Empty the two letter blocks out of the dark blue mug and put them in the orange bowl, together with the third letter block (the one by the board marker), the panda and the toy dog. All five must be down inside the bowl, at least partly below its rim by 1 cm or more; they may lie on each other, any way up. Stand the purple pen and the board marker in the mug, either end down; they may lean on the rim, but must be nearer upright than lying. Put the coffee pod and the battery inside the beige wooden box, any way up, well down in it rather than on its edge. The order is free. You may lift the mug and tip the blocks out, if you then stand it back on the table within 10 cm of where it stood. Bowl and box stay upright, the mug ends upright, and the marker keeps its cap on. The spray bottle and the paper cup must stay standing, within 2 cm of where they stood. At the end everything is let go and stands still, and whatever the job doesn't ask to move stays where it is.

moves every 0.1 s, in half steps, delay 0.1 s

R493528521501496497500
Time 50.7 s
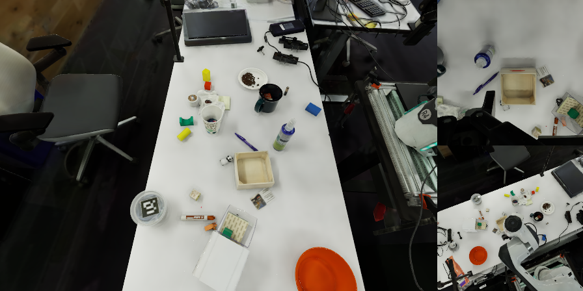C562 R585558323498600504504504400088e703492346

R485556543502492495500
R474594570503488492500
R464618591503486492500
R460632602502484490500
R459636604504482489500
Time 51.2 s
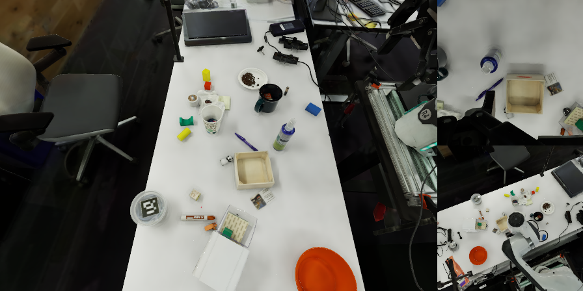C562 R583573334502600505509505401088e698491347

R461636603504480489500
R460634602504480489500
R459632602503480488460
R459632602501482488460
R457632603501482488460
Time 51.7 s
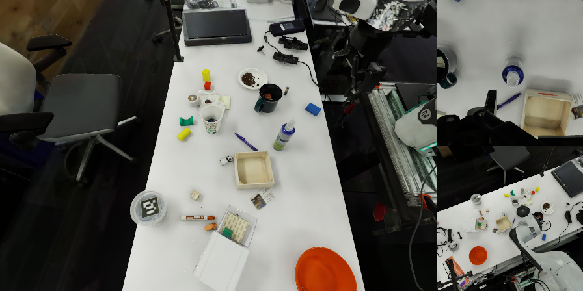C562 R577598352509599507520505402074e682489348

R455632604501482488469
R455634604503480488479
R452632603503480488489
R449632605503480488500
R445632607501480488500
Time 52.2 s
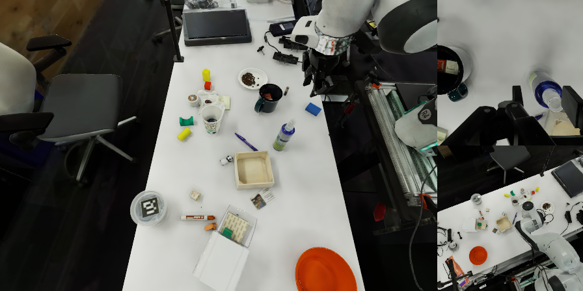C562 R572622369515598509531504405042e660491352

R444634609501480488500
R443636612500482487500
R444632609500482487500
R445630607501482488500
R452614590502484490500
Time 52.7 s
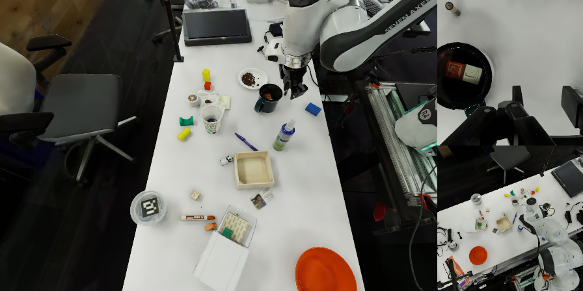C562 R567646387522597510540500408042e637500358

R461600575503486492500
R468564549503490496500
R473534531502494499500
R478510519
R481496516
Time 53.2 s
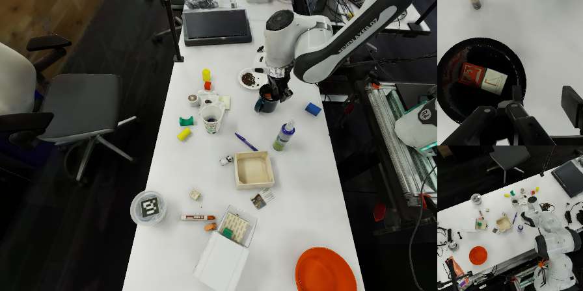C562 R564659395526596511544498410042e624510362

R485492514
R489494514
R493496512
R498498510
R500500504
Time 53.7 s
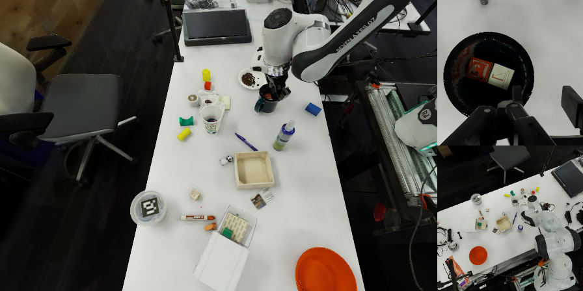C562 R562658396525596512545499411042e624510362

hold
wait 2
R506520504
R512536510
R515552513
R514562515
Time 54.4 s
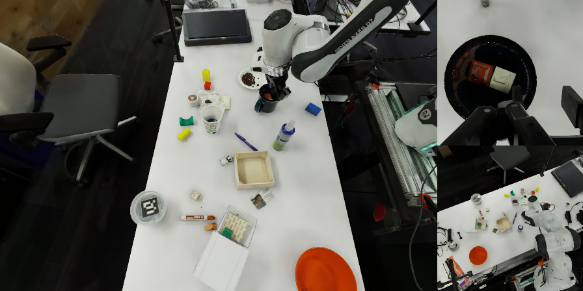C562 R563661397526596512545499411042e623512363

R513562514
R512558510
R505540506
R499522503
R495508503
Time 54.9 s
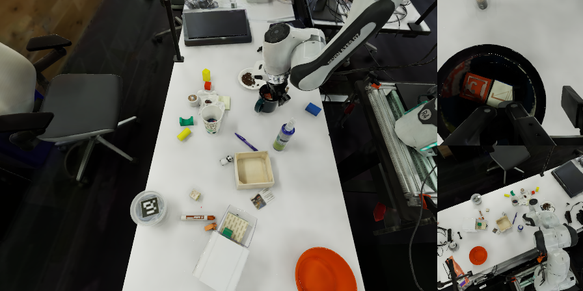C562 R566671399526596512545498411042e619516365

R495500503
R495498503
hold
hold
hold
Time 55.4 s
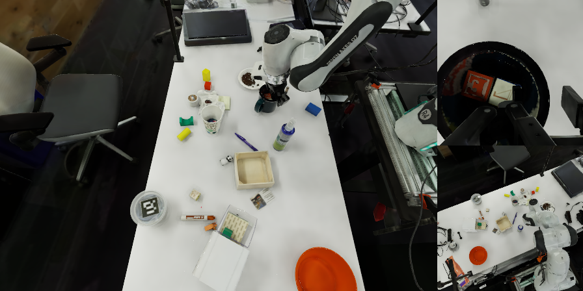C562 R565671399525596512545499411042e618517365

R502498499500500500460
R502500499500500500460
R504500498500500500461
R504500498500500500472
R503500496500500500482
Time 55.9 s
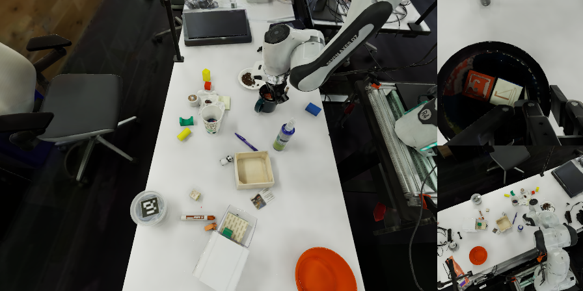C562 R565671399525596512545499411013e618516365

R501498497500500500488
R503500496500500500488
R503500496500500500488
R503500496
R503500496
R503500496
R503500496
R503498496
R503498496
R503498496
R503498496
R501498497
R501498497
R501498497
R501498497
R501498497
R501498497
R502462495498500501490
R502424490496500500490
R498376483492500502490
R492336479490502503490
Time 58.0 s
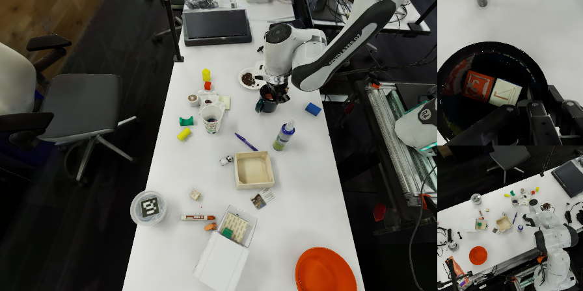C562 R566667398525596512546499411013e622513364

R481316460485502505490
R473316444483500506490
R456350415480498505490
R442386390478498504490
R428438375478498504490
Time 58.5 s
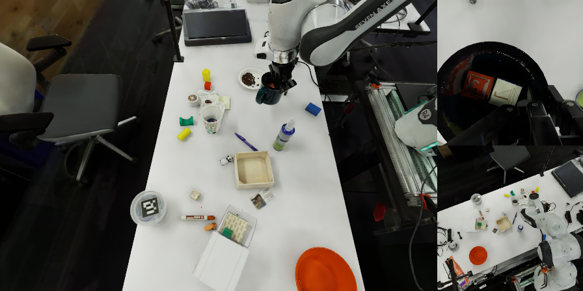C562 R560641386522597504545493411013e633503360

R414474368479498503490
R408502369479498503490
R401520370481500502490
R406526366480502501490
R410528361479504502490
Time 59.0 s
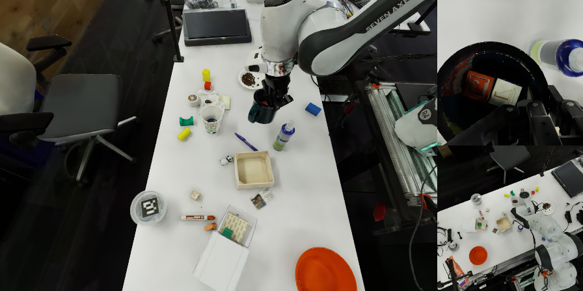C562 R549641360520598493547485413013e631503356

R424522352477504502490
R436514349476504505490
R454502345477504507490
R471494343475504508490
R490484342475504508490
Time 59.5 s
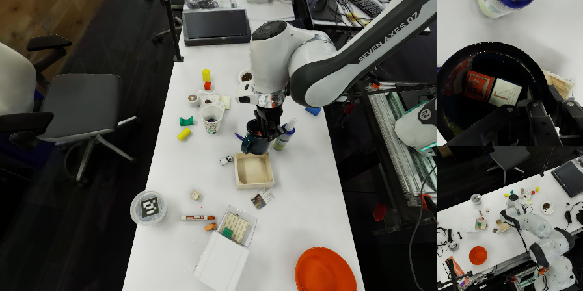C562 R544645332519596481547474416013e625508352

R507478345473504509490
R525474350473504509490
R536468354473504509490
R544462357469502510490
R546458357469500513490
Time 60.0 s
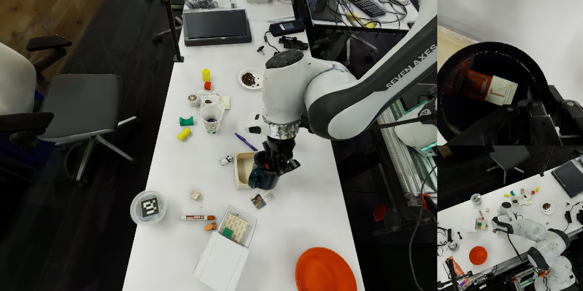C562 R551645302516592465546461420013e626507348

R550458360467500514490
R551460362465500515490
R552464364460500515490
R550466365459500516490
R549468367455500517490
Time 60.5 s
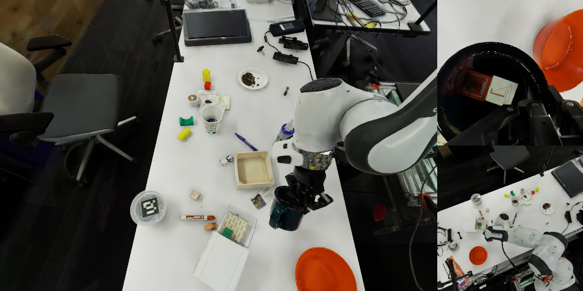C562 R565643274512583446548447430013e629505345

R545472365453500518490
R543476359451500517490
R540480354448502516490
R536480349439502516490
R530480346429502519490
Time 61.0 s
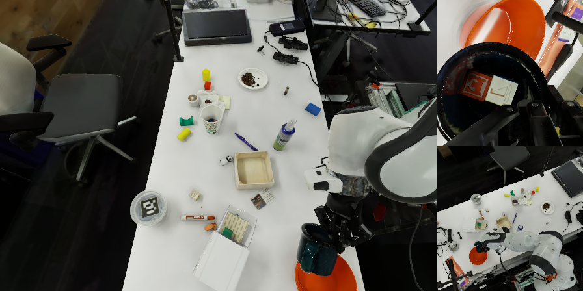C562 R581641250507567426553435446013e625509347

R512474359417504520490
R491468371405506524490
R466462394399510525490
R450460415399514525490
R439466447408518522490
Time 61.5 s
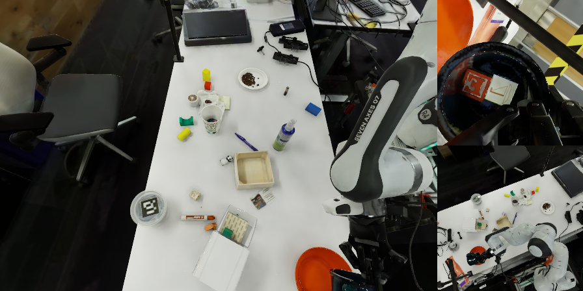C562 R594640231507527404561423483013e610526354

R437470471420518519490
R441472489433514517490
R445470498443512516490
R449470505446512517490
R453470509446512517490
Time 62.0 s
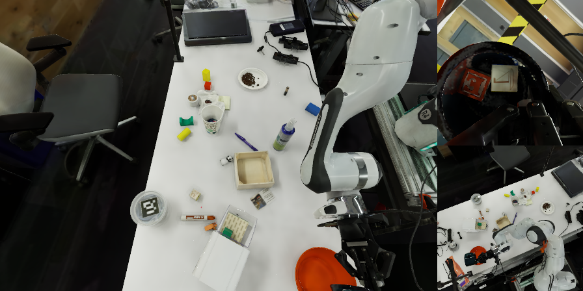C562 R592640230503494400565424506013e601548363

R458472514446510517490
R460478517447510515490
R460482517447512515490
R460484519449512514490
R460482513459514511490
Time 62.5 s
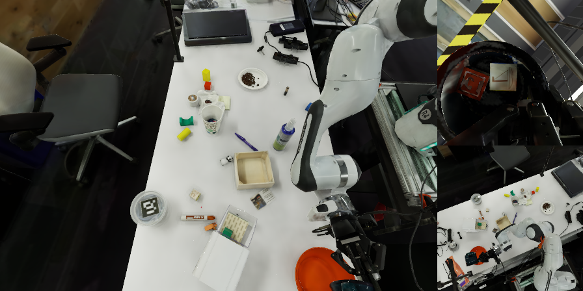C562 R593640232504472404568431524012e599561366

R460482508469514510490
R461478506478512509490
R463472507480510510490
R464470509482508509490
R464470509484508508490
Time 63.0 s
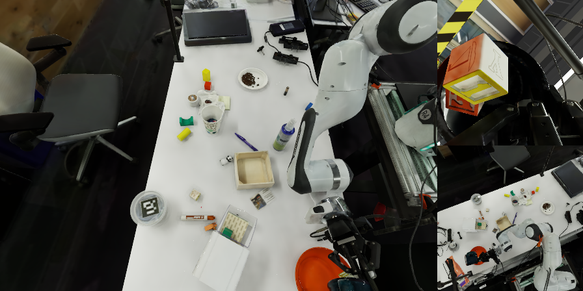C562 R591640233503464407570433527012e598568367

R470476508486508507490
R480486505491506504490
R492494502495504503490
hold
R504498498
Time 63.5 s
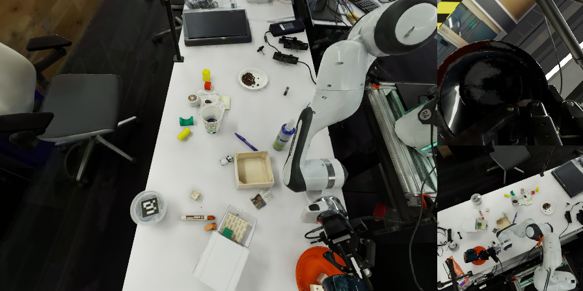C562 R587638234500459409573437528012e599570367

R503498496
hold
hold
hold
hold
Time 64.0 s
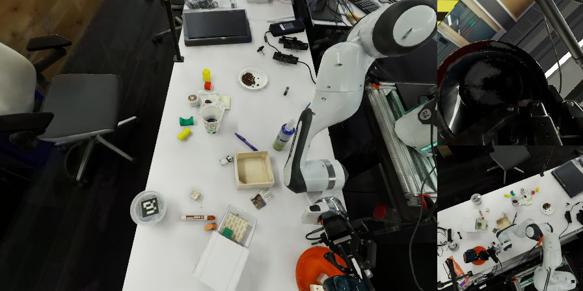C562 R588637233500458409573438529012e599570367

hold
R497504490518498496490
R496506478536498491490
R492506466560498486490
R494500461580496481490
R498494477590494479490
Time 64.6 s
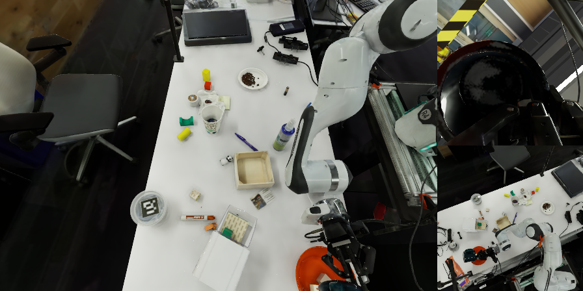C562 R584640228496476403570430514012e600561365

R504492494594492479490
R507496514586492480490
R507498528574494484490
R503498539562496486490
R497502544556500486490
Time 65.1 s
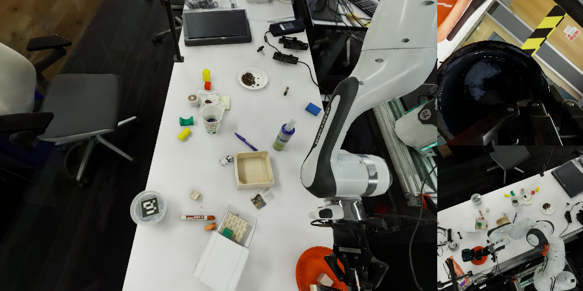C562 R583639227500521402563424484012e606534357

R481504576563504483490
R469504602575504481490
R456498639578504482490
R445490662579506484490
R440486678574508487490
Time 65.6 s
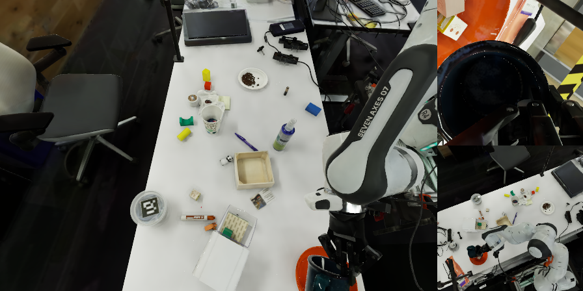C562 R578642242507555417556429458012e616517351

R439486690570510488490
R436484689565510491490
R436480684557510490490
R431478678554512492490
R426478672547512493490
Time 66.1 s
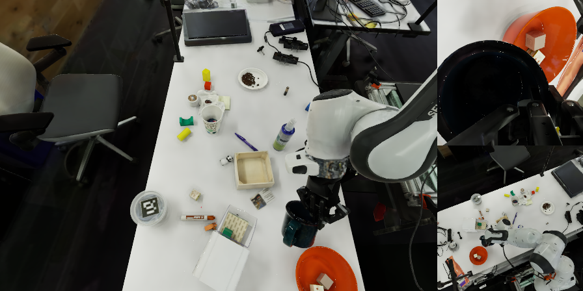C562 R567644276513582444553447434012e629505347

R415478664544512494490
R405476657538512495490
R395478651534512497490
R388478645530510499490
R387482644528510498490
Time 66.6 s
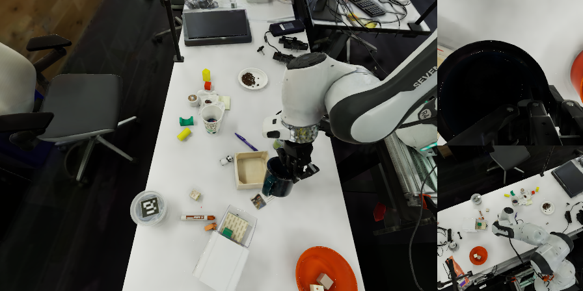C562 R556643307517593466550462422012e630504350

R384488641526510499490
R395490646525510497490
R407492652525510497490
R430486658525510497490
R450480662526508499490
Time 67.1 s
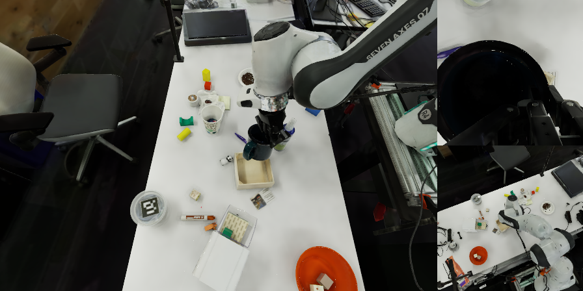C562 R544643337520596481549474417012e626507354

R478472662526508499490
R501464662527508500490
R527456656525508501490
R547448653525508501490
R539448603517508503490
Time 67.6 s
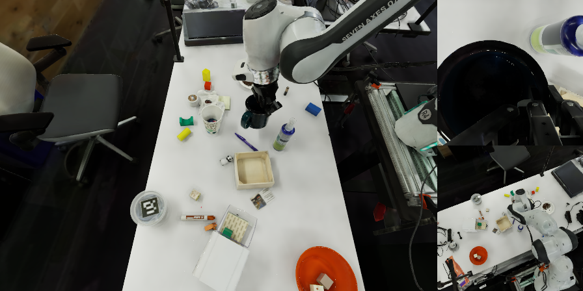C562 R546643368524597497548485413012e626508357

R524452555511506504490
R505458515505504506490
R495464498503502507490
R491470495502504508490
R490470498502504508490
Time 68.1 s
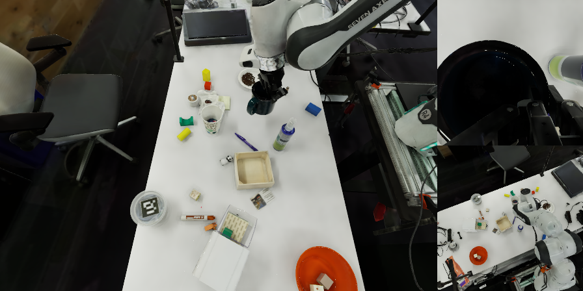C562 R551640375525597500547488412012e630505359

R490474498502504508490
R491480500501504506490
R496490500502504504490
hold
R497508499
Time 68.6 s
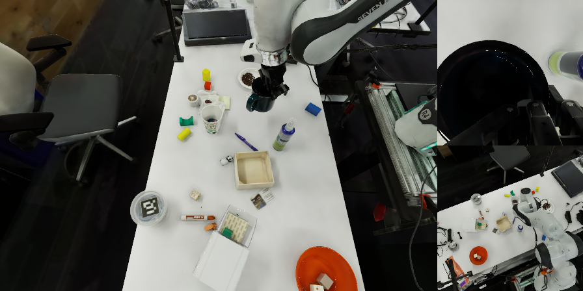C562 R550636375523597501546490412012e632503358

R496510500
R495508498
R493506499
R493506499
R493504499
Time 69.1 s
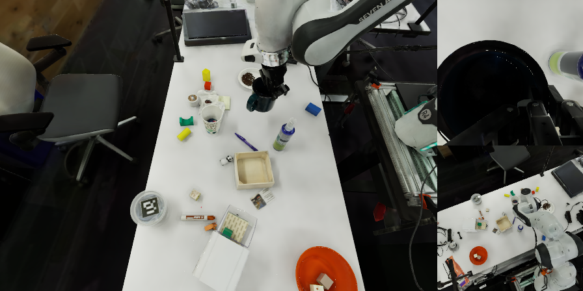C562 R550636374522598501545490411012e632503358

R496504500
R496504500
R494504501
R522494545506500499490
R550482589512500497490
R572478621516500497490
R590474634518498496490
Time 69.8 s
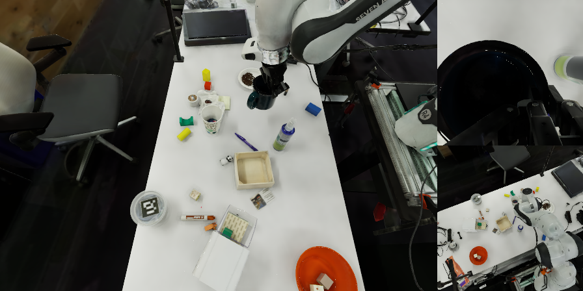C562 R553637383523597504543493410012e633503359

R586492609514494497490
R573512582513492498490
R554546547509492500490
R537574522506492499490
R524594508504492498490
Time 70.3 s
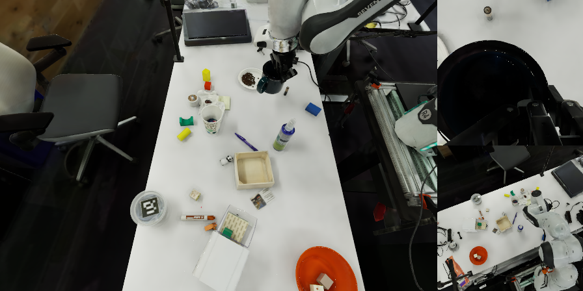C562 R563641398524596510543499410012e633503361

R514606506504494498490
R509612509
R507614510
R505600511
R502584513
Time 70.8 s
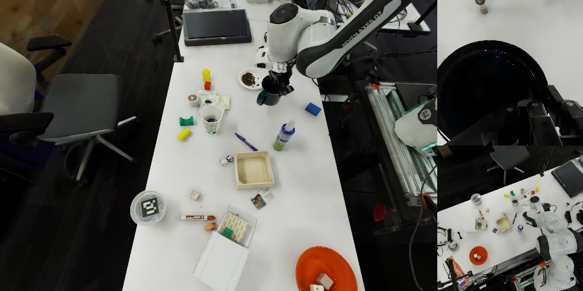C562 R565661397524596511545499411012e625510364

R498564514
R495552513
R495530513
R497516512
R499504512
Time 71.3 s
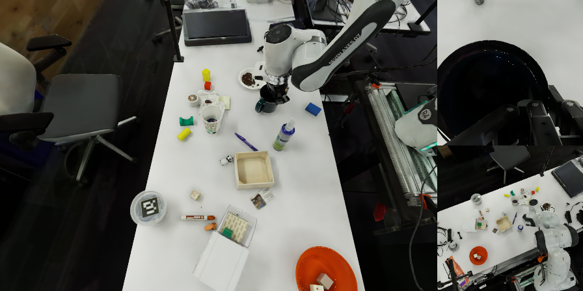C562 R565670398524596511545499411012e619516365

R500500500500500500490
hold
hold
hold
R501500497500500500528
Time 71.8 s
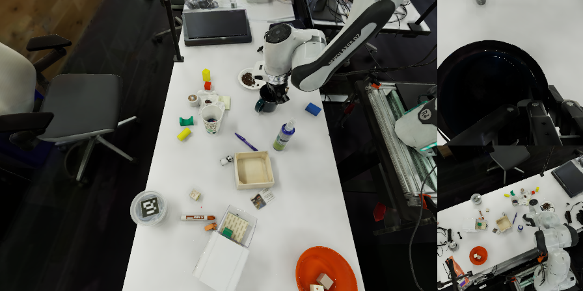C562 R565670398524596511545499410012e619516365

R501500497500500500528
R501500497500500500528
R505502497499500498518
R507502497499500498508
R507502497
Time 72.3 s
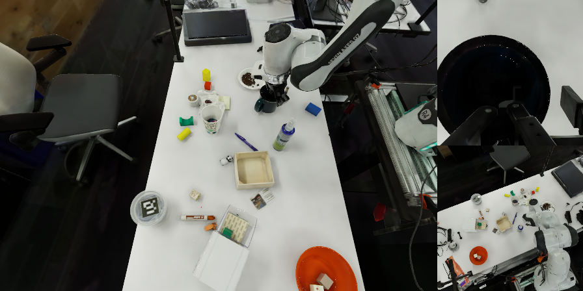C562 R564670398524596511545500411041e619516365

R507502497
R507502497
R507502497
R507502497
R505502497
R504500498
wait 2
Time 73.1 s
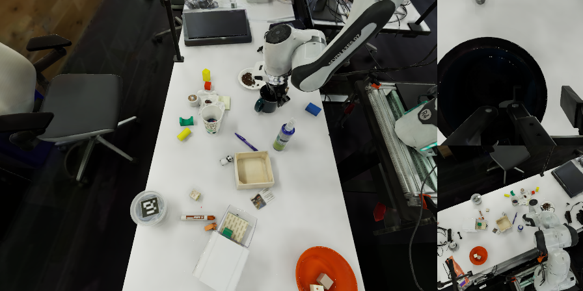C562 R565670398525596511545499411041e620515365

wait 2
R492470497
R483440493
R468430484499510503500
R454428478499520503500
R435450467497540504500
R422474458497554504500
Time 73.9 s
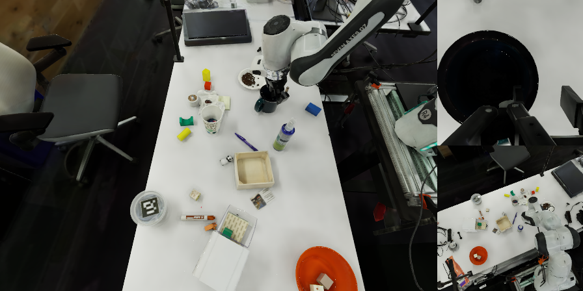C562 R561661394525597508537498407041e621513364

R406498448496568502500
R394514442497576499500
R388532439498580496500
R385542438499582494500
R385548438497582490500
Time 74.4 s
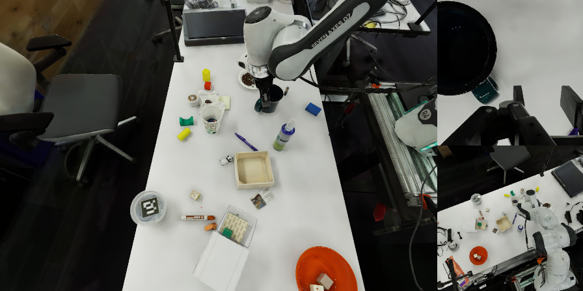C562 R545659382524597493490496401041e617518362

R385550438498582487500
R388548443497578486500
R390544447499576485500
R406544457500562487500
R419542466500552487500
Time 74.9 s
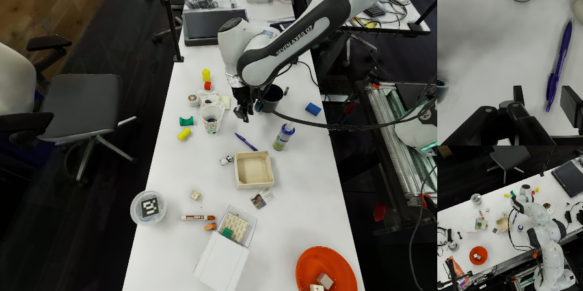C562 R529664370525594479444496417041e607531361

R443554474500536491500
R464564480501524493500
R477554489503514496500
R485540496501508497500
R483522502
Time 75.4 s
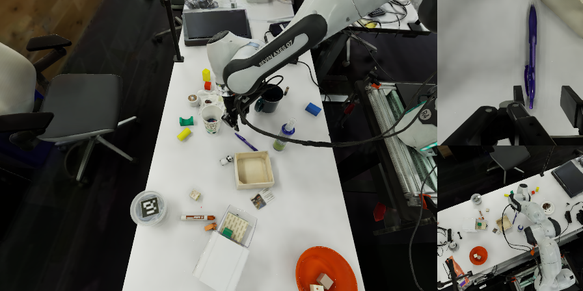C562 R524672365526593474431499427041e603540361

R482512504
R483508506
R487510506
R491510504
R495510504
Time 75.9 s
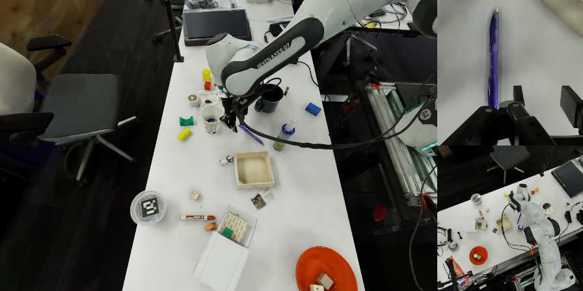C562 R522673365525593474430499428041e602543361

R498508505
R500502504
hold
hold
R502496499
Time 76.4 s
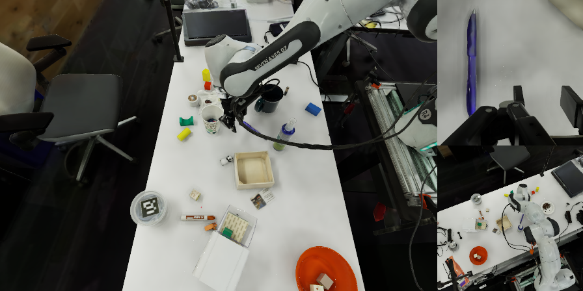C562 R522674366525593474430499429041e602544361

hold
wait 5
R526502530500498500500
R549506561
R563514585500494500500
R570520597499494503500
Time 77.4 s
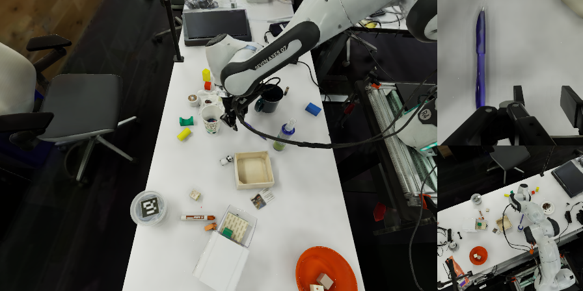C562 R526675372527593475430501428041e602544362

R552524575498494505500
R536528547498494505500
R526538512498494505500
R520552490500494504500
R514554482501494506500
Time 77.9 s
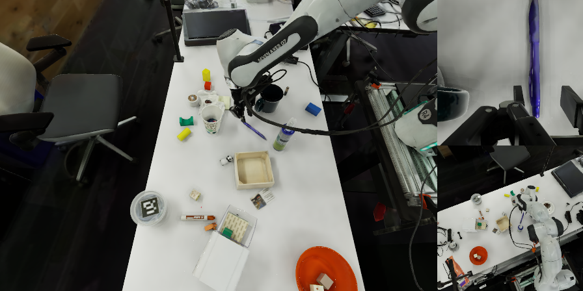C562 R533680381528593474431501428041e603544367

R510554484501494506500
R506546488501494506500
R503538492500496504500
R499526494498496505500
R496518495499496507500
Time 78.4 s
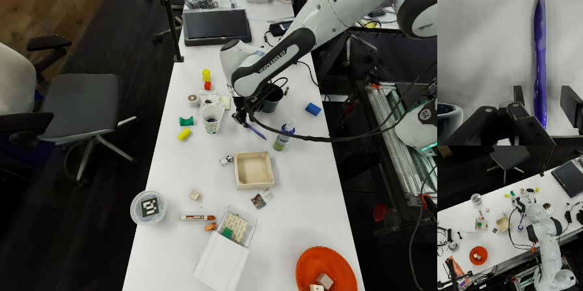C562 R536687379529593475431502428041e602546366

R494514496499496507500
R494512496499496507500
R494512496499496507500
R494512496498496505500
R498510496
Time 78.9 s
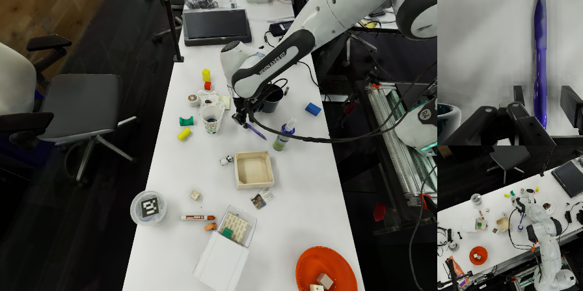C562 R535688379527593476432501427041e602546366

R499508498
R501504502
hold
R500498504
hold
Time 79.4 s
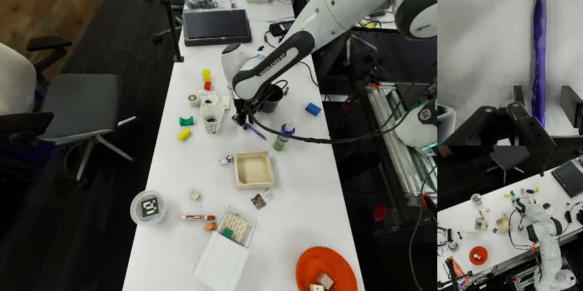C562 R535689379526593475432499427041e602547367

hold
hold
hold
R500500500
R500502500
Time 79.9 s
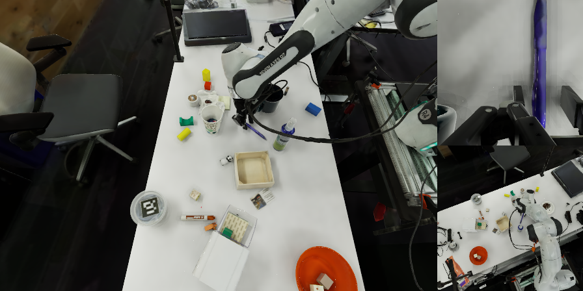C562 R535689379526593475432499427041e602547367

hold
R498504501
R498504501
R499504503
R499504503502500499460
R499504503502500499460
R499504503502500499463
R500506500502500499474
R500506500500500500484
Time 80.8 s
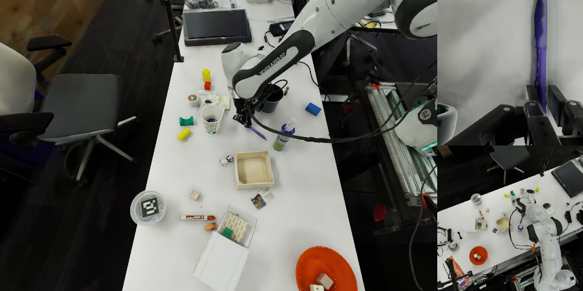C562 R535689379526593475432499426012e602547367

R500506500500500500488
R500506500500500500488
R500506500500500500488
R500506500
R500506500
R500506500
R500506500
R500506500
R500506500
R500506500
R500506500
R500506500
R500506500
R500506500
R500506500
R500506500
R500506500
R500506500
R500506500
R500506500
R489468510
R480430519500498500490
R478396528493488503490
R483366537485476505490
R503364539472458511490
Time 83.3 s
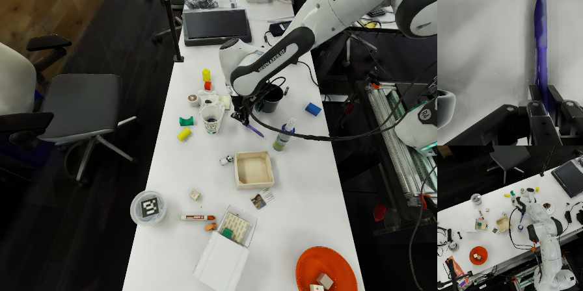C562 R531683381525593475436497424012e603545369

R521374534464444517490
R537394526456434524490
R547408519453428527490
R554416514450426531490
R556416511450424533490
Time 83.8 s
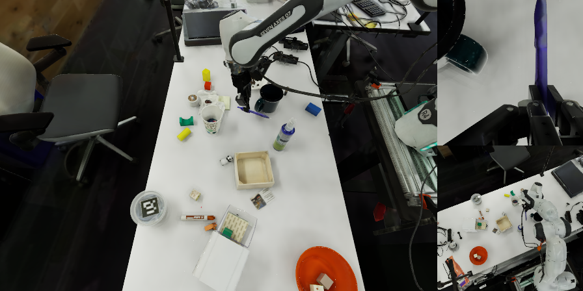C562 R533669388523589462471469409012e608539378

R555414509451424537490
R554412507452426539490
R552410506454428542490
R552410506453428545490
R552410506455428549490
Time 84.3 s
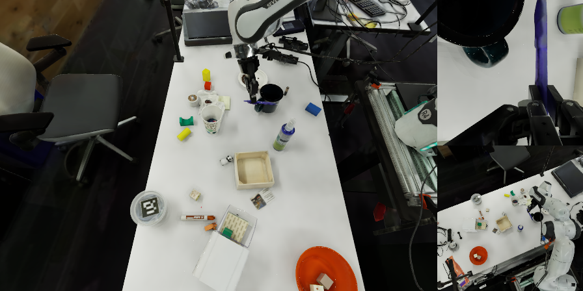C562 R539660392522581446522442421012e615537388

R553410508454430551490
R553412508455432553490
R554414507456434555490
R555418509455436559490
R555422509456436561490
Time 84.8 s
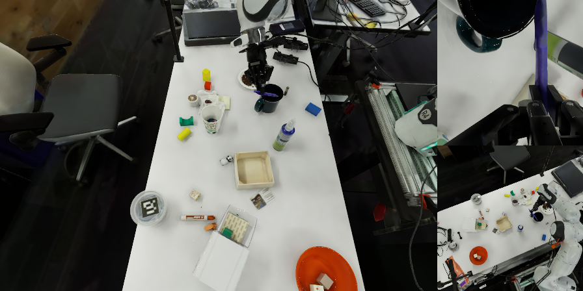C562 R546650395520571433568441457012e622535397

R560428509457438563490
R563434507458440565490
R565442506457444567490
R569448504457446567490
R564454504462452563490
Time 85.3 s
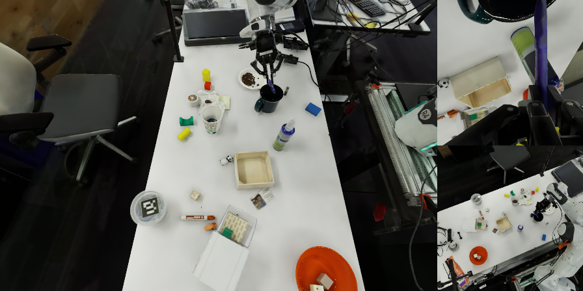C562 R554642398518560422595470498012e630535404

R559460502465458557490
R545472496473468544490
R536484491480474532490
R525512488487482520490
R520536486492486511490
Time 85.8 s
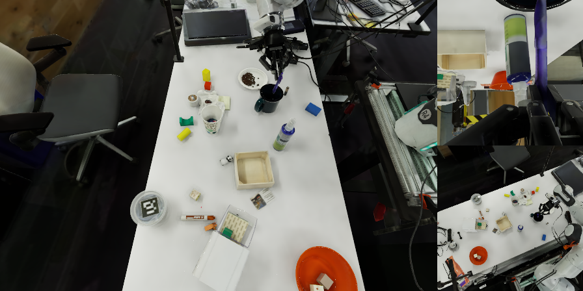C562 R561642401516553417599497517012e635538410

R514554487494490505490
R506566490497492504490
R503568496499494503490
R498566501500494504490
R497540504502494504490
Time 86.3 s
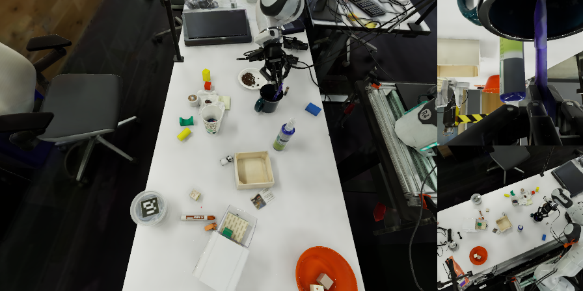C562 R563655398517550415598498519012e634545412

R498516505502494504490
R498496505502494504490
R499486507504494503490
R501484506504494503490
R502484504504494503490
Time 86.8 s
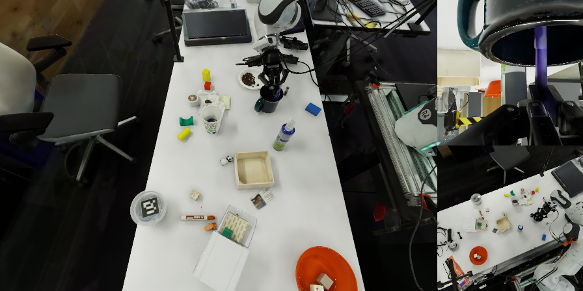C562 R562659399517550415598499519012e633549413

R504484503503494501490
R507486501
R509486500
R509488500
R509490500
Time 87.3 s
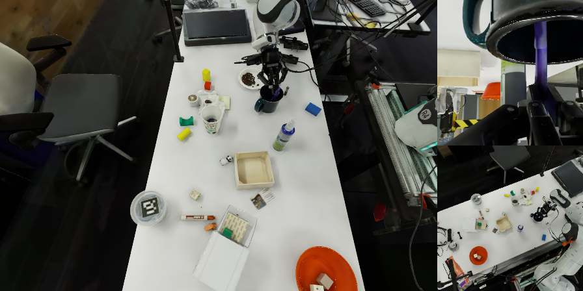C562 R562658399518552417598500521012e632548412

R508496498
R505500496
R504502494
R502500495
R500500496
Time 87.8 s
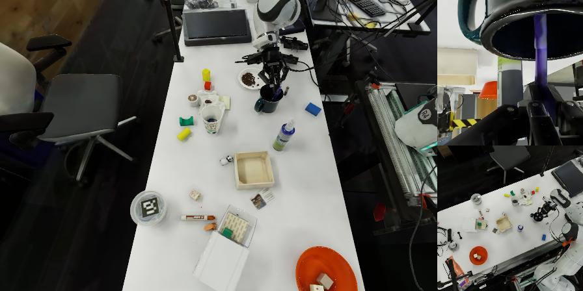C562 R563657399519552417598499522012e632547412

hold
hold
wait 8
R497500499499500503514
R497500499501500502512
R497502499500500500512
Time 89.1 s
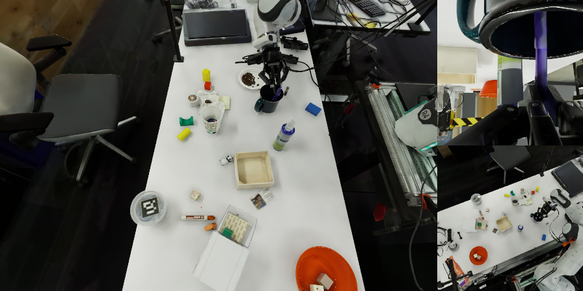C562 R563657399519551416598500522021e632547412

hold
hold
hold
hold
hold
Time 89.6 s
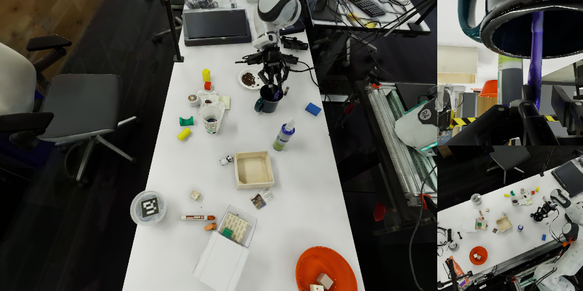C562 R562657399519551416598500522024e632547412

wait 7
R495472518
R492442533
R476436543508508494500
R464436544514514489500
R437460540526528481500
R415486530536540474500
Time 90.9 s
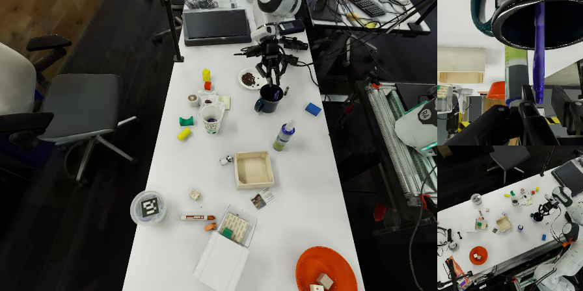C562 R557650405515556418599495515024e631544410

R390510525548554470500
R379524521551562468500
R376528516551570468540
R380528514548574470540
R384528509545580474540
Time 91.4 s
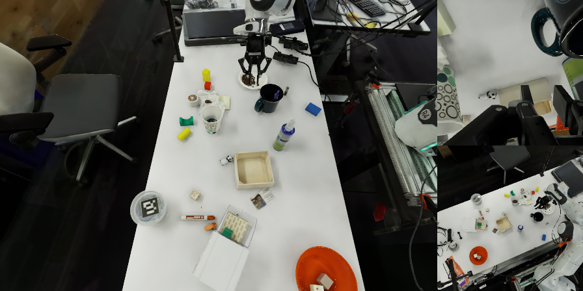C562 R533655408497576436594480472037e625541403

R386528508541584478539
R388530508537586484530
R387530506532588489520
R387532506529590495510
R385532507525592501500
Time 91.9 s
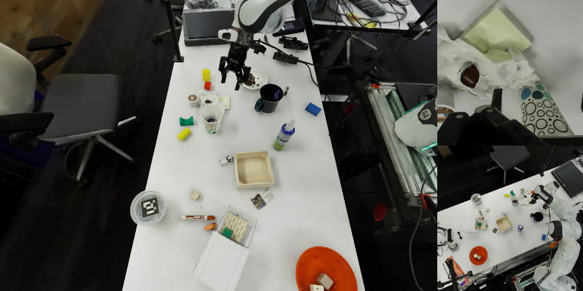C562 R508662409475590463563486424077e616540392

R382536508521592506500
R378544510517592512500
R385546511512584516500
R386546513510574520500
R405542515506556517500
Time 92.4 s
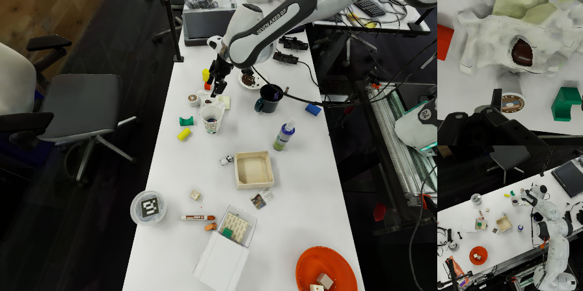C562 R488667408456590492513498401076e607546379

R419540517503542514500
R443528519503526510500
R460518519502514508500
R473510518503506505500
R480504514
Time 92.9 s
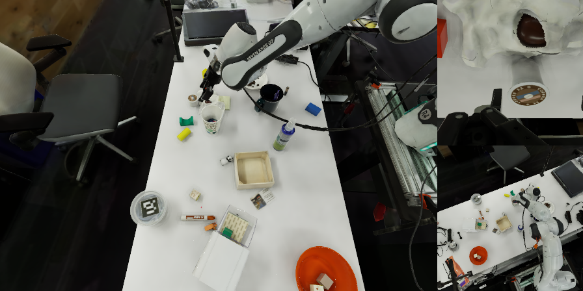C562 R480671409451587501496499400076e602555373

R485504510
R487504506
R491508504
R494508501
R496506500
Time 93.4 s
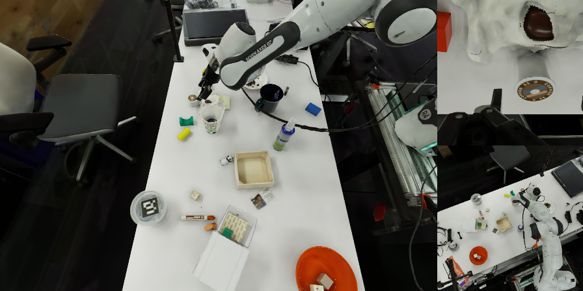C562 R479672410450587502495500400076e601557373

hold
hold
hold
hold
R503498501
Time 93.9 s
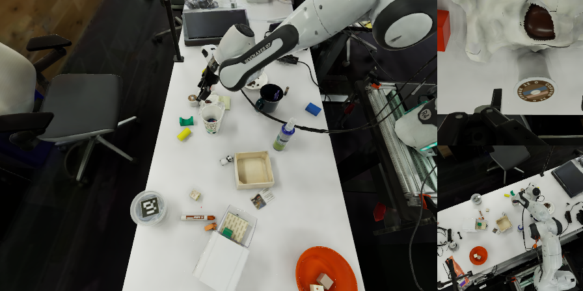C562 R478672410450586503495500400076e601561373

R504498500
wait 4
R488522497
R471544494
R460562495
R451574499
R454568502
R461556506
R466542508
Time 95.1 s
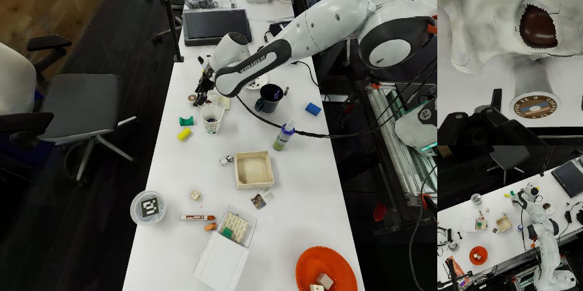C562 R473682409451587501495499400076e600571371

R471532509
R478520509
R484514508
R488510508
R493506508
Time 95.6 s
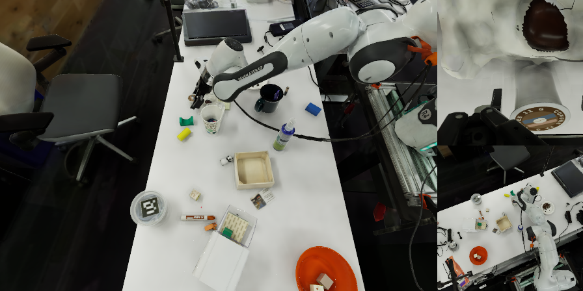C562 R470685409450586502495499400076e600581371

R496506506
R499506507
R498508505
R500506504
R500504504500500500460
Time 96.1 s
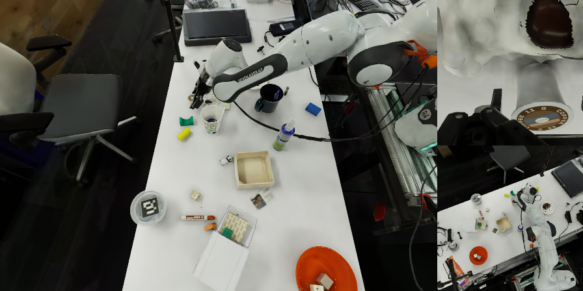C562 R470686410450587502495500400076e601583371

R501502502500500500460
R501498502497500499460
R501498502497500499460
R501496502498500501460
R501498502500502500460
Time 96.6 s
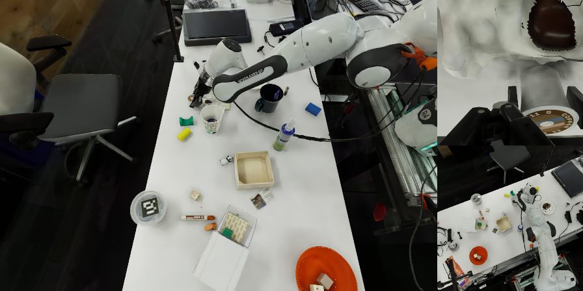C562 R469686410450587502495500400050e601584371

R502500499500500500460
R501500497500500500460
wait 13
R520464499
R539430499
R565386493
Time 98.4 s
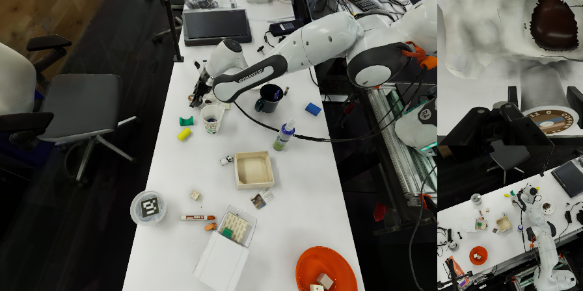C562 R470684411449586504494501400050e601578371

R589350486496498495490
R606342457493500490490
R636368423488504479490
R649436394486506471490
R648488384487510469490
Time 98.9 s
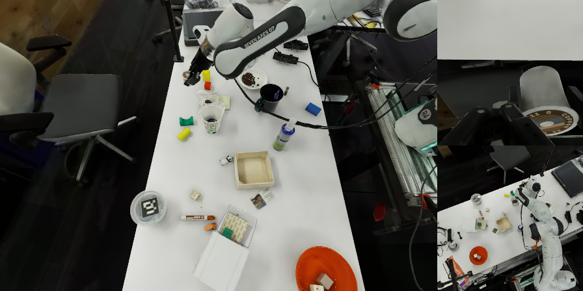C562 R471648407444583504493500400050e603548370

R621512406491512473490
R578492436496514482490
R554462427496518487490
R544444407495522489490
R555442375494526487490
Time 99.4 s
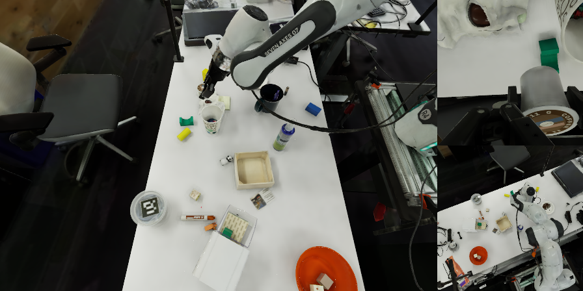C562 R486648387455589505485498401050e608530355

R567446350492528484490
R584462344492528484490
R597474346494528483490
R609492358494530483490
R616504368496530482490
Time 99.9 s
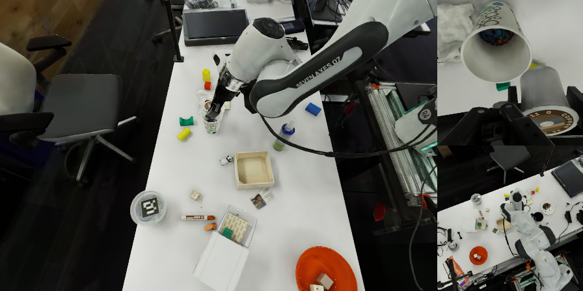C562 R497644359462592508471496404050e614521337

R621518379496530482490
R625528386497530484490
R625544395497530484490
R622556403497530486490
R599566425499524489490
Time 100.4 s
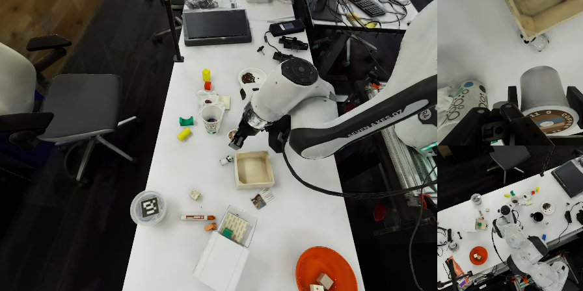C562 R520652335473596511455498411050e622517321

R576572445499520494490
R543580470501516497490
R521590483500514500490
R501602493501510502490
R488610494501508502490
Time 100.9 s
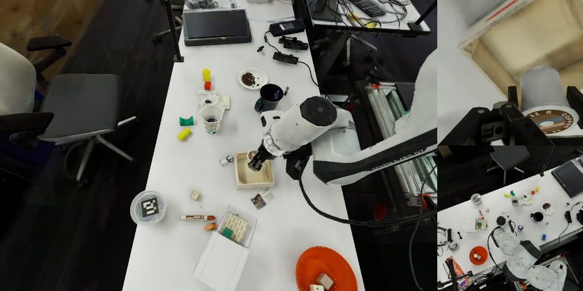C562 R534666326479597513448500414050e623521314

R479608499499506503490
R469604500499506503490
R464574500497506504490
R462546499497506504490
R462522496497504504490
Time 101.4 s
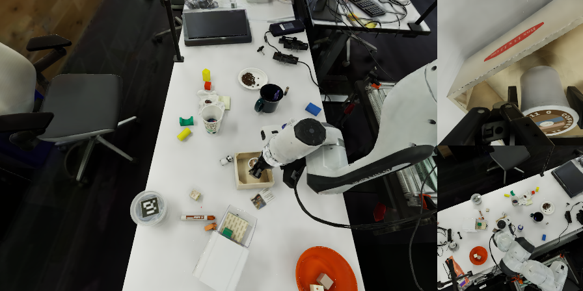C562 R536682327480597515447502415050e617530312

R466508494495504504490
R470504492495504504490
R473506495497504504490
R477508498498504501514
R484508499498502501514
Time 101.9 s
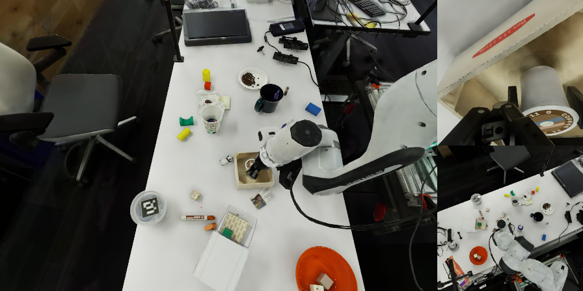C562 R532682326478596514446499416054e615532312

R494508501500500500514
R500506500499498498507
hold
hold
R503496501
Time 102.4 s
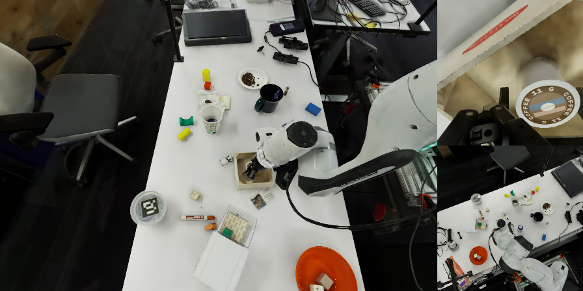C562 R531684326478597514446499416064e614534312

R503496501
R504496500
R504496498
R504496498
R504496498
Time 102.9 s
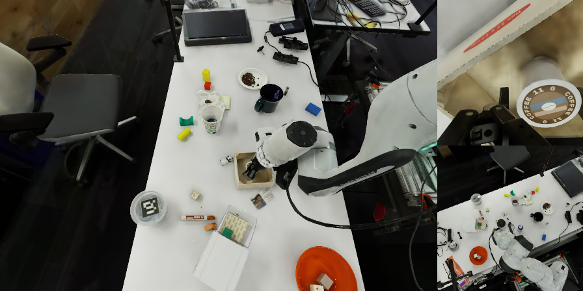C562 R531684326478597513446499416064e614534312

R504496498
R504496498
R502496499
R502496499
R502496499
R503496501
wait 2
R504500503
R505500502
R504500500
hold
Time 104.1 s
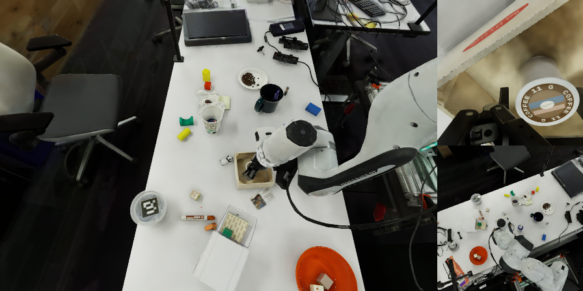C562 R531683326478597513446499416064e615533312

hold
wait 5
R498464501
R498428501
R498382501
R502350499
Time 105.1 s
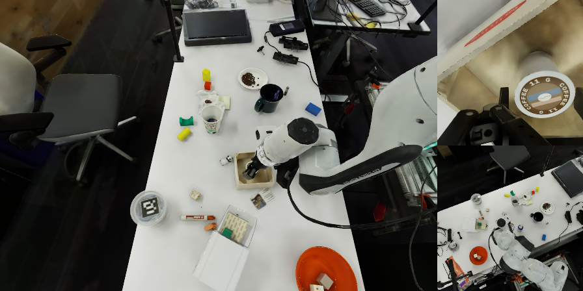C562 R530677326477597513446498416064e617529313

R489362492
R477386485
R442440472500500500488
R409484464499500503488
R374520446500500504491
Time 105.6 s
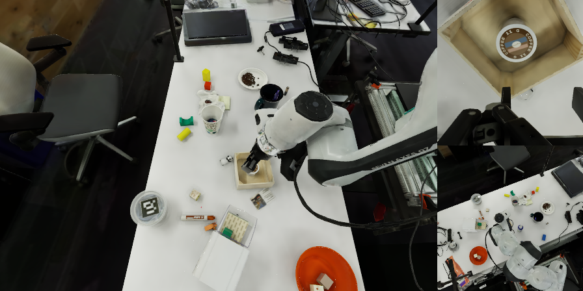C562 R525656322477597509448496415052e624520314

R350542433501500506500
R335560422501500506500
R331572413501498506500
R336580415503498505500
R341584419501498506500
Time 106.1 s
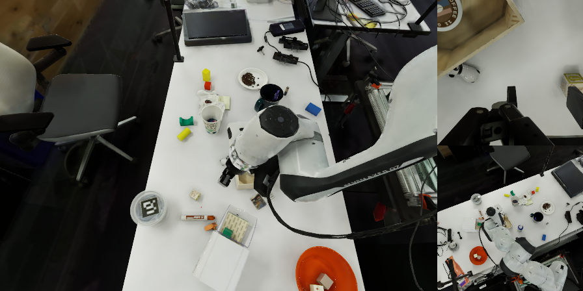C562 R502659307474597505451492413052e616532312

R366582438503500505500
R390578456503502505500
R423562475
R448546485
R466532490
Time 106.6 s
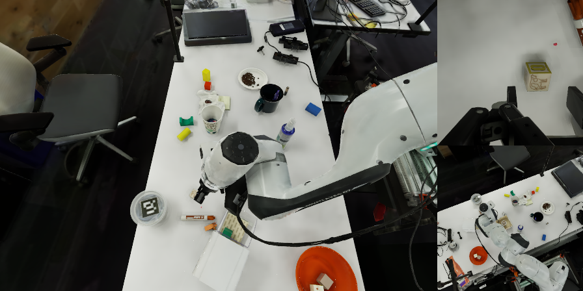C562 R487668300472596504452490413052e608550312

R478522491
R483520493
R483516493
R485510492
R488502493
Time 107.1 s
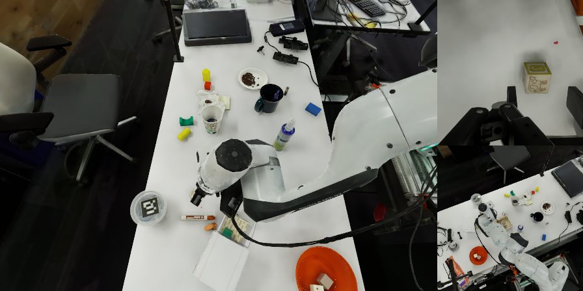C562 R485672300473596506451491413052e606555312

R493496495
R496492497
R500492500
R504494503
R504498503
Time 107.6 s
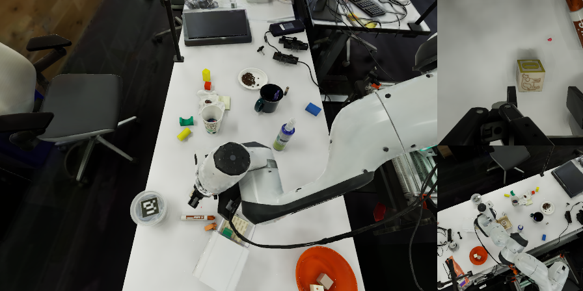C562 R483671299472596506451491414052e606558312

R506498504
R505498502
R505498502
R505498502
R505498502
R505498502
R505498502
R497520504
R487542506
R478564506
R469584504
R462586500
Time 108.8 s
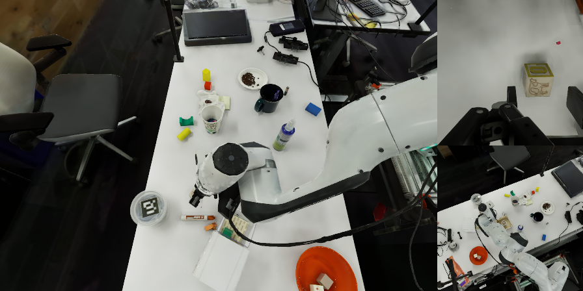C562 R484676301473596507450493413052e605561313

R460582495
R464558491
R469536486
R482532491
R488530494
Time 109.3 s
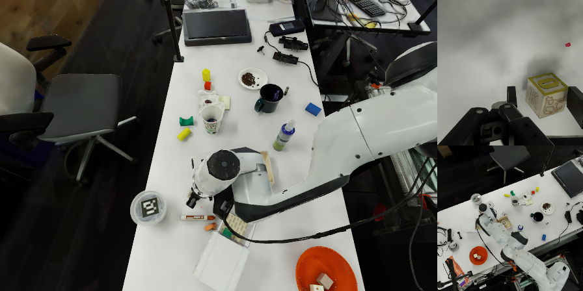C562 R480683300472596507451492413052e603571316

R492528497
R493526499
R493522499498500501460
R487506491497498504460
R484490485497498504460
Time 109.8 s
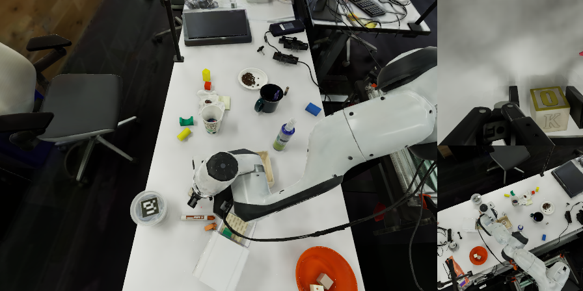C562 R480688302473596507450493413038e603575317

R489486486497498504463
R495490489499500503471
R498492496500500500471
R500494500500500500471
R503496501
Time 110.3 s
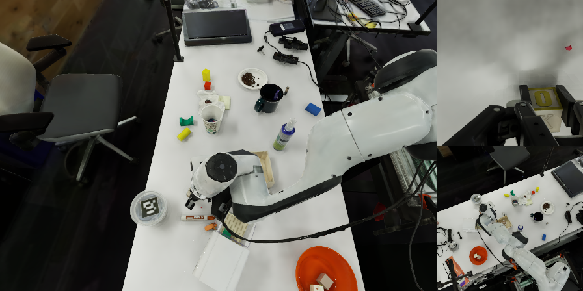C562 R479687300472596506451491413030e603576318

R504498503
R504498503
R504498503
R504498503
R504498503
R504498503
R504498503
R504498503
R504498503
R504498503
R503496501
R500496500
R500494500
hold
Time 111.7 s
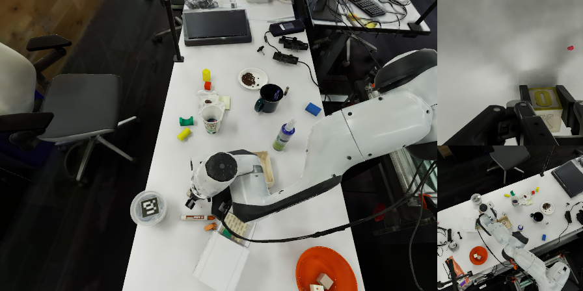C562 R479687300472596506451491413030e603576318

hold
hold
hold
R501502497
hold
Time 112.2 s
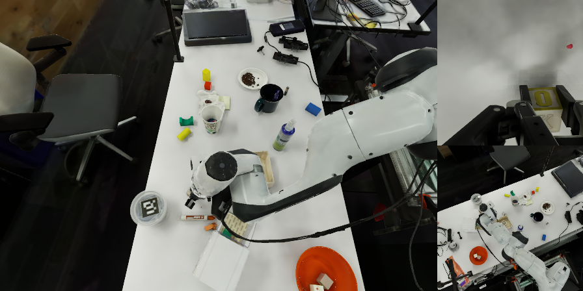C562 R479686300472596506451491413030e603575317

hold
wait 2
R510462497
R522424496
R539376490
R557342485
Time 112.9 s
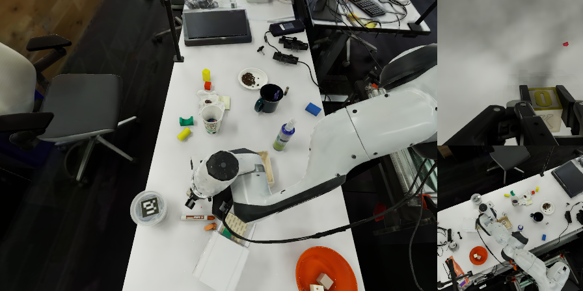C562 R479680300471595506452491413030e605567315

R588334475499506498490
R615340466498510496490
R644368453498516496490
R663394443498522496490
R673420434499526498490
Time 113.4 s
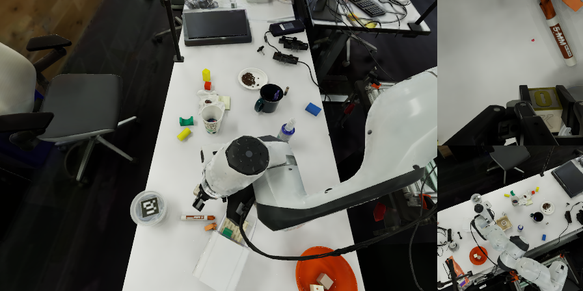C562 R494652291472596507448491415030e616539307

R674436429499528498490
R661450429500528500490
R644458430501526502490
R605468447500522504490
R572476461500518504490
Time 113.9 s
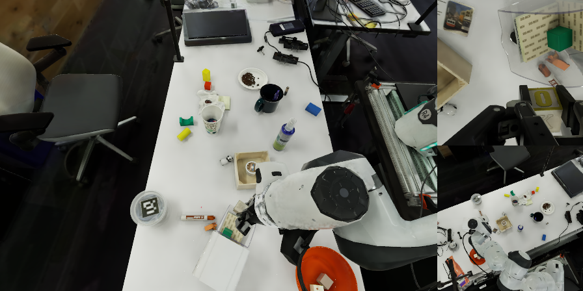C562 R524644276476596511436493423030e635522299

R559482462498516505490
R559486456498518505490
R584498435498522505490
R607508413501524506490
R624526402501526506490
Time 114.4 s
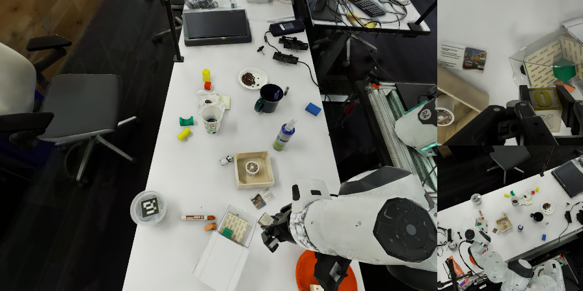C562 R540644267478597513429493430030e646517295

R630540401501526506490
R628552407501528506490
R617558412502528508490
R596572422502526508490
R580586426502524508490
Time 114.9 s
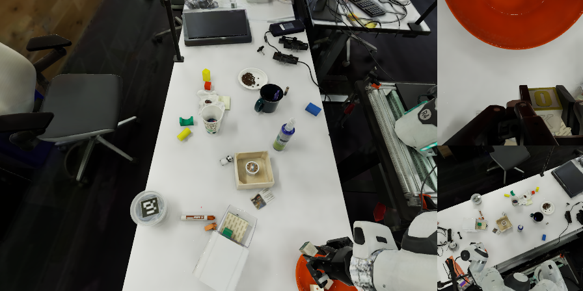C562 R568654250480596517420494441030e658519288

R553598439502520508490
R528604448499516507490
R503608456497512508490
R487612460497510508490
R477610462497508508490
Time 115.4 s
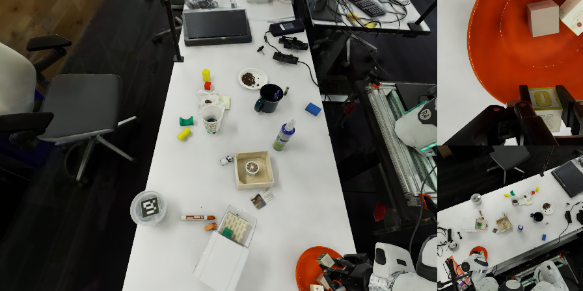C562 R580670245481596521415495447030e663527280

R472610465495506507490
R470582466494506505490
R470554466494504505490
R472530465493504503490
R477516462493504503490
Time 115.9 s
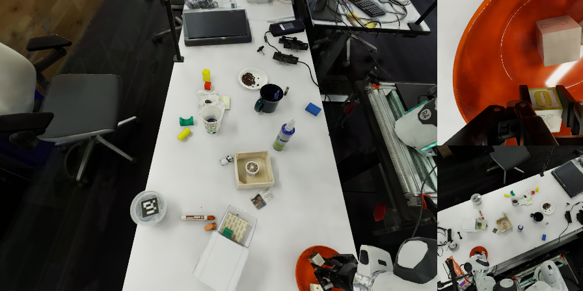C562 R579682246479595522415494447030e661537276

R481512465493504503490
R483514466493504503490
R484514472495504503514
R486514480496504502514
R490510489498502501514
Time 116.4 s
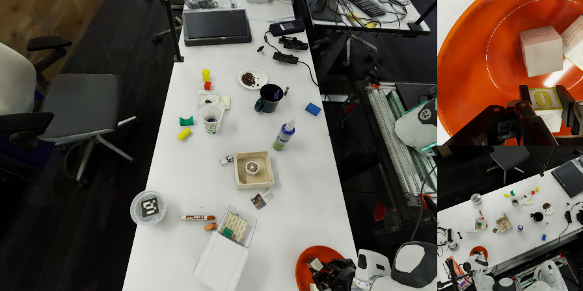C562 R577683242479596520414491449037e660538275

R496506495500500500507
hold
R503496501
R505494502
R504494503
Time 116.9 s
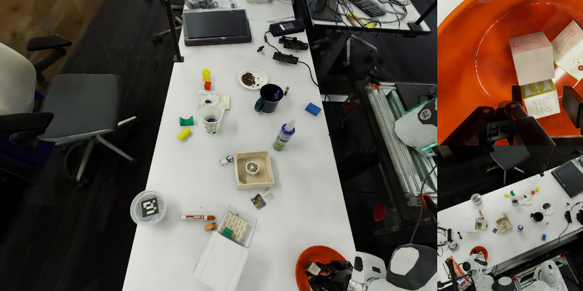C562 R576684241478596519414491449044e659540275

R504494503
R504494503
R504494503
R504494503
R504494503
R504494503
R504494503
R504494503
R504496505
R504498505
R505498506
R505498506
R503498505
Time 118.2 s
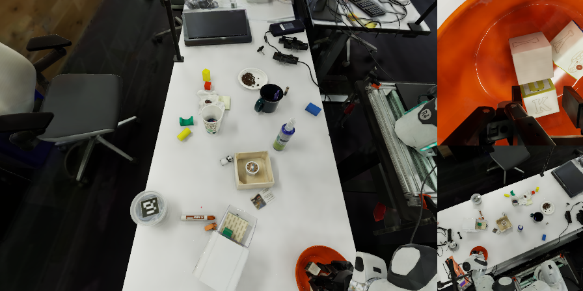C562 R577684241479596519414491450044e659540275

hold
hold
hold
hold
R498460501
R498422501
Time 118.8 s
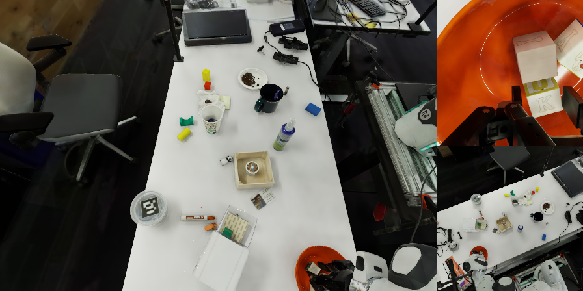C562 R577683241479596520414491450044e660537276

R480378510500492500500
R468350520498486496500
R437358544497474495500
R410376566496466491500
R385402580496458491500
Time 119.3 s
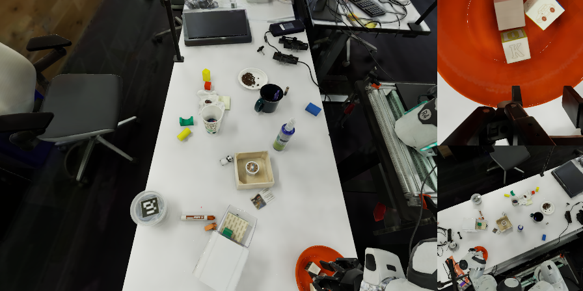C562 R568661244477596517420491441044e658526283

R370422585496454491500
R359436580495450494500
R355446568493448495500
R348456554491446500500
R338462545492446502500
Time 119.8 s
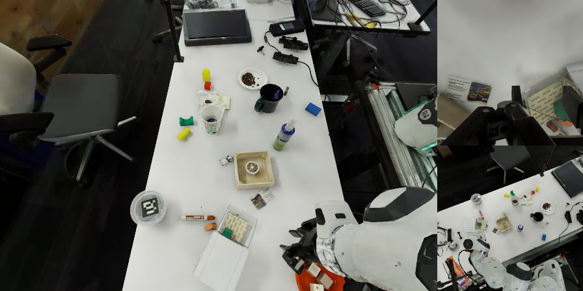C562 R543647263479597510440495420044e644517297

R330472545493446503500
R327482546493446503500
R328498548495448504500
R329516550495450504500
R354532538497460504500
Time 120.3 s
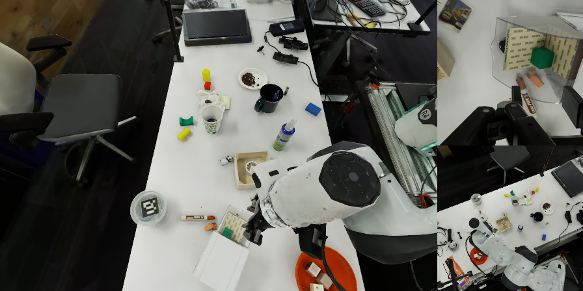C562 R516640276477597499470491405044e628519310

R377544526496468502500
R399550511496474502500
R411550503496478502500
R404570504495476503500
R393588512495474503500
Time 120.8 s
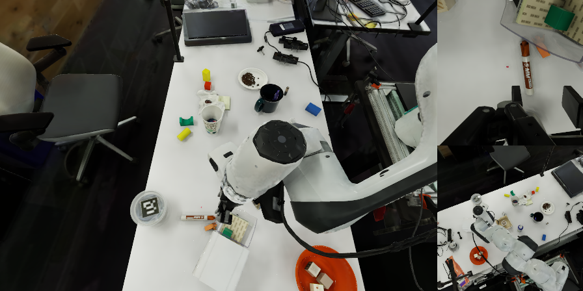C562 R500644283476597495488492401044e616529316

R396622506495478503500
R406648499495484503500
R426652485495492503500
R444642472495496503500
R457600470493498503500
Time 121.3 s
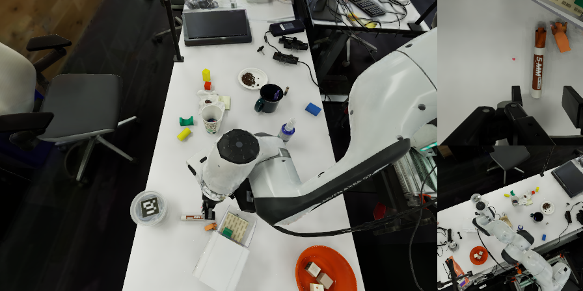C562 R490664286478597493499492400044e606545319

R461560474494500505500
R465530483494502505500
R469514491494502505500
R475514494493502503500
R479518497495504503500
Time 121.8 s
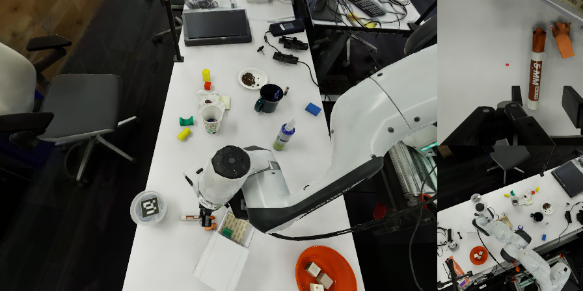C562 R487669283477597491499491400044e604555318

R483520497495502503500
R485514496
R488506493
R492498493
R495494494
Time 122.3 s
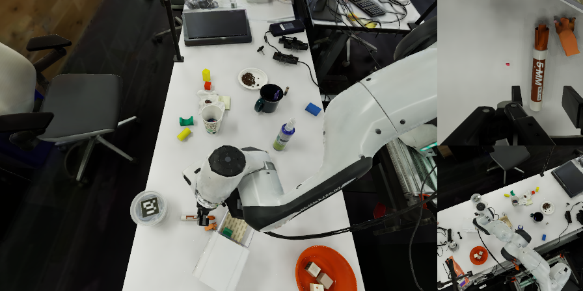C562 R486672283477597490499489401044e603558319

R498492496
R500496500
R504498503
R504500503
R505500502
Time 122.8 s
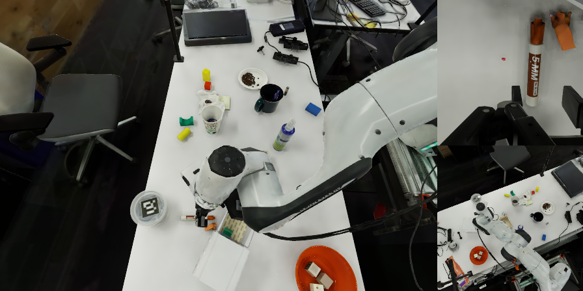C562 R485671282475596489499489401044e603558319

R506500504
R506500504
R506500504
R506500504
R505498502
R503496501
R503494501
R503494501
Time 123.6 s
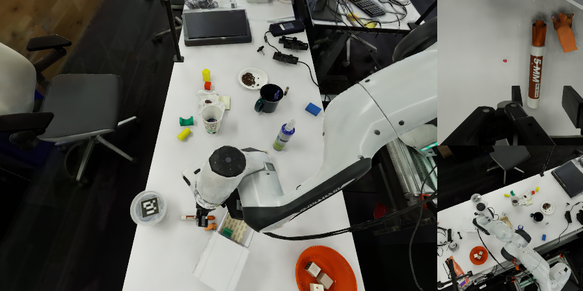C562 R485672283476596489499489401044e603558319

R511508495504498500485
R520520490508496498485
R516536488511496499489
R506548488512496501500
R494560492510498502500
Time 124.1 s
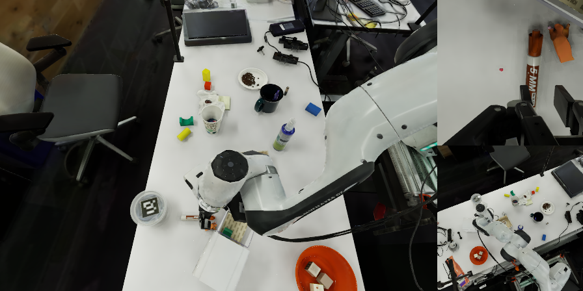C562 R488675281477597490501490400029e603559318

R485572496508500503500
R478576495508500503500
R475578494506500504500
R477560493506502504500
R478540495504502503500
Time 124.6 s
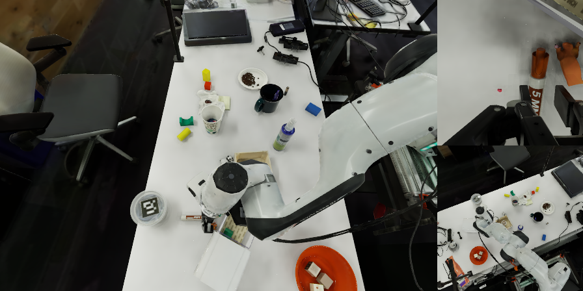C562 R489686280477597492503492400029e603567316

R479522497504504503500
R479512499504504503500
R481508502505504502500
R484510503505504502500
R485508501504504503471
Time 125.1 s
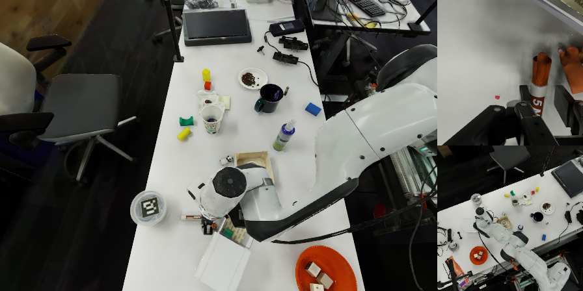C562 R488688280478597494502494400029e603571316

R482498495502502504471
R483494493499500503475
R487494491499500503483
R490494494499500503483
R494494496498500501483
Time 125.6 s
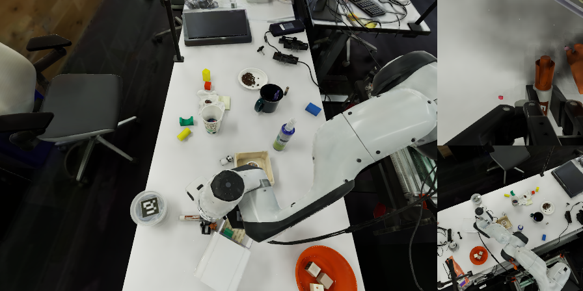C562 R486689280476597495501495400017e603575317

R496494497
R499494498
R499494498
R502494499
R502494499
R502494499
R501494497
R501494497
R501494497
R501494497
R501494497
R501494497
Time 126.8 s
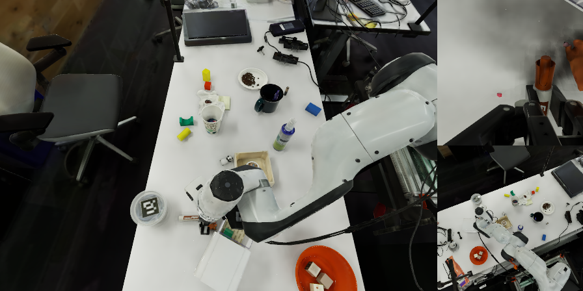C562 R486688280476597494501494400017e603575317

R502494499
R501496502
R503498501
hold
R504500503
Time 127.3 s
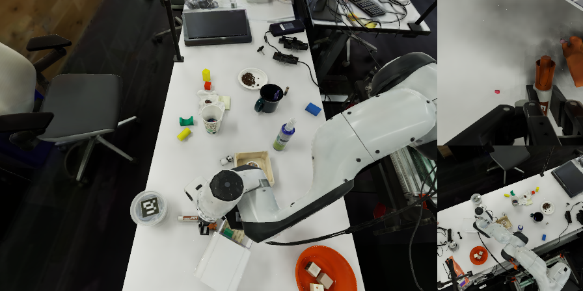C562 R486688279476597494501494400017e603575317

R504500503
R504500503
R505500502
R503500501
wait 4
R504462505
R507424510
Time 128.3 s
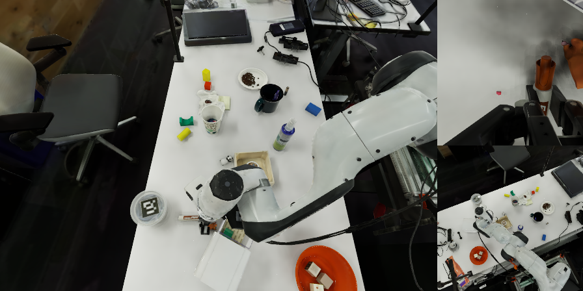C562 R486687280477597494501494400017e603571317

R521386534500500496490
R536362556502498490490
R560378596505498478490
R583404629506496466490
R594432652507496459490
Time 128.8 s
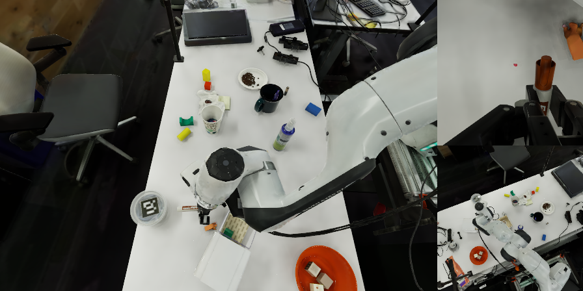C562 R490667290484599496502496400017e603554321

R596452662506496457490
R592462662506496457490
R588466658507494459490
R581466654507494459490
R575464655508494461490
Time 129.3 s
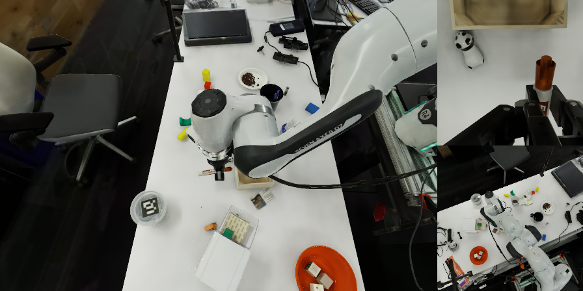C562 R507659320512599499505498400017e604539332

R570464657508494461490
R565464662508494463490
R560466664510494462490
R554466665510496462490
R551466664510496462490
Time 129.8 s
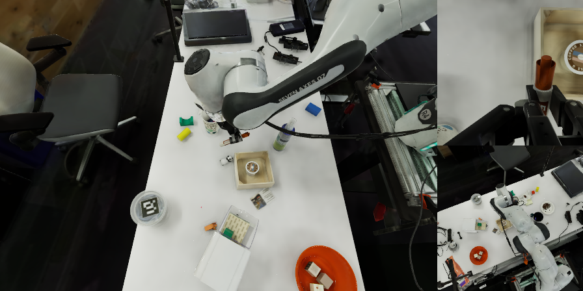C562 R524652349539592501509498400017e604536343

R546468664510494462490
R550474662512494461490
R554480661512494461490
R563482654514494460490
R571482650514494460490
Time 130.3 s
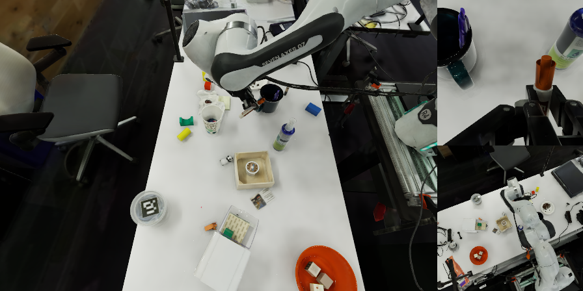C562 R540643377562578504511496401017e603539353

R581478643512492461490
R587474638512492461490
R587478629513494463490
R587482620511494463490
R570510597512496470490
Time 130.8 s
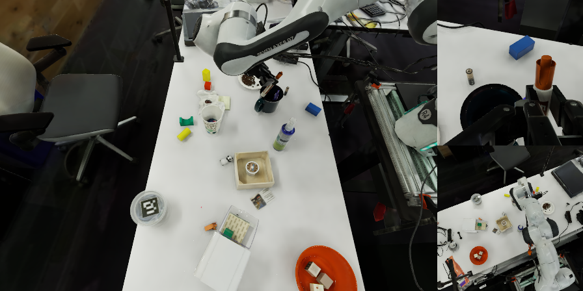C562 R559637400580559508514495401017e602543359

R554534578511496477490
R529562555511496486490
R513580540511494490490
R497590530511494495490
R485598529511494499490
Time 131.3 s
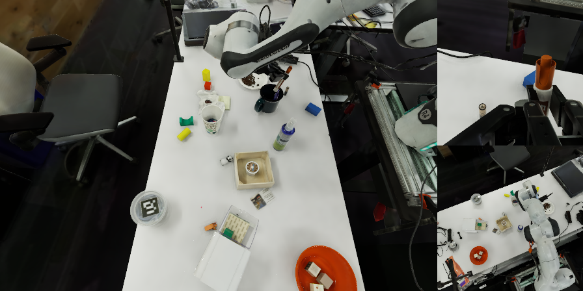C562 R569644407586550508513493401017e601548363

R477602527512494501490
R473604527511496504490
R470602526512498506490
R469602524512498506490
R468578522512500507490
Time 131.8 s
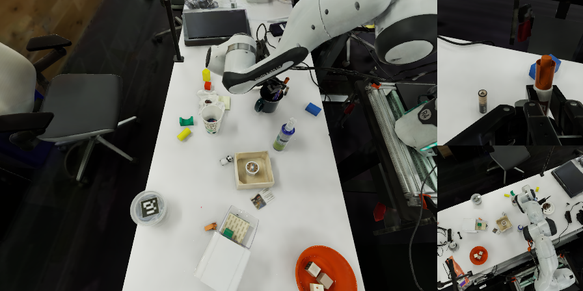C562 R571659408587548510515492401017e599558363

R469556519512500507490
R469538519512502507490
R470526517511502508490
R472522516511502508490
R476522514511502508490
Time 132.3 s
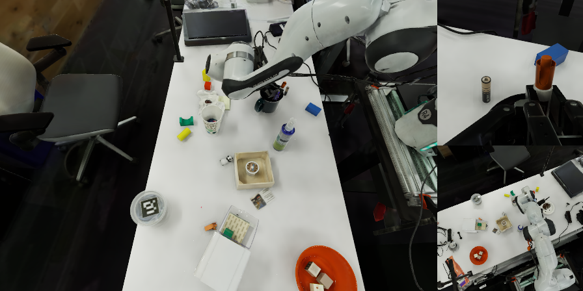C562 R570663409587548511516493401017e598564364

R477520513510502506490
R477516511507500505490
R477508507505498506490
R482500504
R487494502
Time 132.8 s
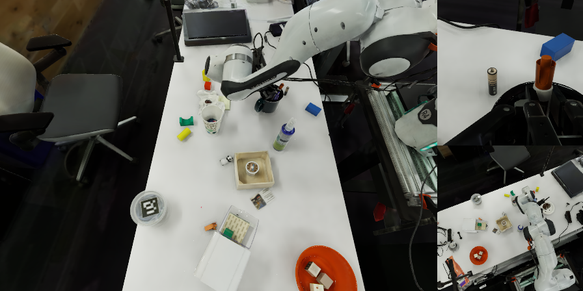C562 R568667411586550512515497401017e598567365

R494492501
R500492500
R504494500
R504494500
R504496500
R504496500
R506496499
R505496497
R505496497
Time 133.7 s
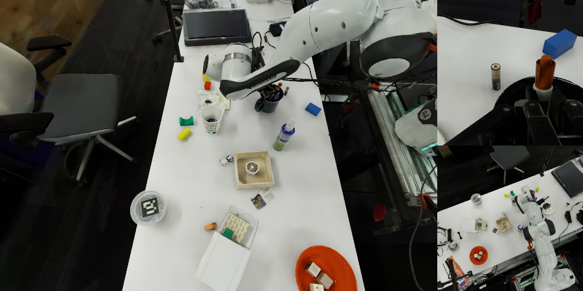C562 R566667411586550512515498401017e598567365

R504496498
R502494499
R502494499
R500496500499500498514
R500498500499500498514
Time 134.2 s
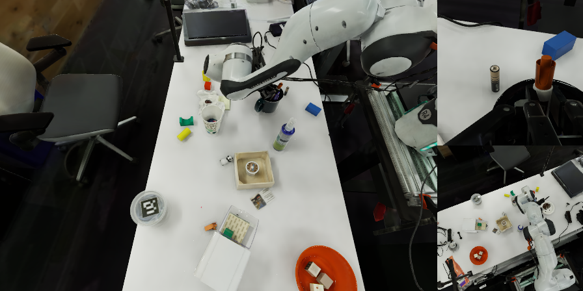C562 R567666411586550512515498401021e598566365

R500500500499500498514
R500502500499500498506
hold
hold
hold
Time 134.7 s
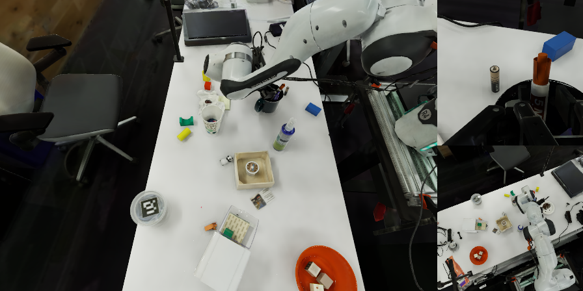C562 R567666411586550512515498401031e598566365

hold
hold
hold
hold
R496504502
R496504502
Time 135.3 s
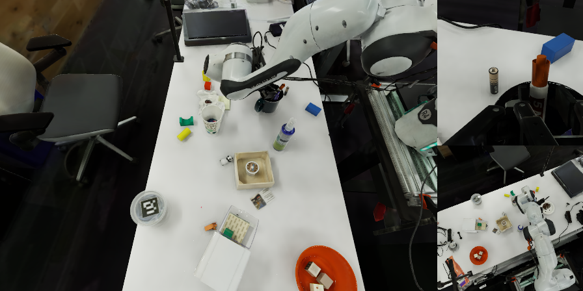C562 R567666410586550512515498401031e598566365

R496502502
hold
hold
hold
hold
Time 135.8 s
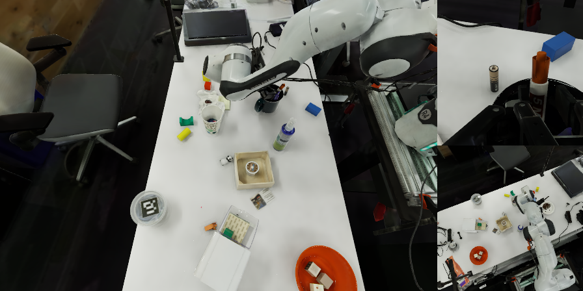C562 R567666411586550512516498401031e598567365

hold
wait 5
R485470496
R469442495
R470420492501500511511
R477412493499500521511
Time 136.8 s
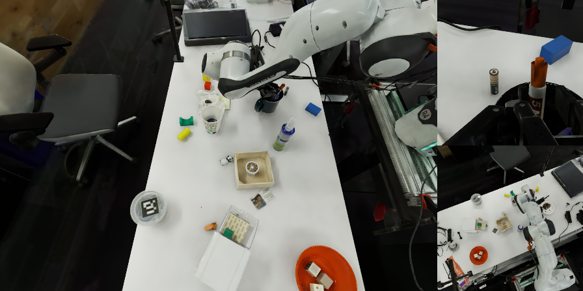C562 R564661410586550512515498401034e599564365

R507418497498500532508
R530434492496502533500
R564442489494502543500
R573456480494502534500
R596462487492504548500
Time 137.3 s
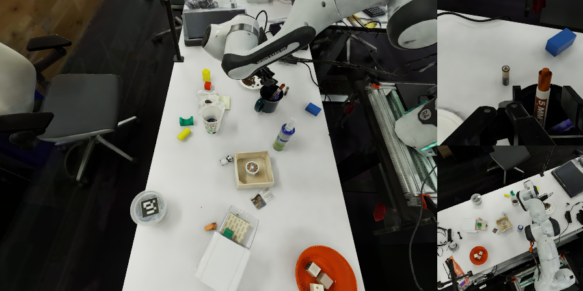C562 R561651414574566512517500401042e604543365

R615466493490506558500
R615484504489506570500
R624496504485508574500
R625532497480506574500
R609564496481506576500
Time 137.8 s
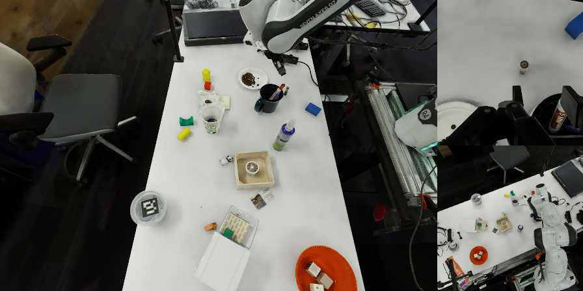C562 R572650423544590509515502401042e619517368

R581572498485506574500
R560570500487506569500
R542558495490504554500
R528548493493504541500
R516524488497502526500
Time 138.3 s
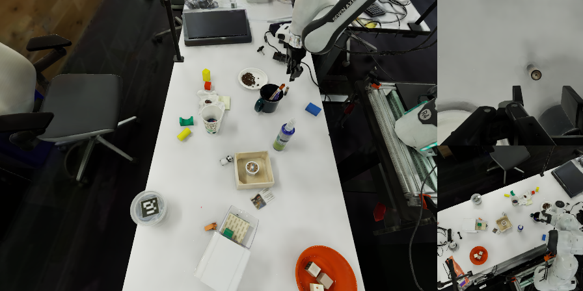C562 R583664427507600499513499401042e631509376

R507512483499502516500
R503502483501502511500
R502498481502502508500
R506498484503502505500
R509498487
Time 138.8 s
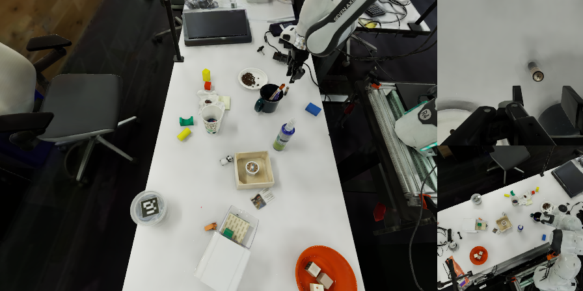C562 R582666427502600499513499401042e632510379

R512498488
R508496489
R504492494
R500490496
R499490498
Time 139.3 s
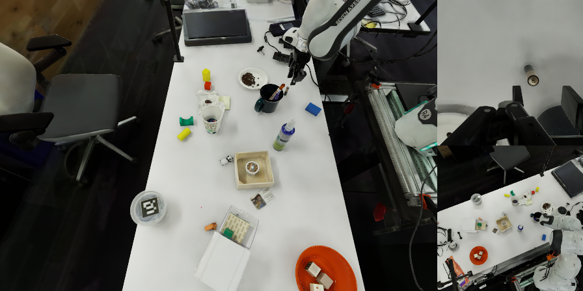C562 R584666425500600500512500401042e632509379

R499492498
R500498500
hold
hold
hold
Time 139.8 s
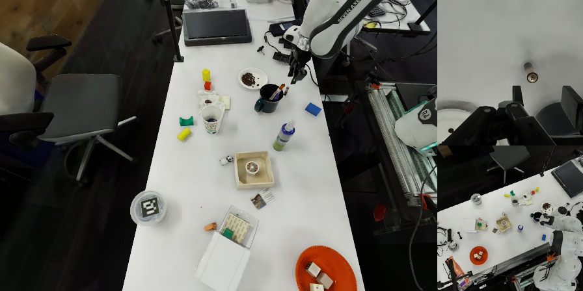C562 R584665425500600500512500401042e633509379

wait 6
R501528502
R502552504
R500574504
R493590508
R488590512
R485582516
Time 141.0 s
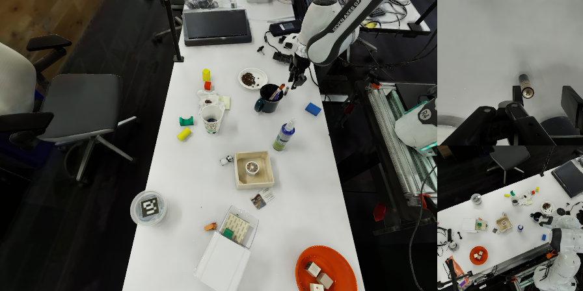C562 R586676423502600499513498401042e629514381

R485558519
R482534518
R482516518
R483506515501502506500
R484504512501502506500
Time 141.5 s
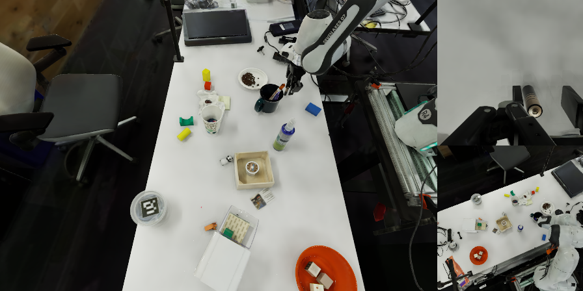C562 R586681424503600499513499401042e625519385

R487504511
R492504511
R495506507
R497506504501500502460
R498504501500500500460
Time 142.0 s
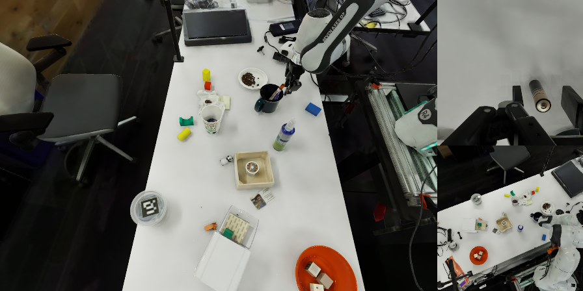C562 R584682426500600499512499401039e626520386

R499502498500498500461
R499500498500500500472
R500498500500500500482
R502498499500500500486
R502498499500500500486
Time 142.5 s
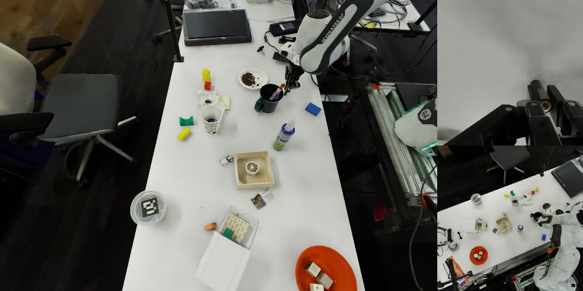C562 R584682426500600499512499401014e627518385

R502498499500500500486
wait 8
R502460499
R502424499
R502374499
R508334494
R511312477
R513304458
R507324419
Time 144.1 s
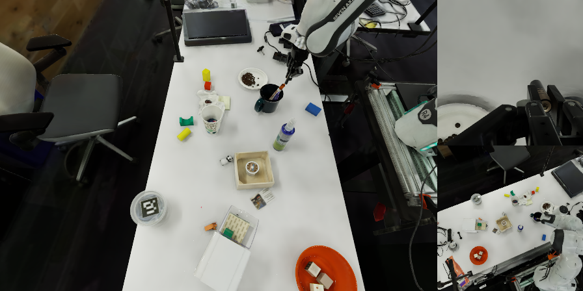C562 R580659428497600499513500401014e636507378

R501350388499502494490
R501394377499502494490
R501430382501504493490
R506460406501504493490
R509478427501504493490
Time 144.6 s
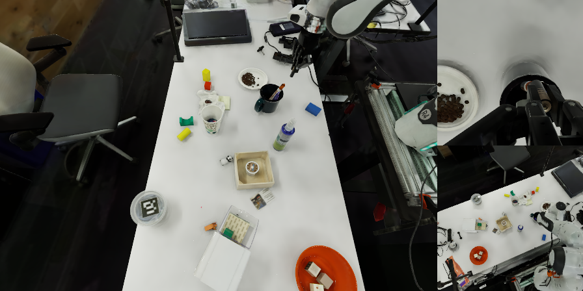C562 R576639410498600499514499401014e649495364

R497484415502504495490
R482484395502504495490
R460488368502504495490
R443490354502504495490
R427502355502504495490
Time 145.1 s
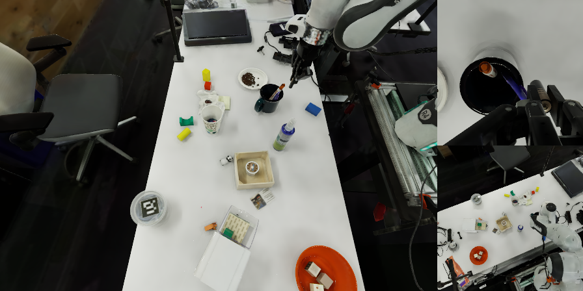C562 R570639390498600498514499401014e650494359

R415512366502504495490
R401524379502504495490
R390538389504504494490
R389556391504504494490
R392568388503504492490
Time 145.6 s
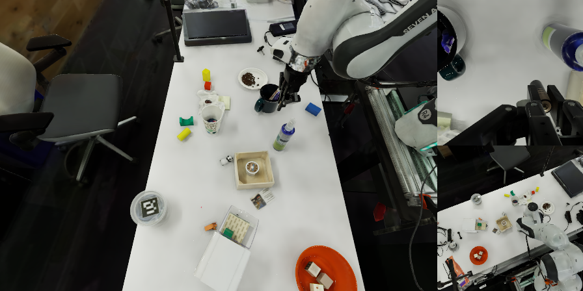C562 R554640365497600498514498401014e642497354

R411582381503504492490
R428592375504504494490
R456604372505504496490
R475610370505504497490
R492610377505504497490
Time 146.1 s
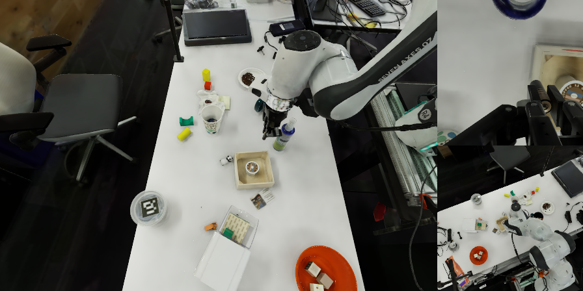C562 R543655340499600497514497401014e626507349

R499606387505504497490
R497602417506504499490
R493598445506504499490
R489596477506504499490
R486592498506504499490
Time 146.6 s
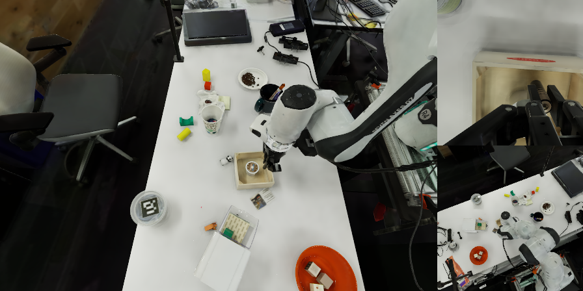C562 R546672323501600496514496401014e616517342

R484568508507504501490
R485544510507502501490
R487522504507502501490
R487510502507502501490
R489504501507502501490
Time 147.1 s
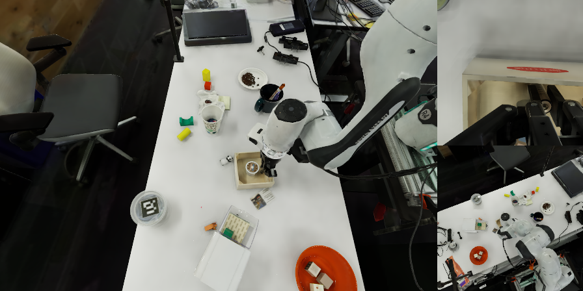C562 R545680323501600497513497401014e611523341

R492504502507502501490
R496506502504502500514
R499506503504502498514
R501506502502502499514
R502504504502500499505
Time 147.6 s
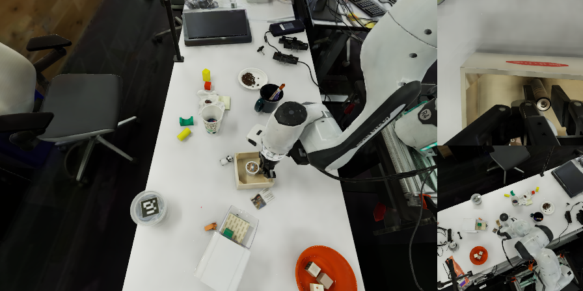C562 R544680323500600499512499401028e611524340

hold
hold
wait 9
R500466500
R500436500
R489410501499498498500
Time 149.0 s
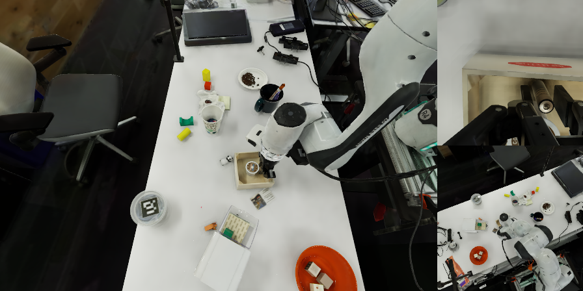C562 R543679324500600500512500401028e612523340

R483390502499496498500
R460394504500490496521
R437404508500482491521
R405432519499476489517
R379458530500472487507
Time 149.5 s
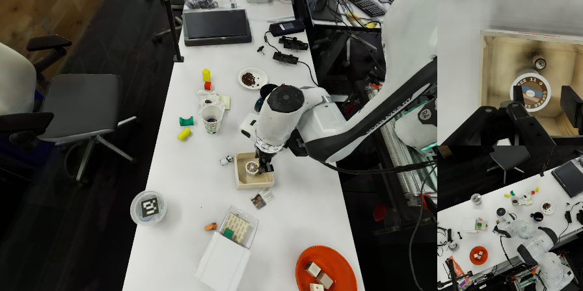C562 R535662324503600502518502402049e615518341

R364498541500470487500
R355534544499468485500
R367568538497472486500
R380586532497474488500
R410594521494480492500
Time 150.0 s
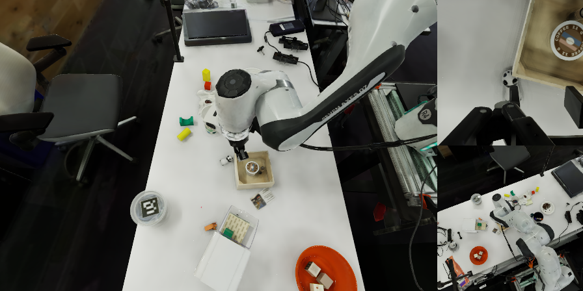C562 R515661333511599507534503406048e608529343

R435590512493486495500
R457566503494490496500
R470538499495494498500
R478516495494494501500
R484504494494496501500
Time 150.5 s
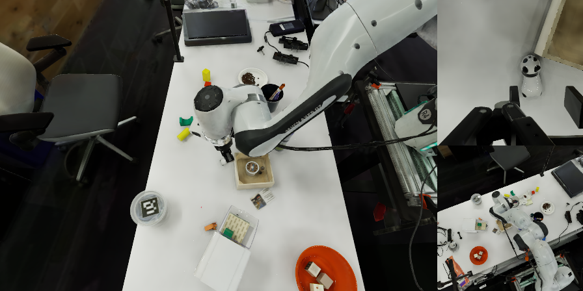C562 R508672335514599507538501407048e601544344

R488502494494496501500
R492504497494496501500
R495506498
R496508500
R497506499
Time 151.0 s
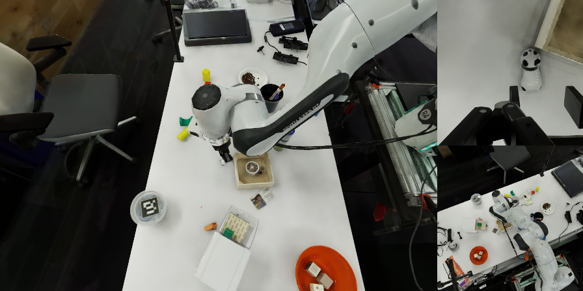C562 R507672335513599505539500408048e600545345

R498504496
R498502496
R498500496
hold
hold
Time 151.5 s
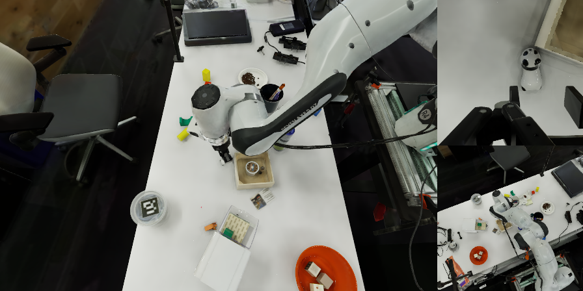C562 R507672335513599505540499408048e600547345

hold
R504524503
R507546505
R510570506
R511584508
R507582510
R503572512
R496544511
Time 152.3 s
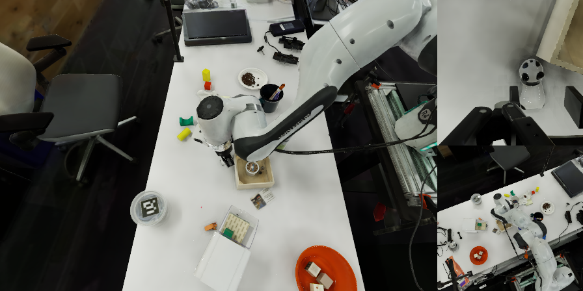C562 R510685335514599504540498408048e598552345

R491522509
R490506507
R490498507
R493498508
R495500507
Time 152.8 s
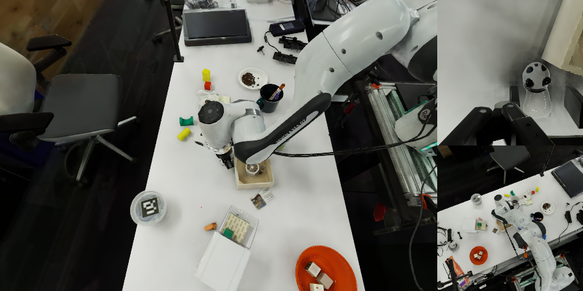C562 R509688335514599504539498408048e598555345

R497500508503500501460
R498502505503500501460
R499502503503500501460
R500502500503500501466
R500502500502500499475
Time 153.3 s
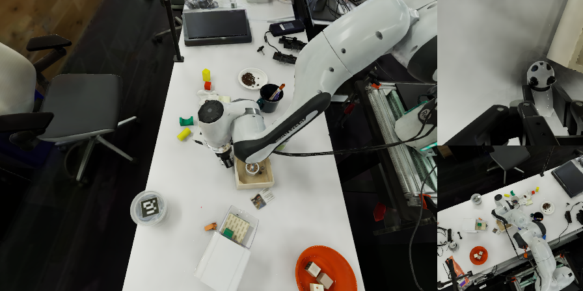C562 R509688336513599504539499408025e598555345

R502502499502500499476
R502502499500500500476
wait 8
R496462497
R491424495
R489376483
R492332470
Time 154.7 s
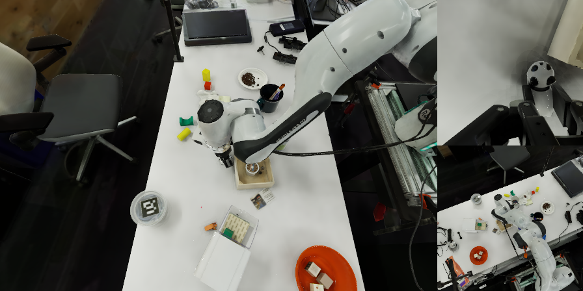C562 R507684336511599505540500408025e599552344

R519324438
R542332408498502496490
R574374377
R596412360498504496490
R615448353498504496490
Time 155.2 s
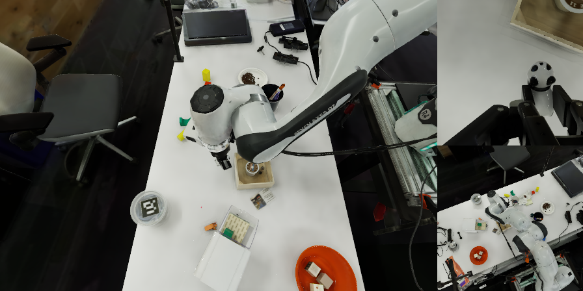C562 R507660319509599504541500409025e603539340

R621468355497504499490
R622478363496504502490
R624480371
R630480379497504504490
R635480384
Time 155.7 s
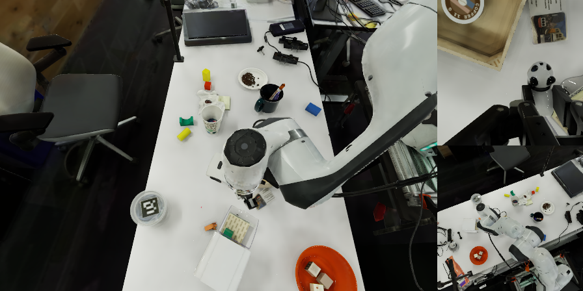C562 R525661290508600503541499409025e610529329

R640482390498502505490
R643486395
R642488398498502505490
R641492401498502505490
R635496399499502507490
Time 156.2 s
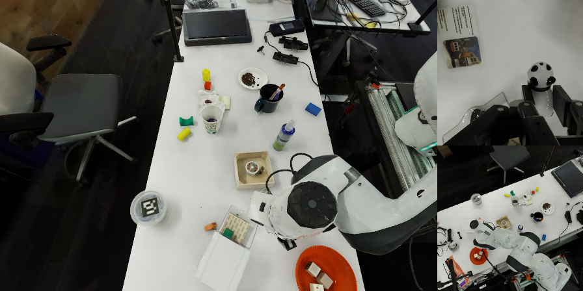C562 R548663266506600501541498409025e617524320

R631500399501502506490
R627502396501502506490
R622506394501502506490
R607506404500502504490
R592510415500502504490
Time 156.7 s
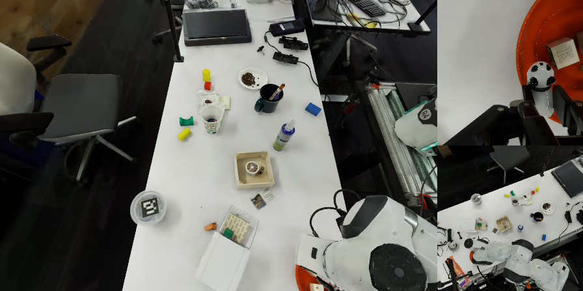C562 R571667243502600500541499409025e624523310

R561524443
R537540466
R514556489
R500568500
R492550502
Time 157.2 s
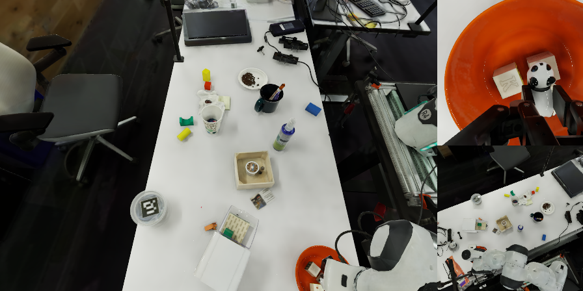C562 R580674235502600499541499409025e626526303

R490530498
R490508494
R492494493
R495490494
R496492497
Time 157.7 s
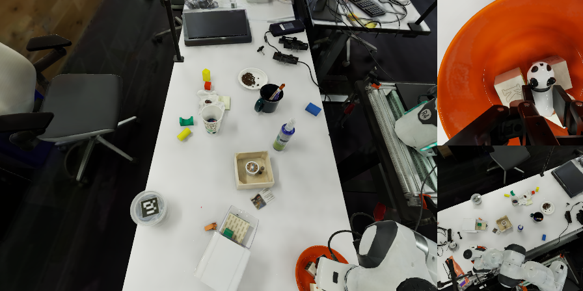C562 R579679235501600499540498409025e625530302

R497494499501502502514
R499496503501502502514
R500496504501502502514
R502496504501500502506
R501496502
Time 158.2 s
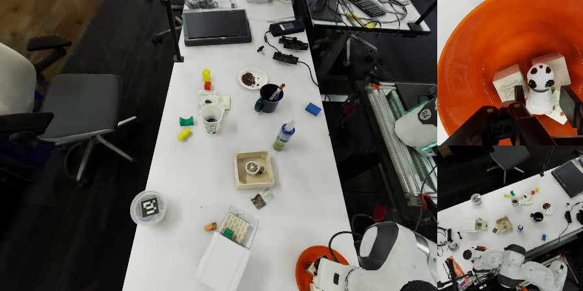C562 R579679235500600499539499408039e625530301

R503496501
R501496502
R501496502
R501496502
R501496502
R501496502
R501496502
R504498503
R504498503
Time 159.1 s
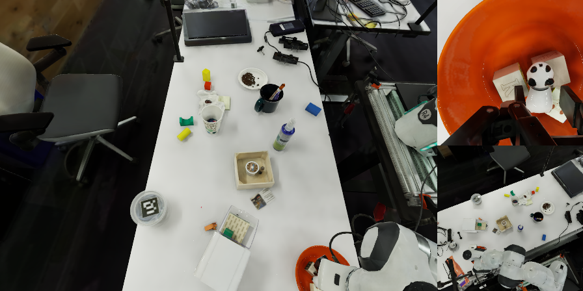C562 R579678234500600499540500408039e625529301

R504500505
R504500503
hold
hold
hold
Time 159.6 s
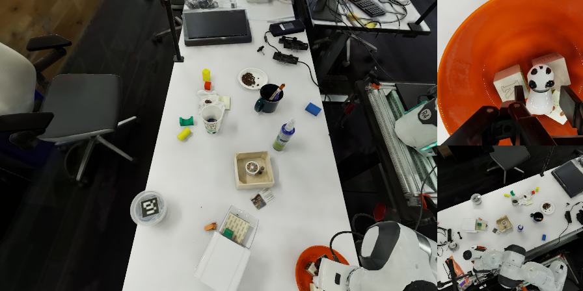C562 R579678235500600499540500408039e626528301

hold
R500464500
R498428501
R480408514499506498500
R467400529499510498500
R433406555497522495500
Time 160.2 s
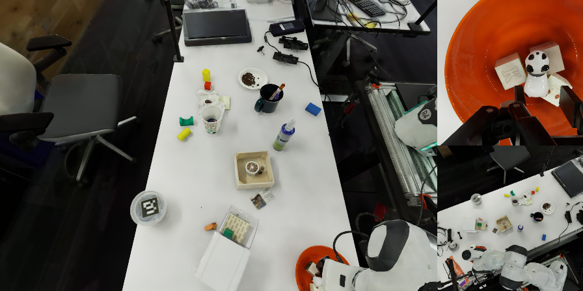C562 R575669235497600498539500408039e627524305

R408418576495528494500
R387430588492534493500
R375438592490534494500
R372448589490532494525
R368452580488532493525
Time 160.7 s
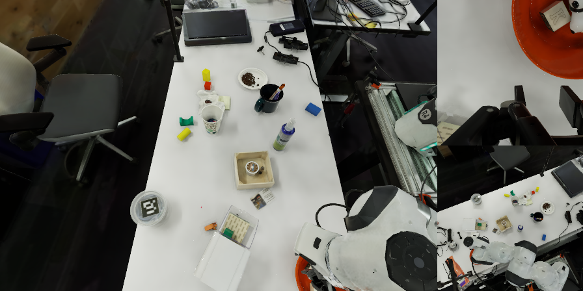C562 R554654251495600495517496402042e625517315

R362460574488532493521
R356466570488530493511
R351470568487530491500
R346478563485530492500
R347486556485530492500
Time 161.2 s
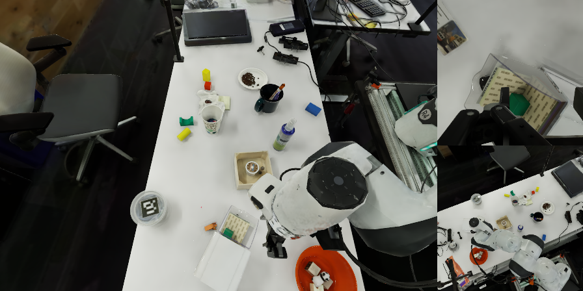C562 R528644269493599490494490401063e620518324

R347494552485528492500
R373502535487522491500
R396506519487516491500
R410512511488514493500
R415512508488514493500
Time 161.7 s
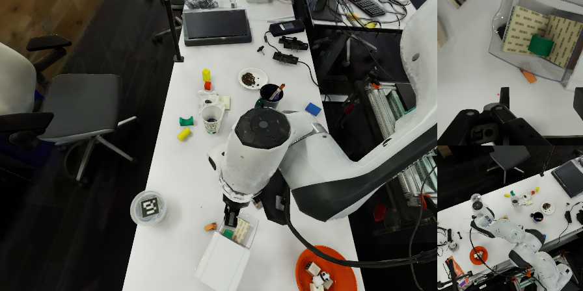C562 R507640280491599487478485403063e612526328

R410528508488516493500
R405544511487518491500
R419582497488516493500
R433616486488512493500
R459652466490508494500
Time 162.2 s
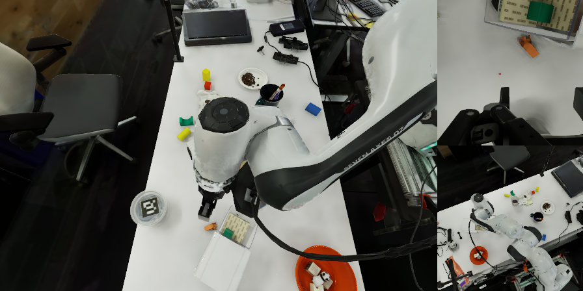C562 R494645283491598484470482406063e606538328

R477672453490506494500
R484656450492504497500
R484634450491504500500
R482586462491502500500
R478546477491502500500
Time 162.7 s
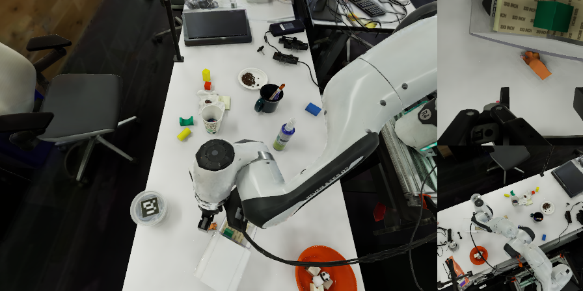C562 R495671277494598484468483407063e601555325

R476520487493504499500
R479508493493504499500
R486510494493504499500
R491514495494502496500
R494516496495502498500
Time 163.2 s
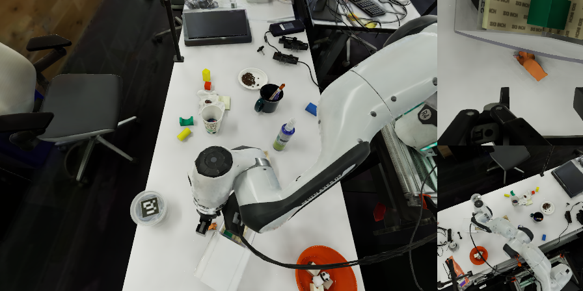C562 R493672276493598483467481407063e601560324

R489508496
R488496497
R488488497
R493486499
R499490498
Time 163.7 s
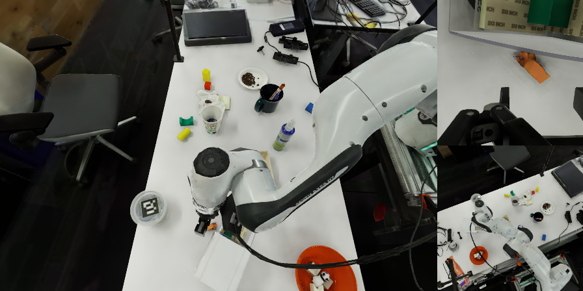C562 R492674276493598481466480408063e600563324

R504496498
R506500499
R506500499
R505500502
R505500502
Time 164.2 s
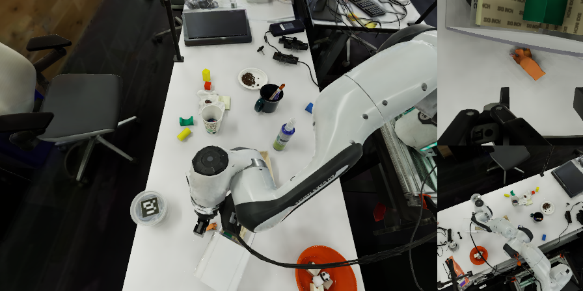C562 R492673275493598480467479408063e600563325

R505500502
R505500502
R504500503
R504498503
R503498501
R501496502
R501496502
R501496502
R504522494
R506550488500504500500
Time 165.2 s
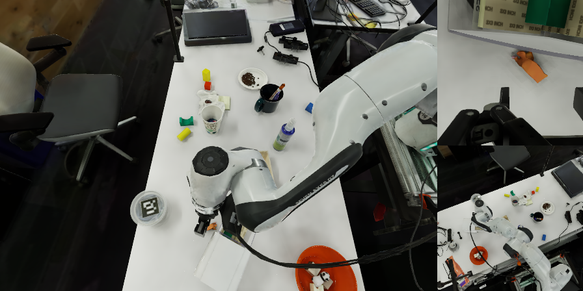C562 R492674275493598481467480408063e600564324

R505570482
R502582477
R492576475
R485562474498504505500
R478548477499504507500
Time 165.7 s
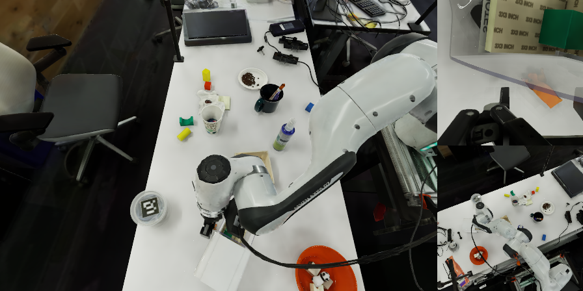C562 R497684274496598481467481408063e600568324

R476538478499504507500
R475528481499504507500
R477522485499504507500
R480516485501506506500
R480514487500506504500
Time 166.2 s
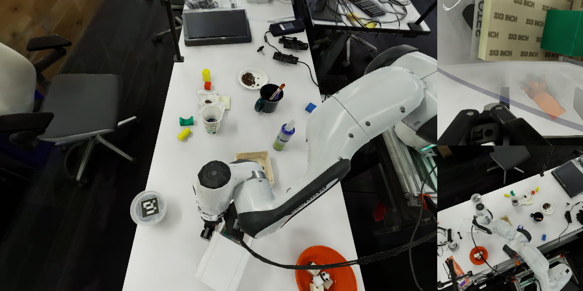C562 R496687273496598481467480408063e601573323

R481512489500504504500
R483514488500506504500
R484512490500504504460
R481502494500504504460
R483500497500502504460
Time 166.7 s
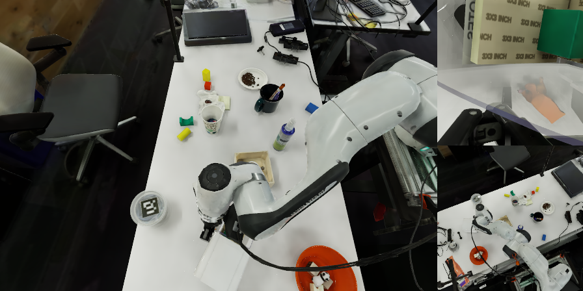C562 R495688272495598480466480408049e601575322

R488502499502500504460
R492504502502500504461
R496504502501500502471
R500496504501500502481e500490500
R501496506501500502481
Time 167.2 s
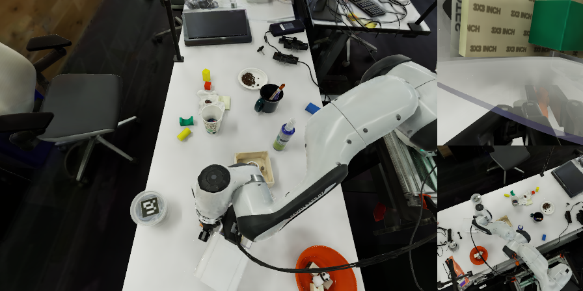C562 R494688271493598480465479409019e601578322

R501496506503500501481
R501496506
R501496506
R501496506
R503496505
R501496506
R501496506
R503496505
R503496505
R503496505
R501496506
R503496505
R501496506
R503496505
R503496505
R503496505
R503496505
R503496505
R499460516
R495424527
R492374539
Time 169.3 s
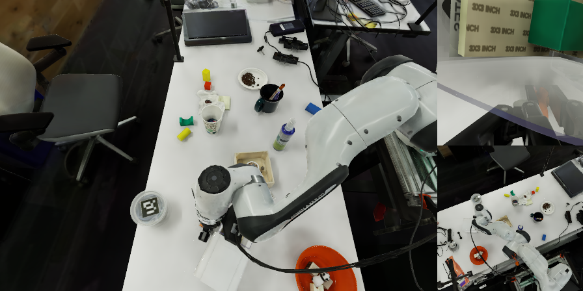C562 R493688271493598481466480408019e601575322

R490326549
R497294557
R510282562499498494490
R538300546500496491490
R562324528500496491490
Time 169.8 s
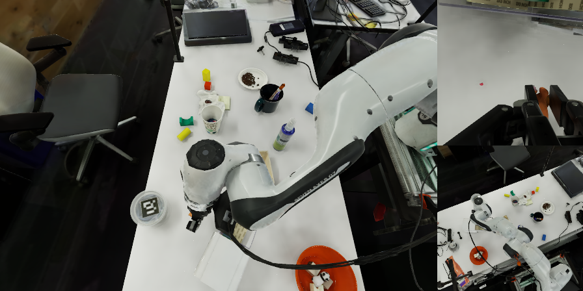C562 R486660278489598481464478409019e601559325

R577368507500494491490
R583406497500494491490
R602426482501494493490
R617432470499496494490
R644448453
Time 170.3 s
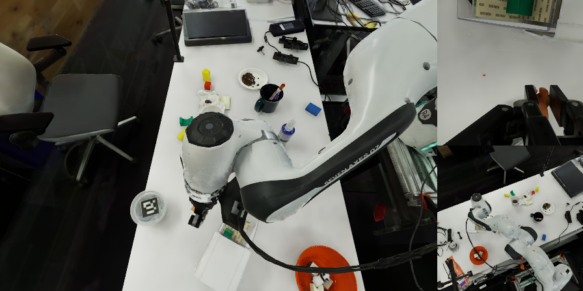C562 R494645275492598481465480408019e606541325

R669462440
R689478437
R702490440
R705496447
R704500454
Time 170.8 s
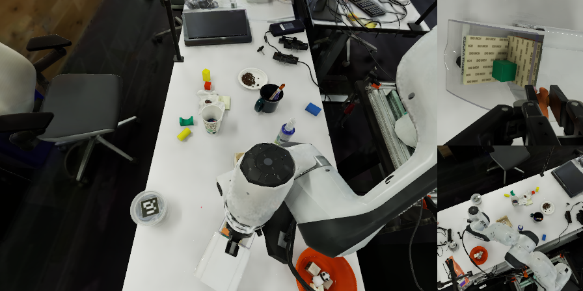C562 R518648259493598481465479408019e614527321

R701504460
R699508466
R695514472
R693520475
R690526479
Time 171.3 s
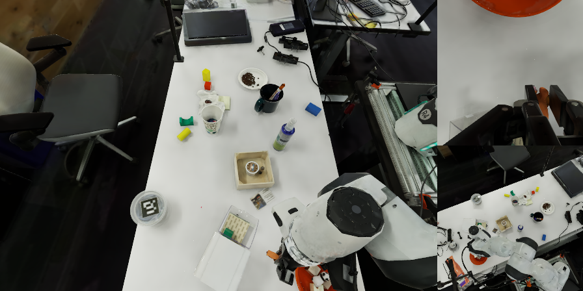C562 R549657247493598481465480409019e623520314

R686530481
R673530485
R661528488
R622536499
R586546507
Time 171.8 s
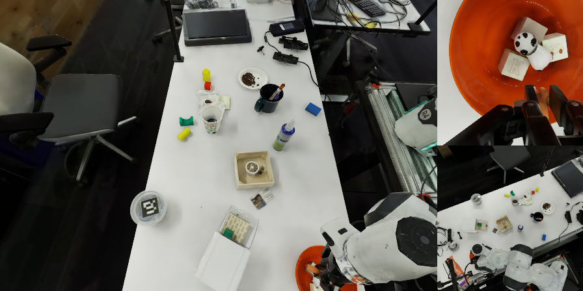C562 R578668239494598481465480408019e629520307

R550556516
R525564519
R513542518
R516522515
R525518515
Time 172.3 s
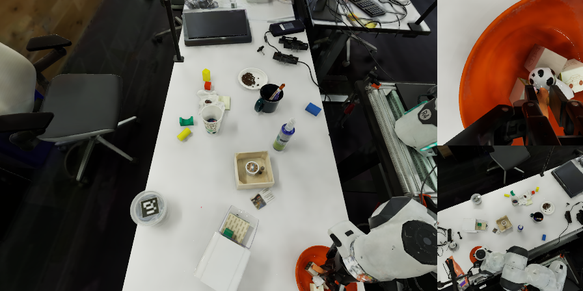C562 R581677240492598480464479409019e628524302

R524510508
R516494501
R516488501
R517488503500496500514
R517488503500496500514
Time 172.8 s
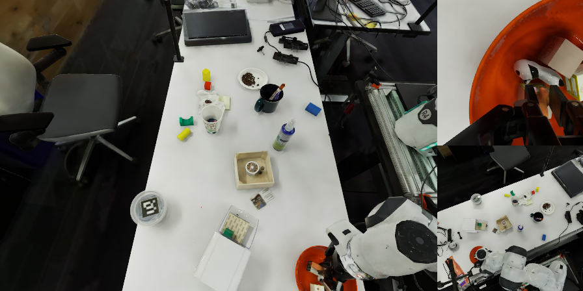C562 R582680241492598481464480409019e628526302

R517488503500496500514
R513488505500498500506
R506488508
R500486509
R499486507
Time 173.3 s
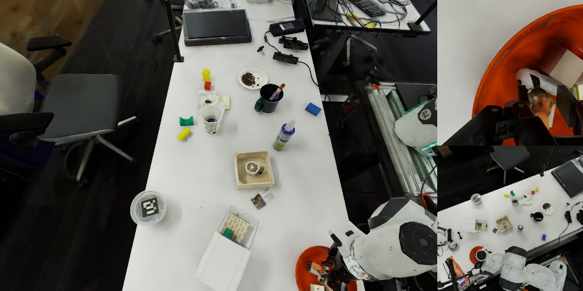C562 R584680240493598481465480408033e628525301

R498488505
R497492504
R497496504
hold
R499504503
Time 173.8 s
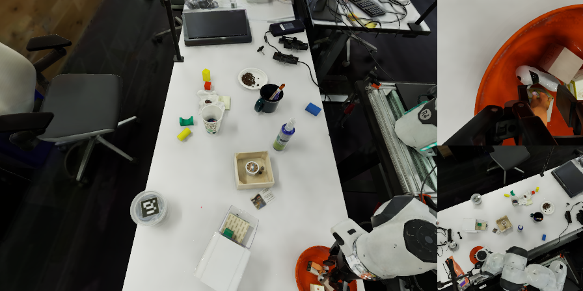C562 R584678241493598481465479408033e629524302

R498504501
R498504501
R497504499
R497504499
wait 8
R499476498
R499448498
R505410502
R512376507
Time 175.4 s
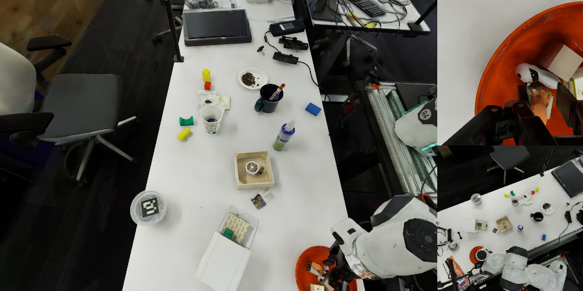C562 R583676240493598481465479408033e631521304

R526358525
R541352543
R547370551502500499540
R548388552502502499540
R541424543501502497540
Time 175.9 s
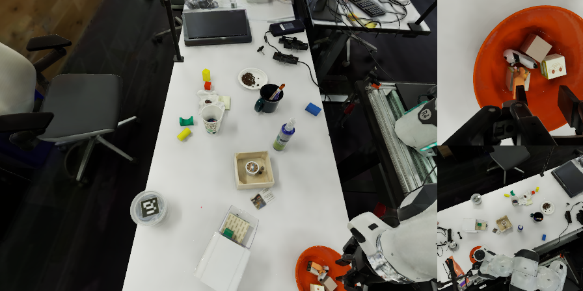C562 R585654243492598481467479408046e639509312

R533454531501502497540
R524476522499502498532
R519488515499502498523
R514492511500502500513
R513490509
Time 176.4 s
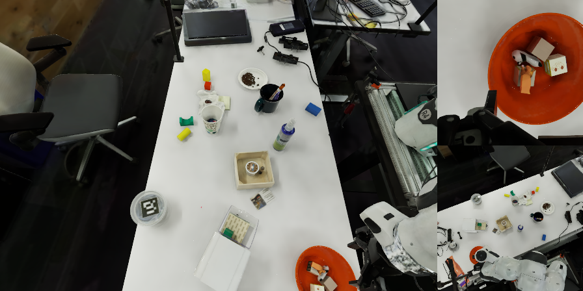C562 R587650246493598481466480408088e644503316

R510490506
R508488503
R504492500
R502496499
hold
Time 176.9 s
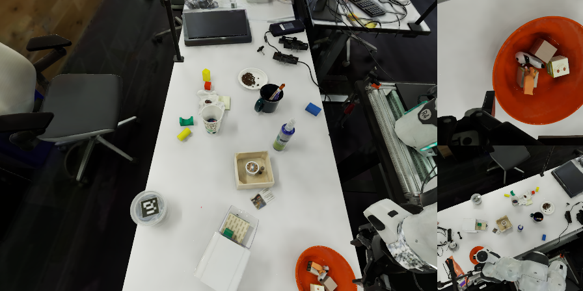C562 R589648247493598481466480408088e645502317

hold
R498504496
R498502496
R498502496
R498504496
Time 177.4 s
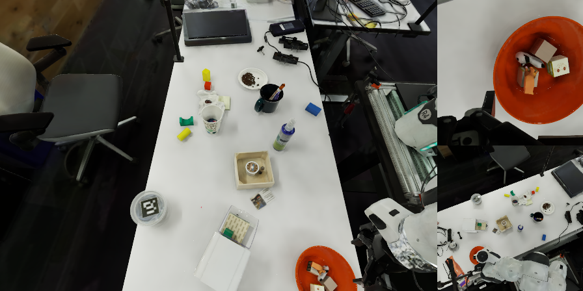C562 R589648247493598481465480408088e645502317

R498504496
R499504498
R499504498
R499504498
R497504499
R497504499
R497504499
R496504500
R496502500
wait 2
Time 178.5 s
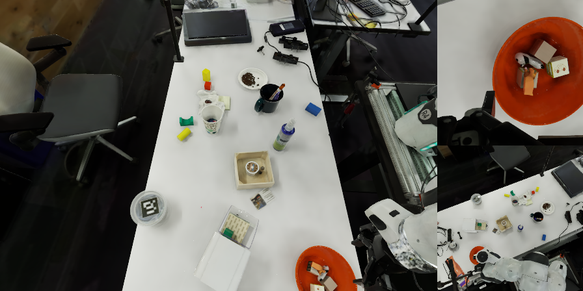C562 R589648247492598481465480408088e645502317

hold
hold
hold
hold
hold
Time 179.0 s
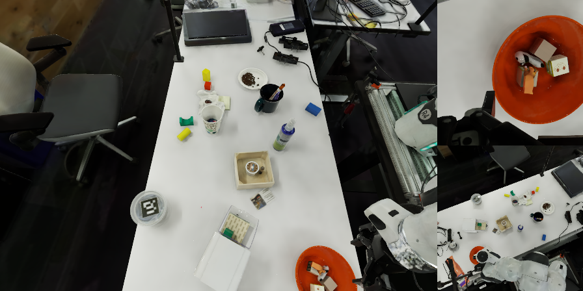C562 R589648247492598481466479408088e645502317

done
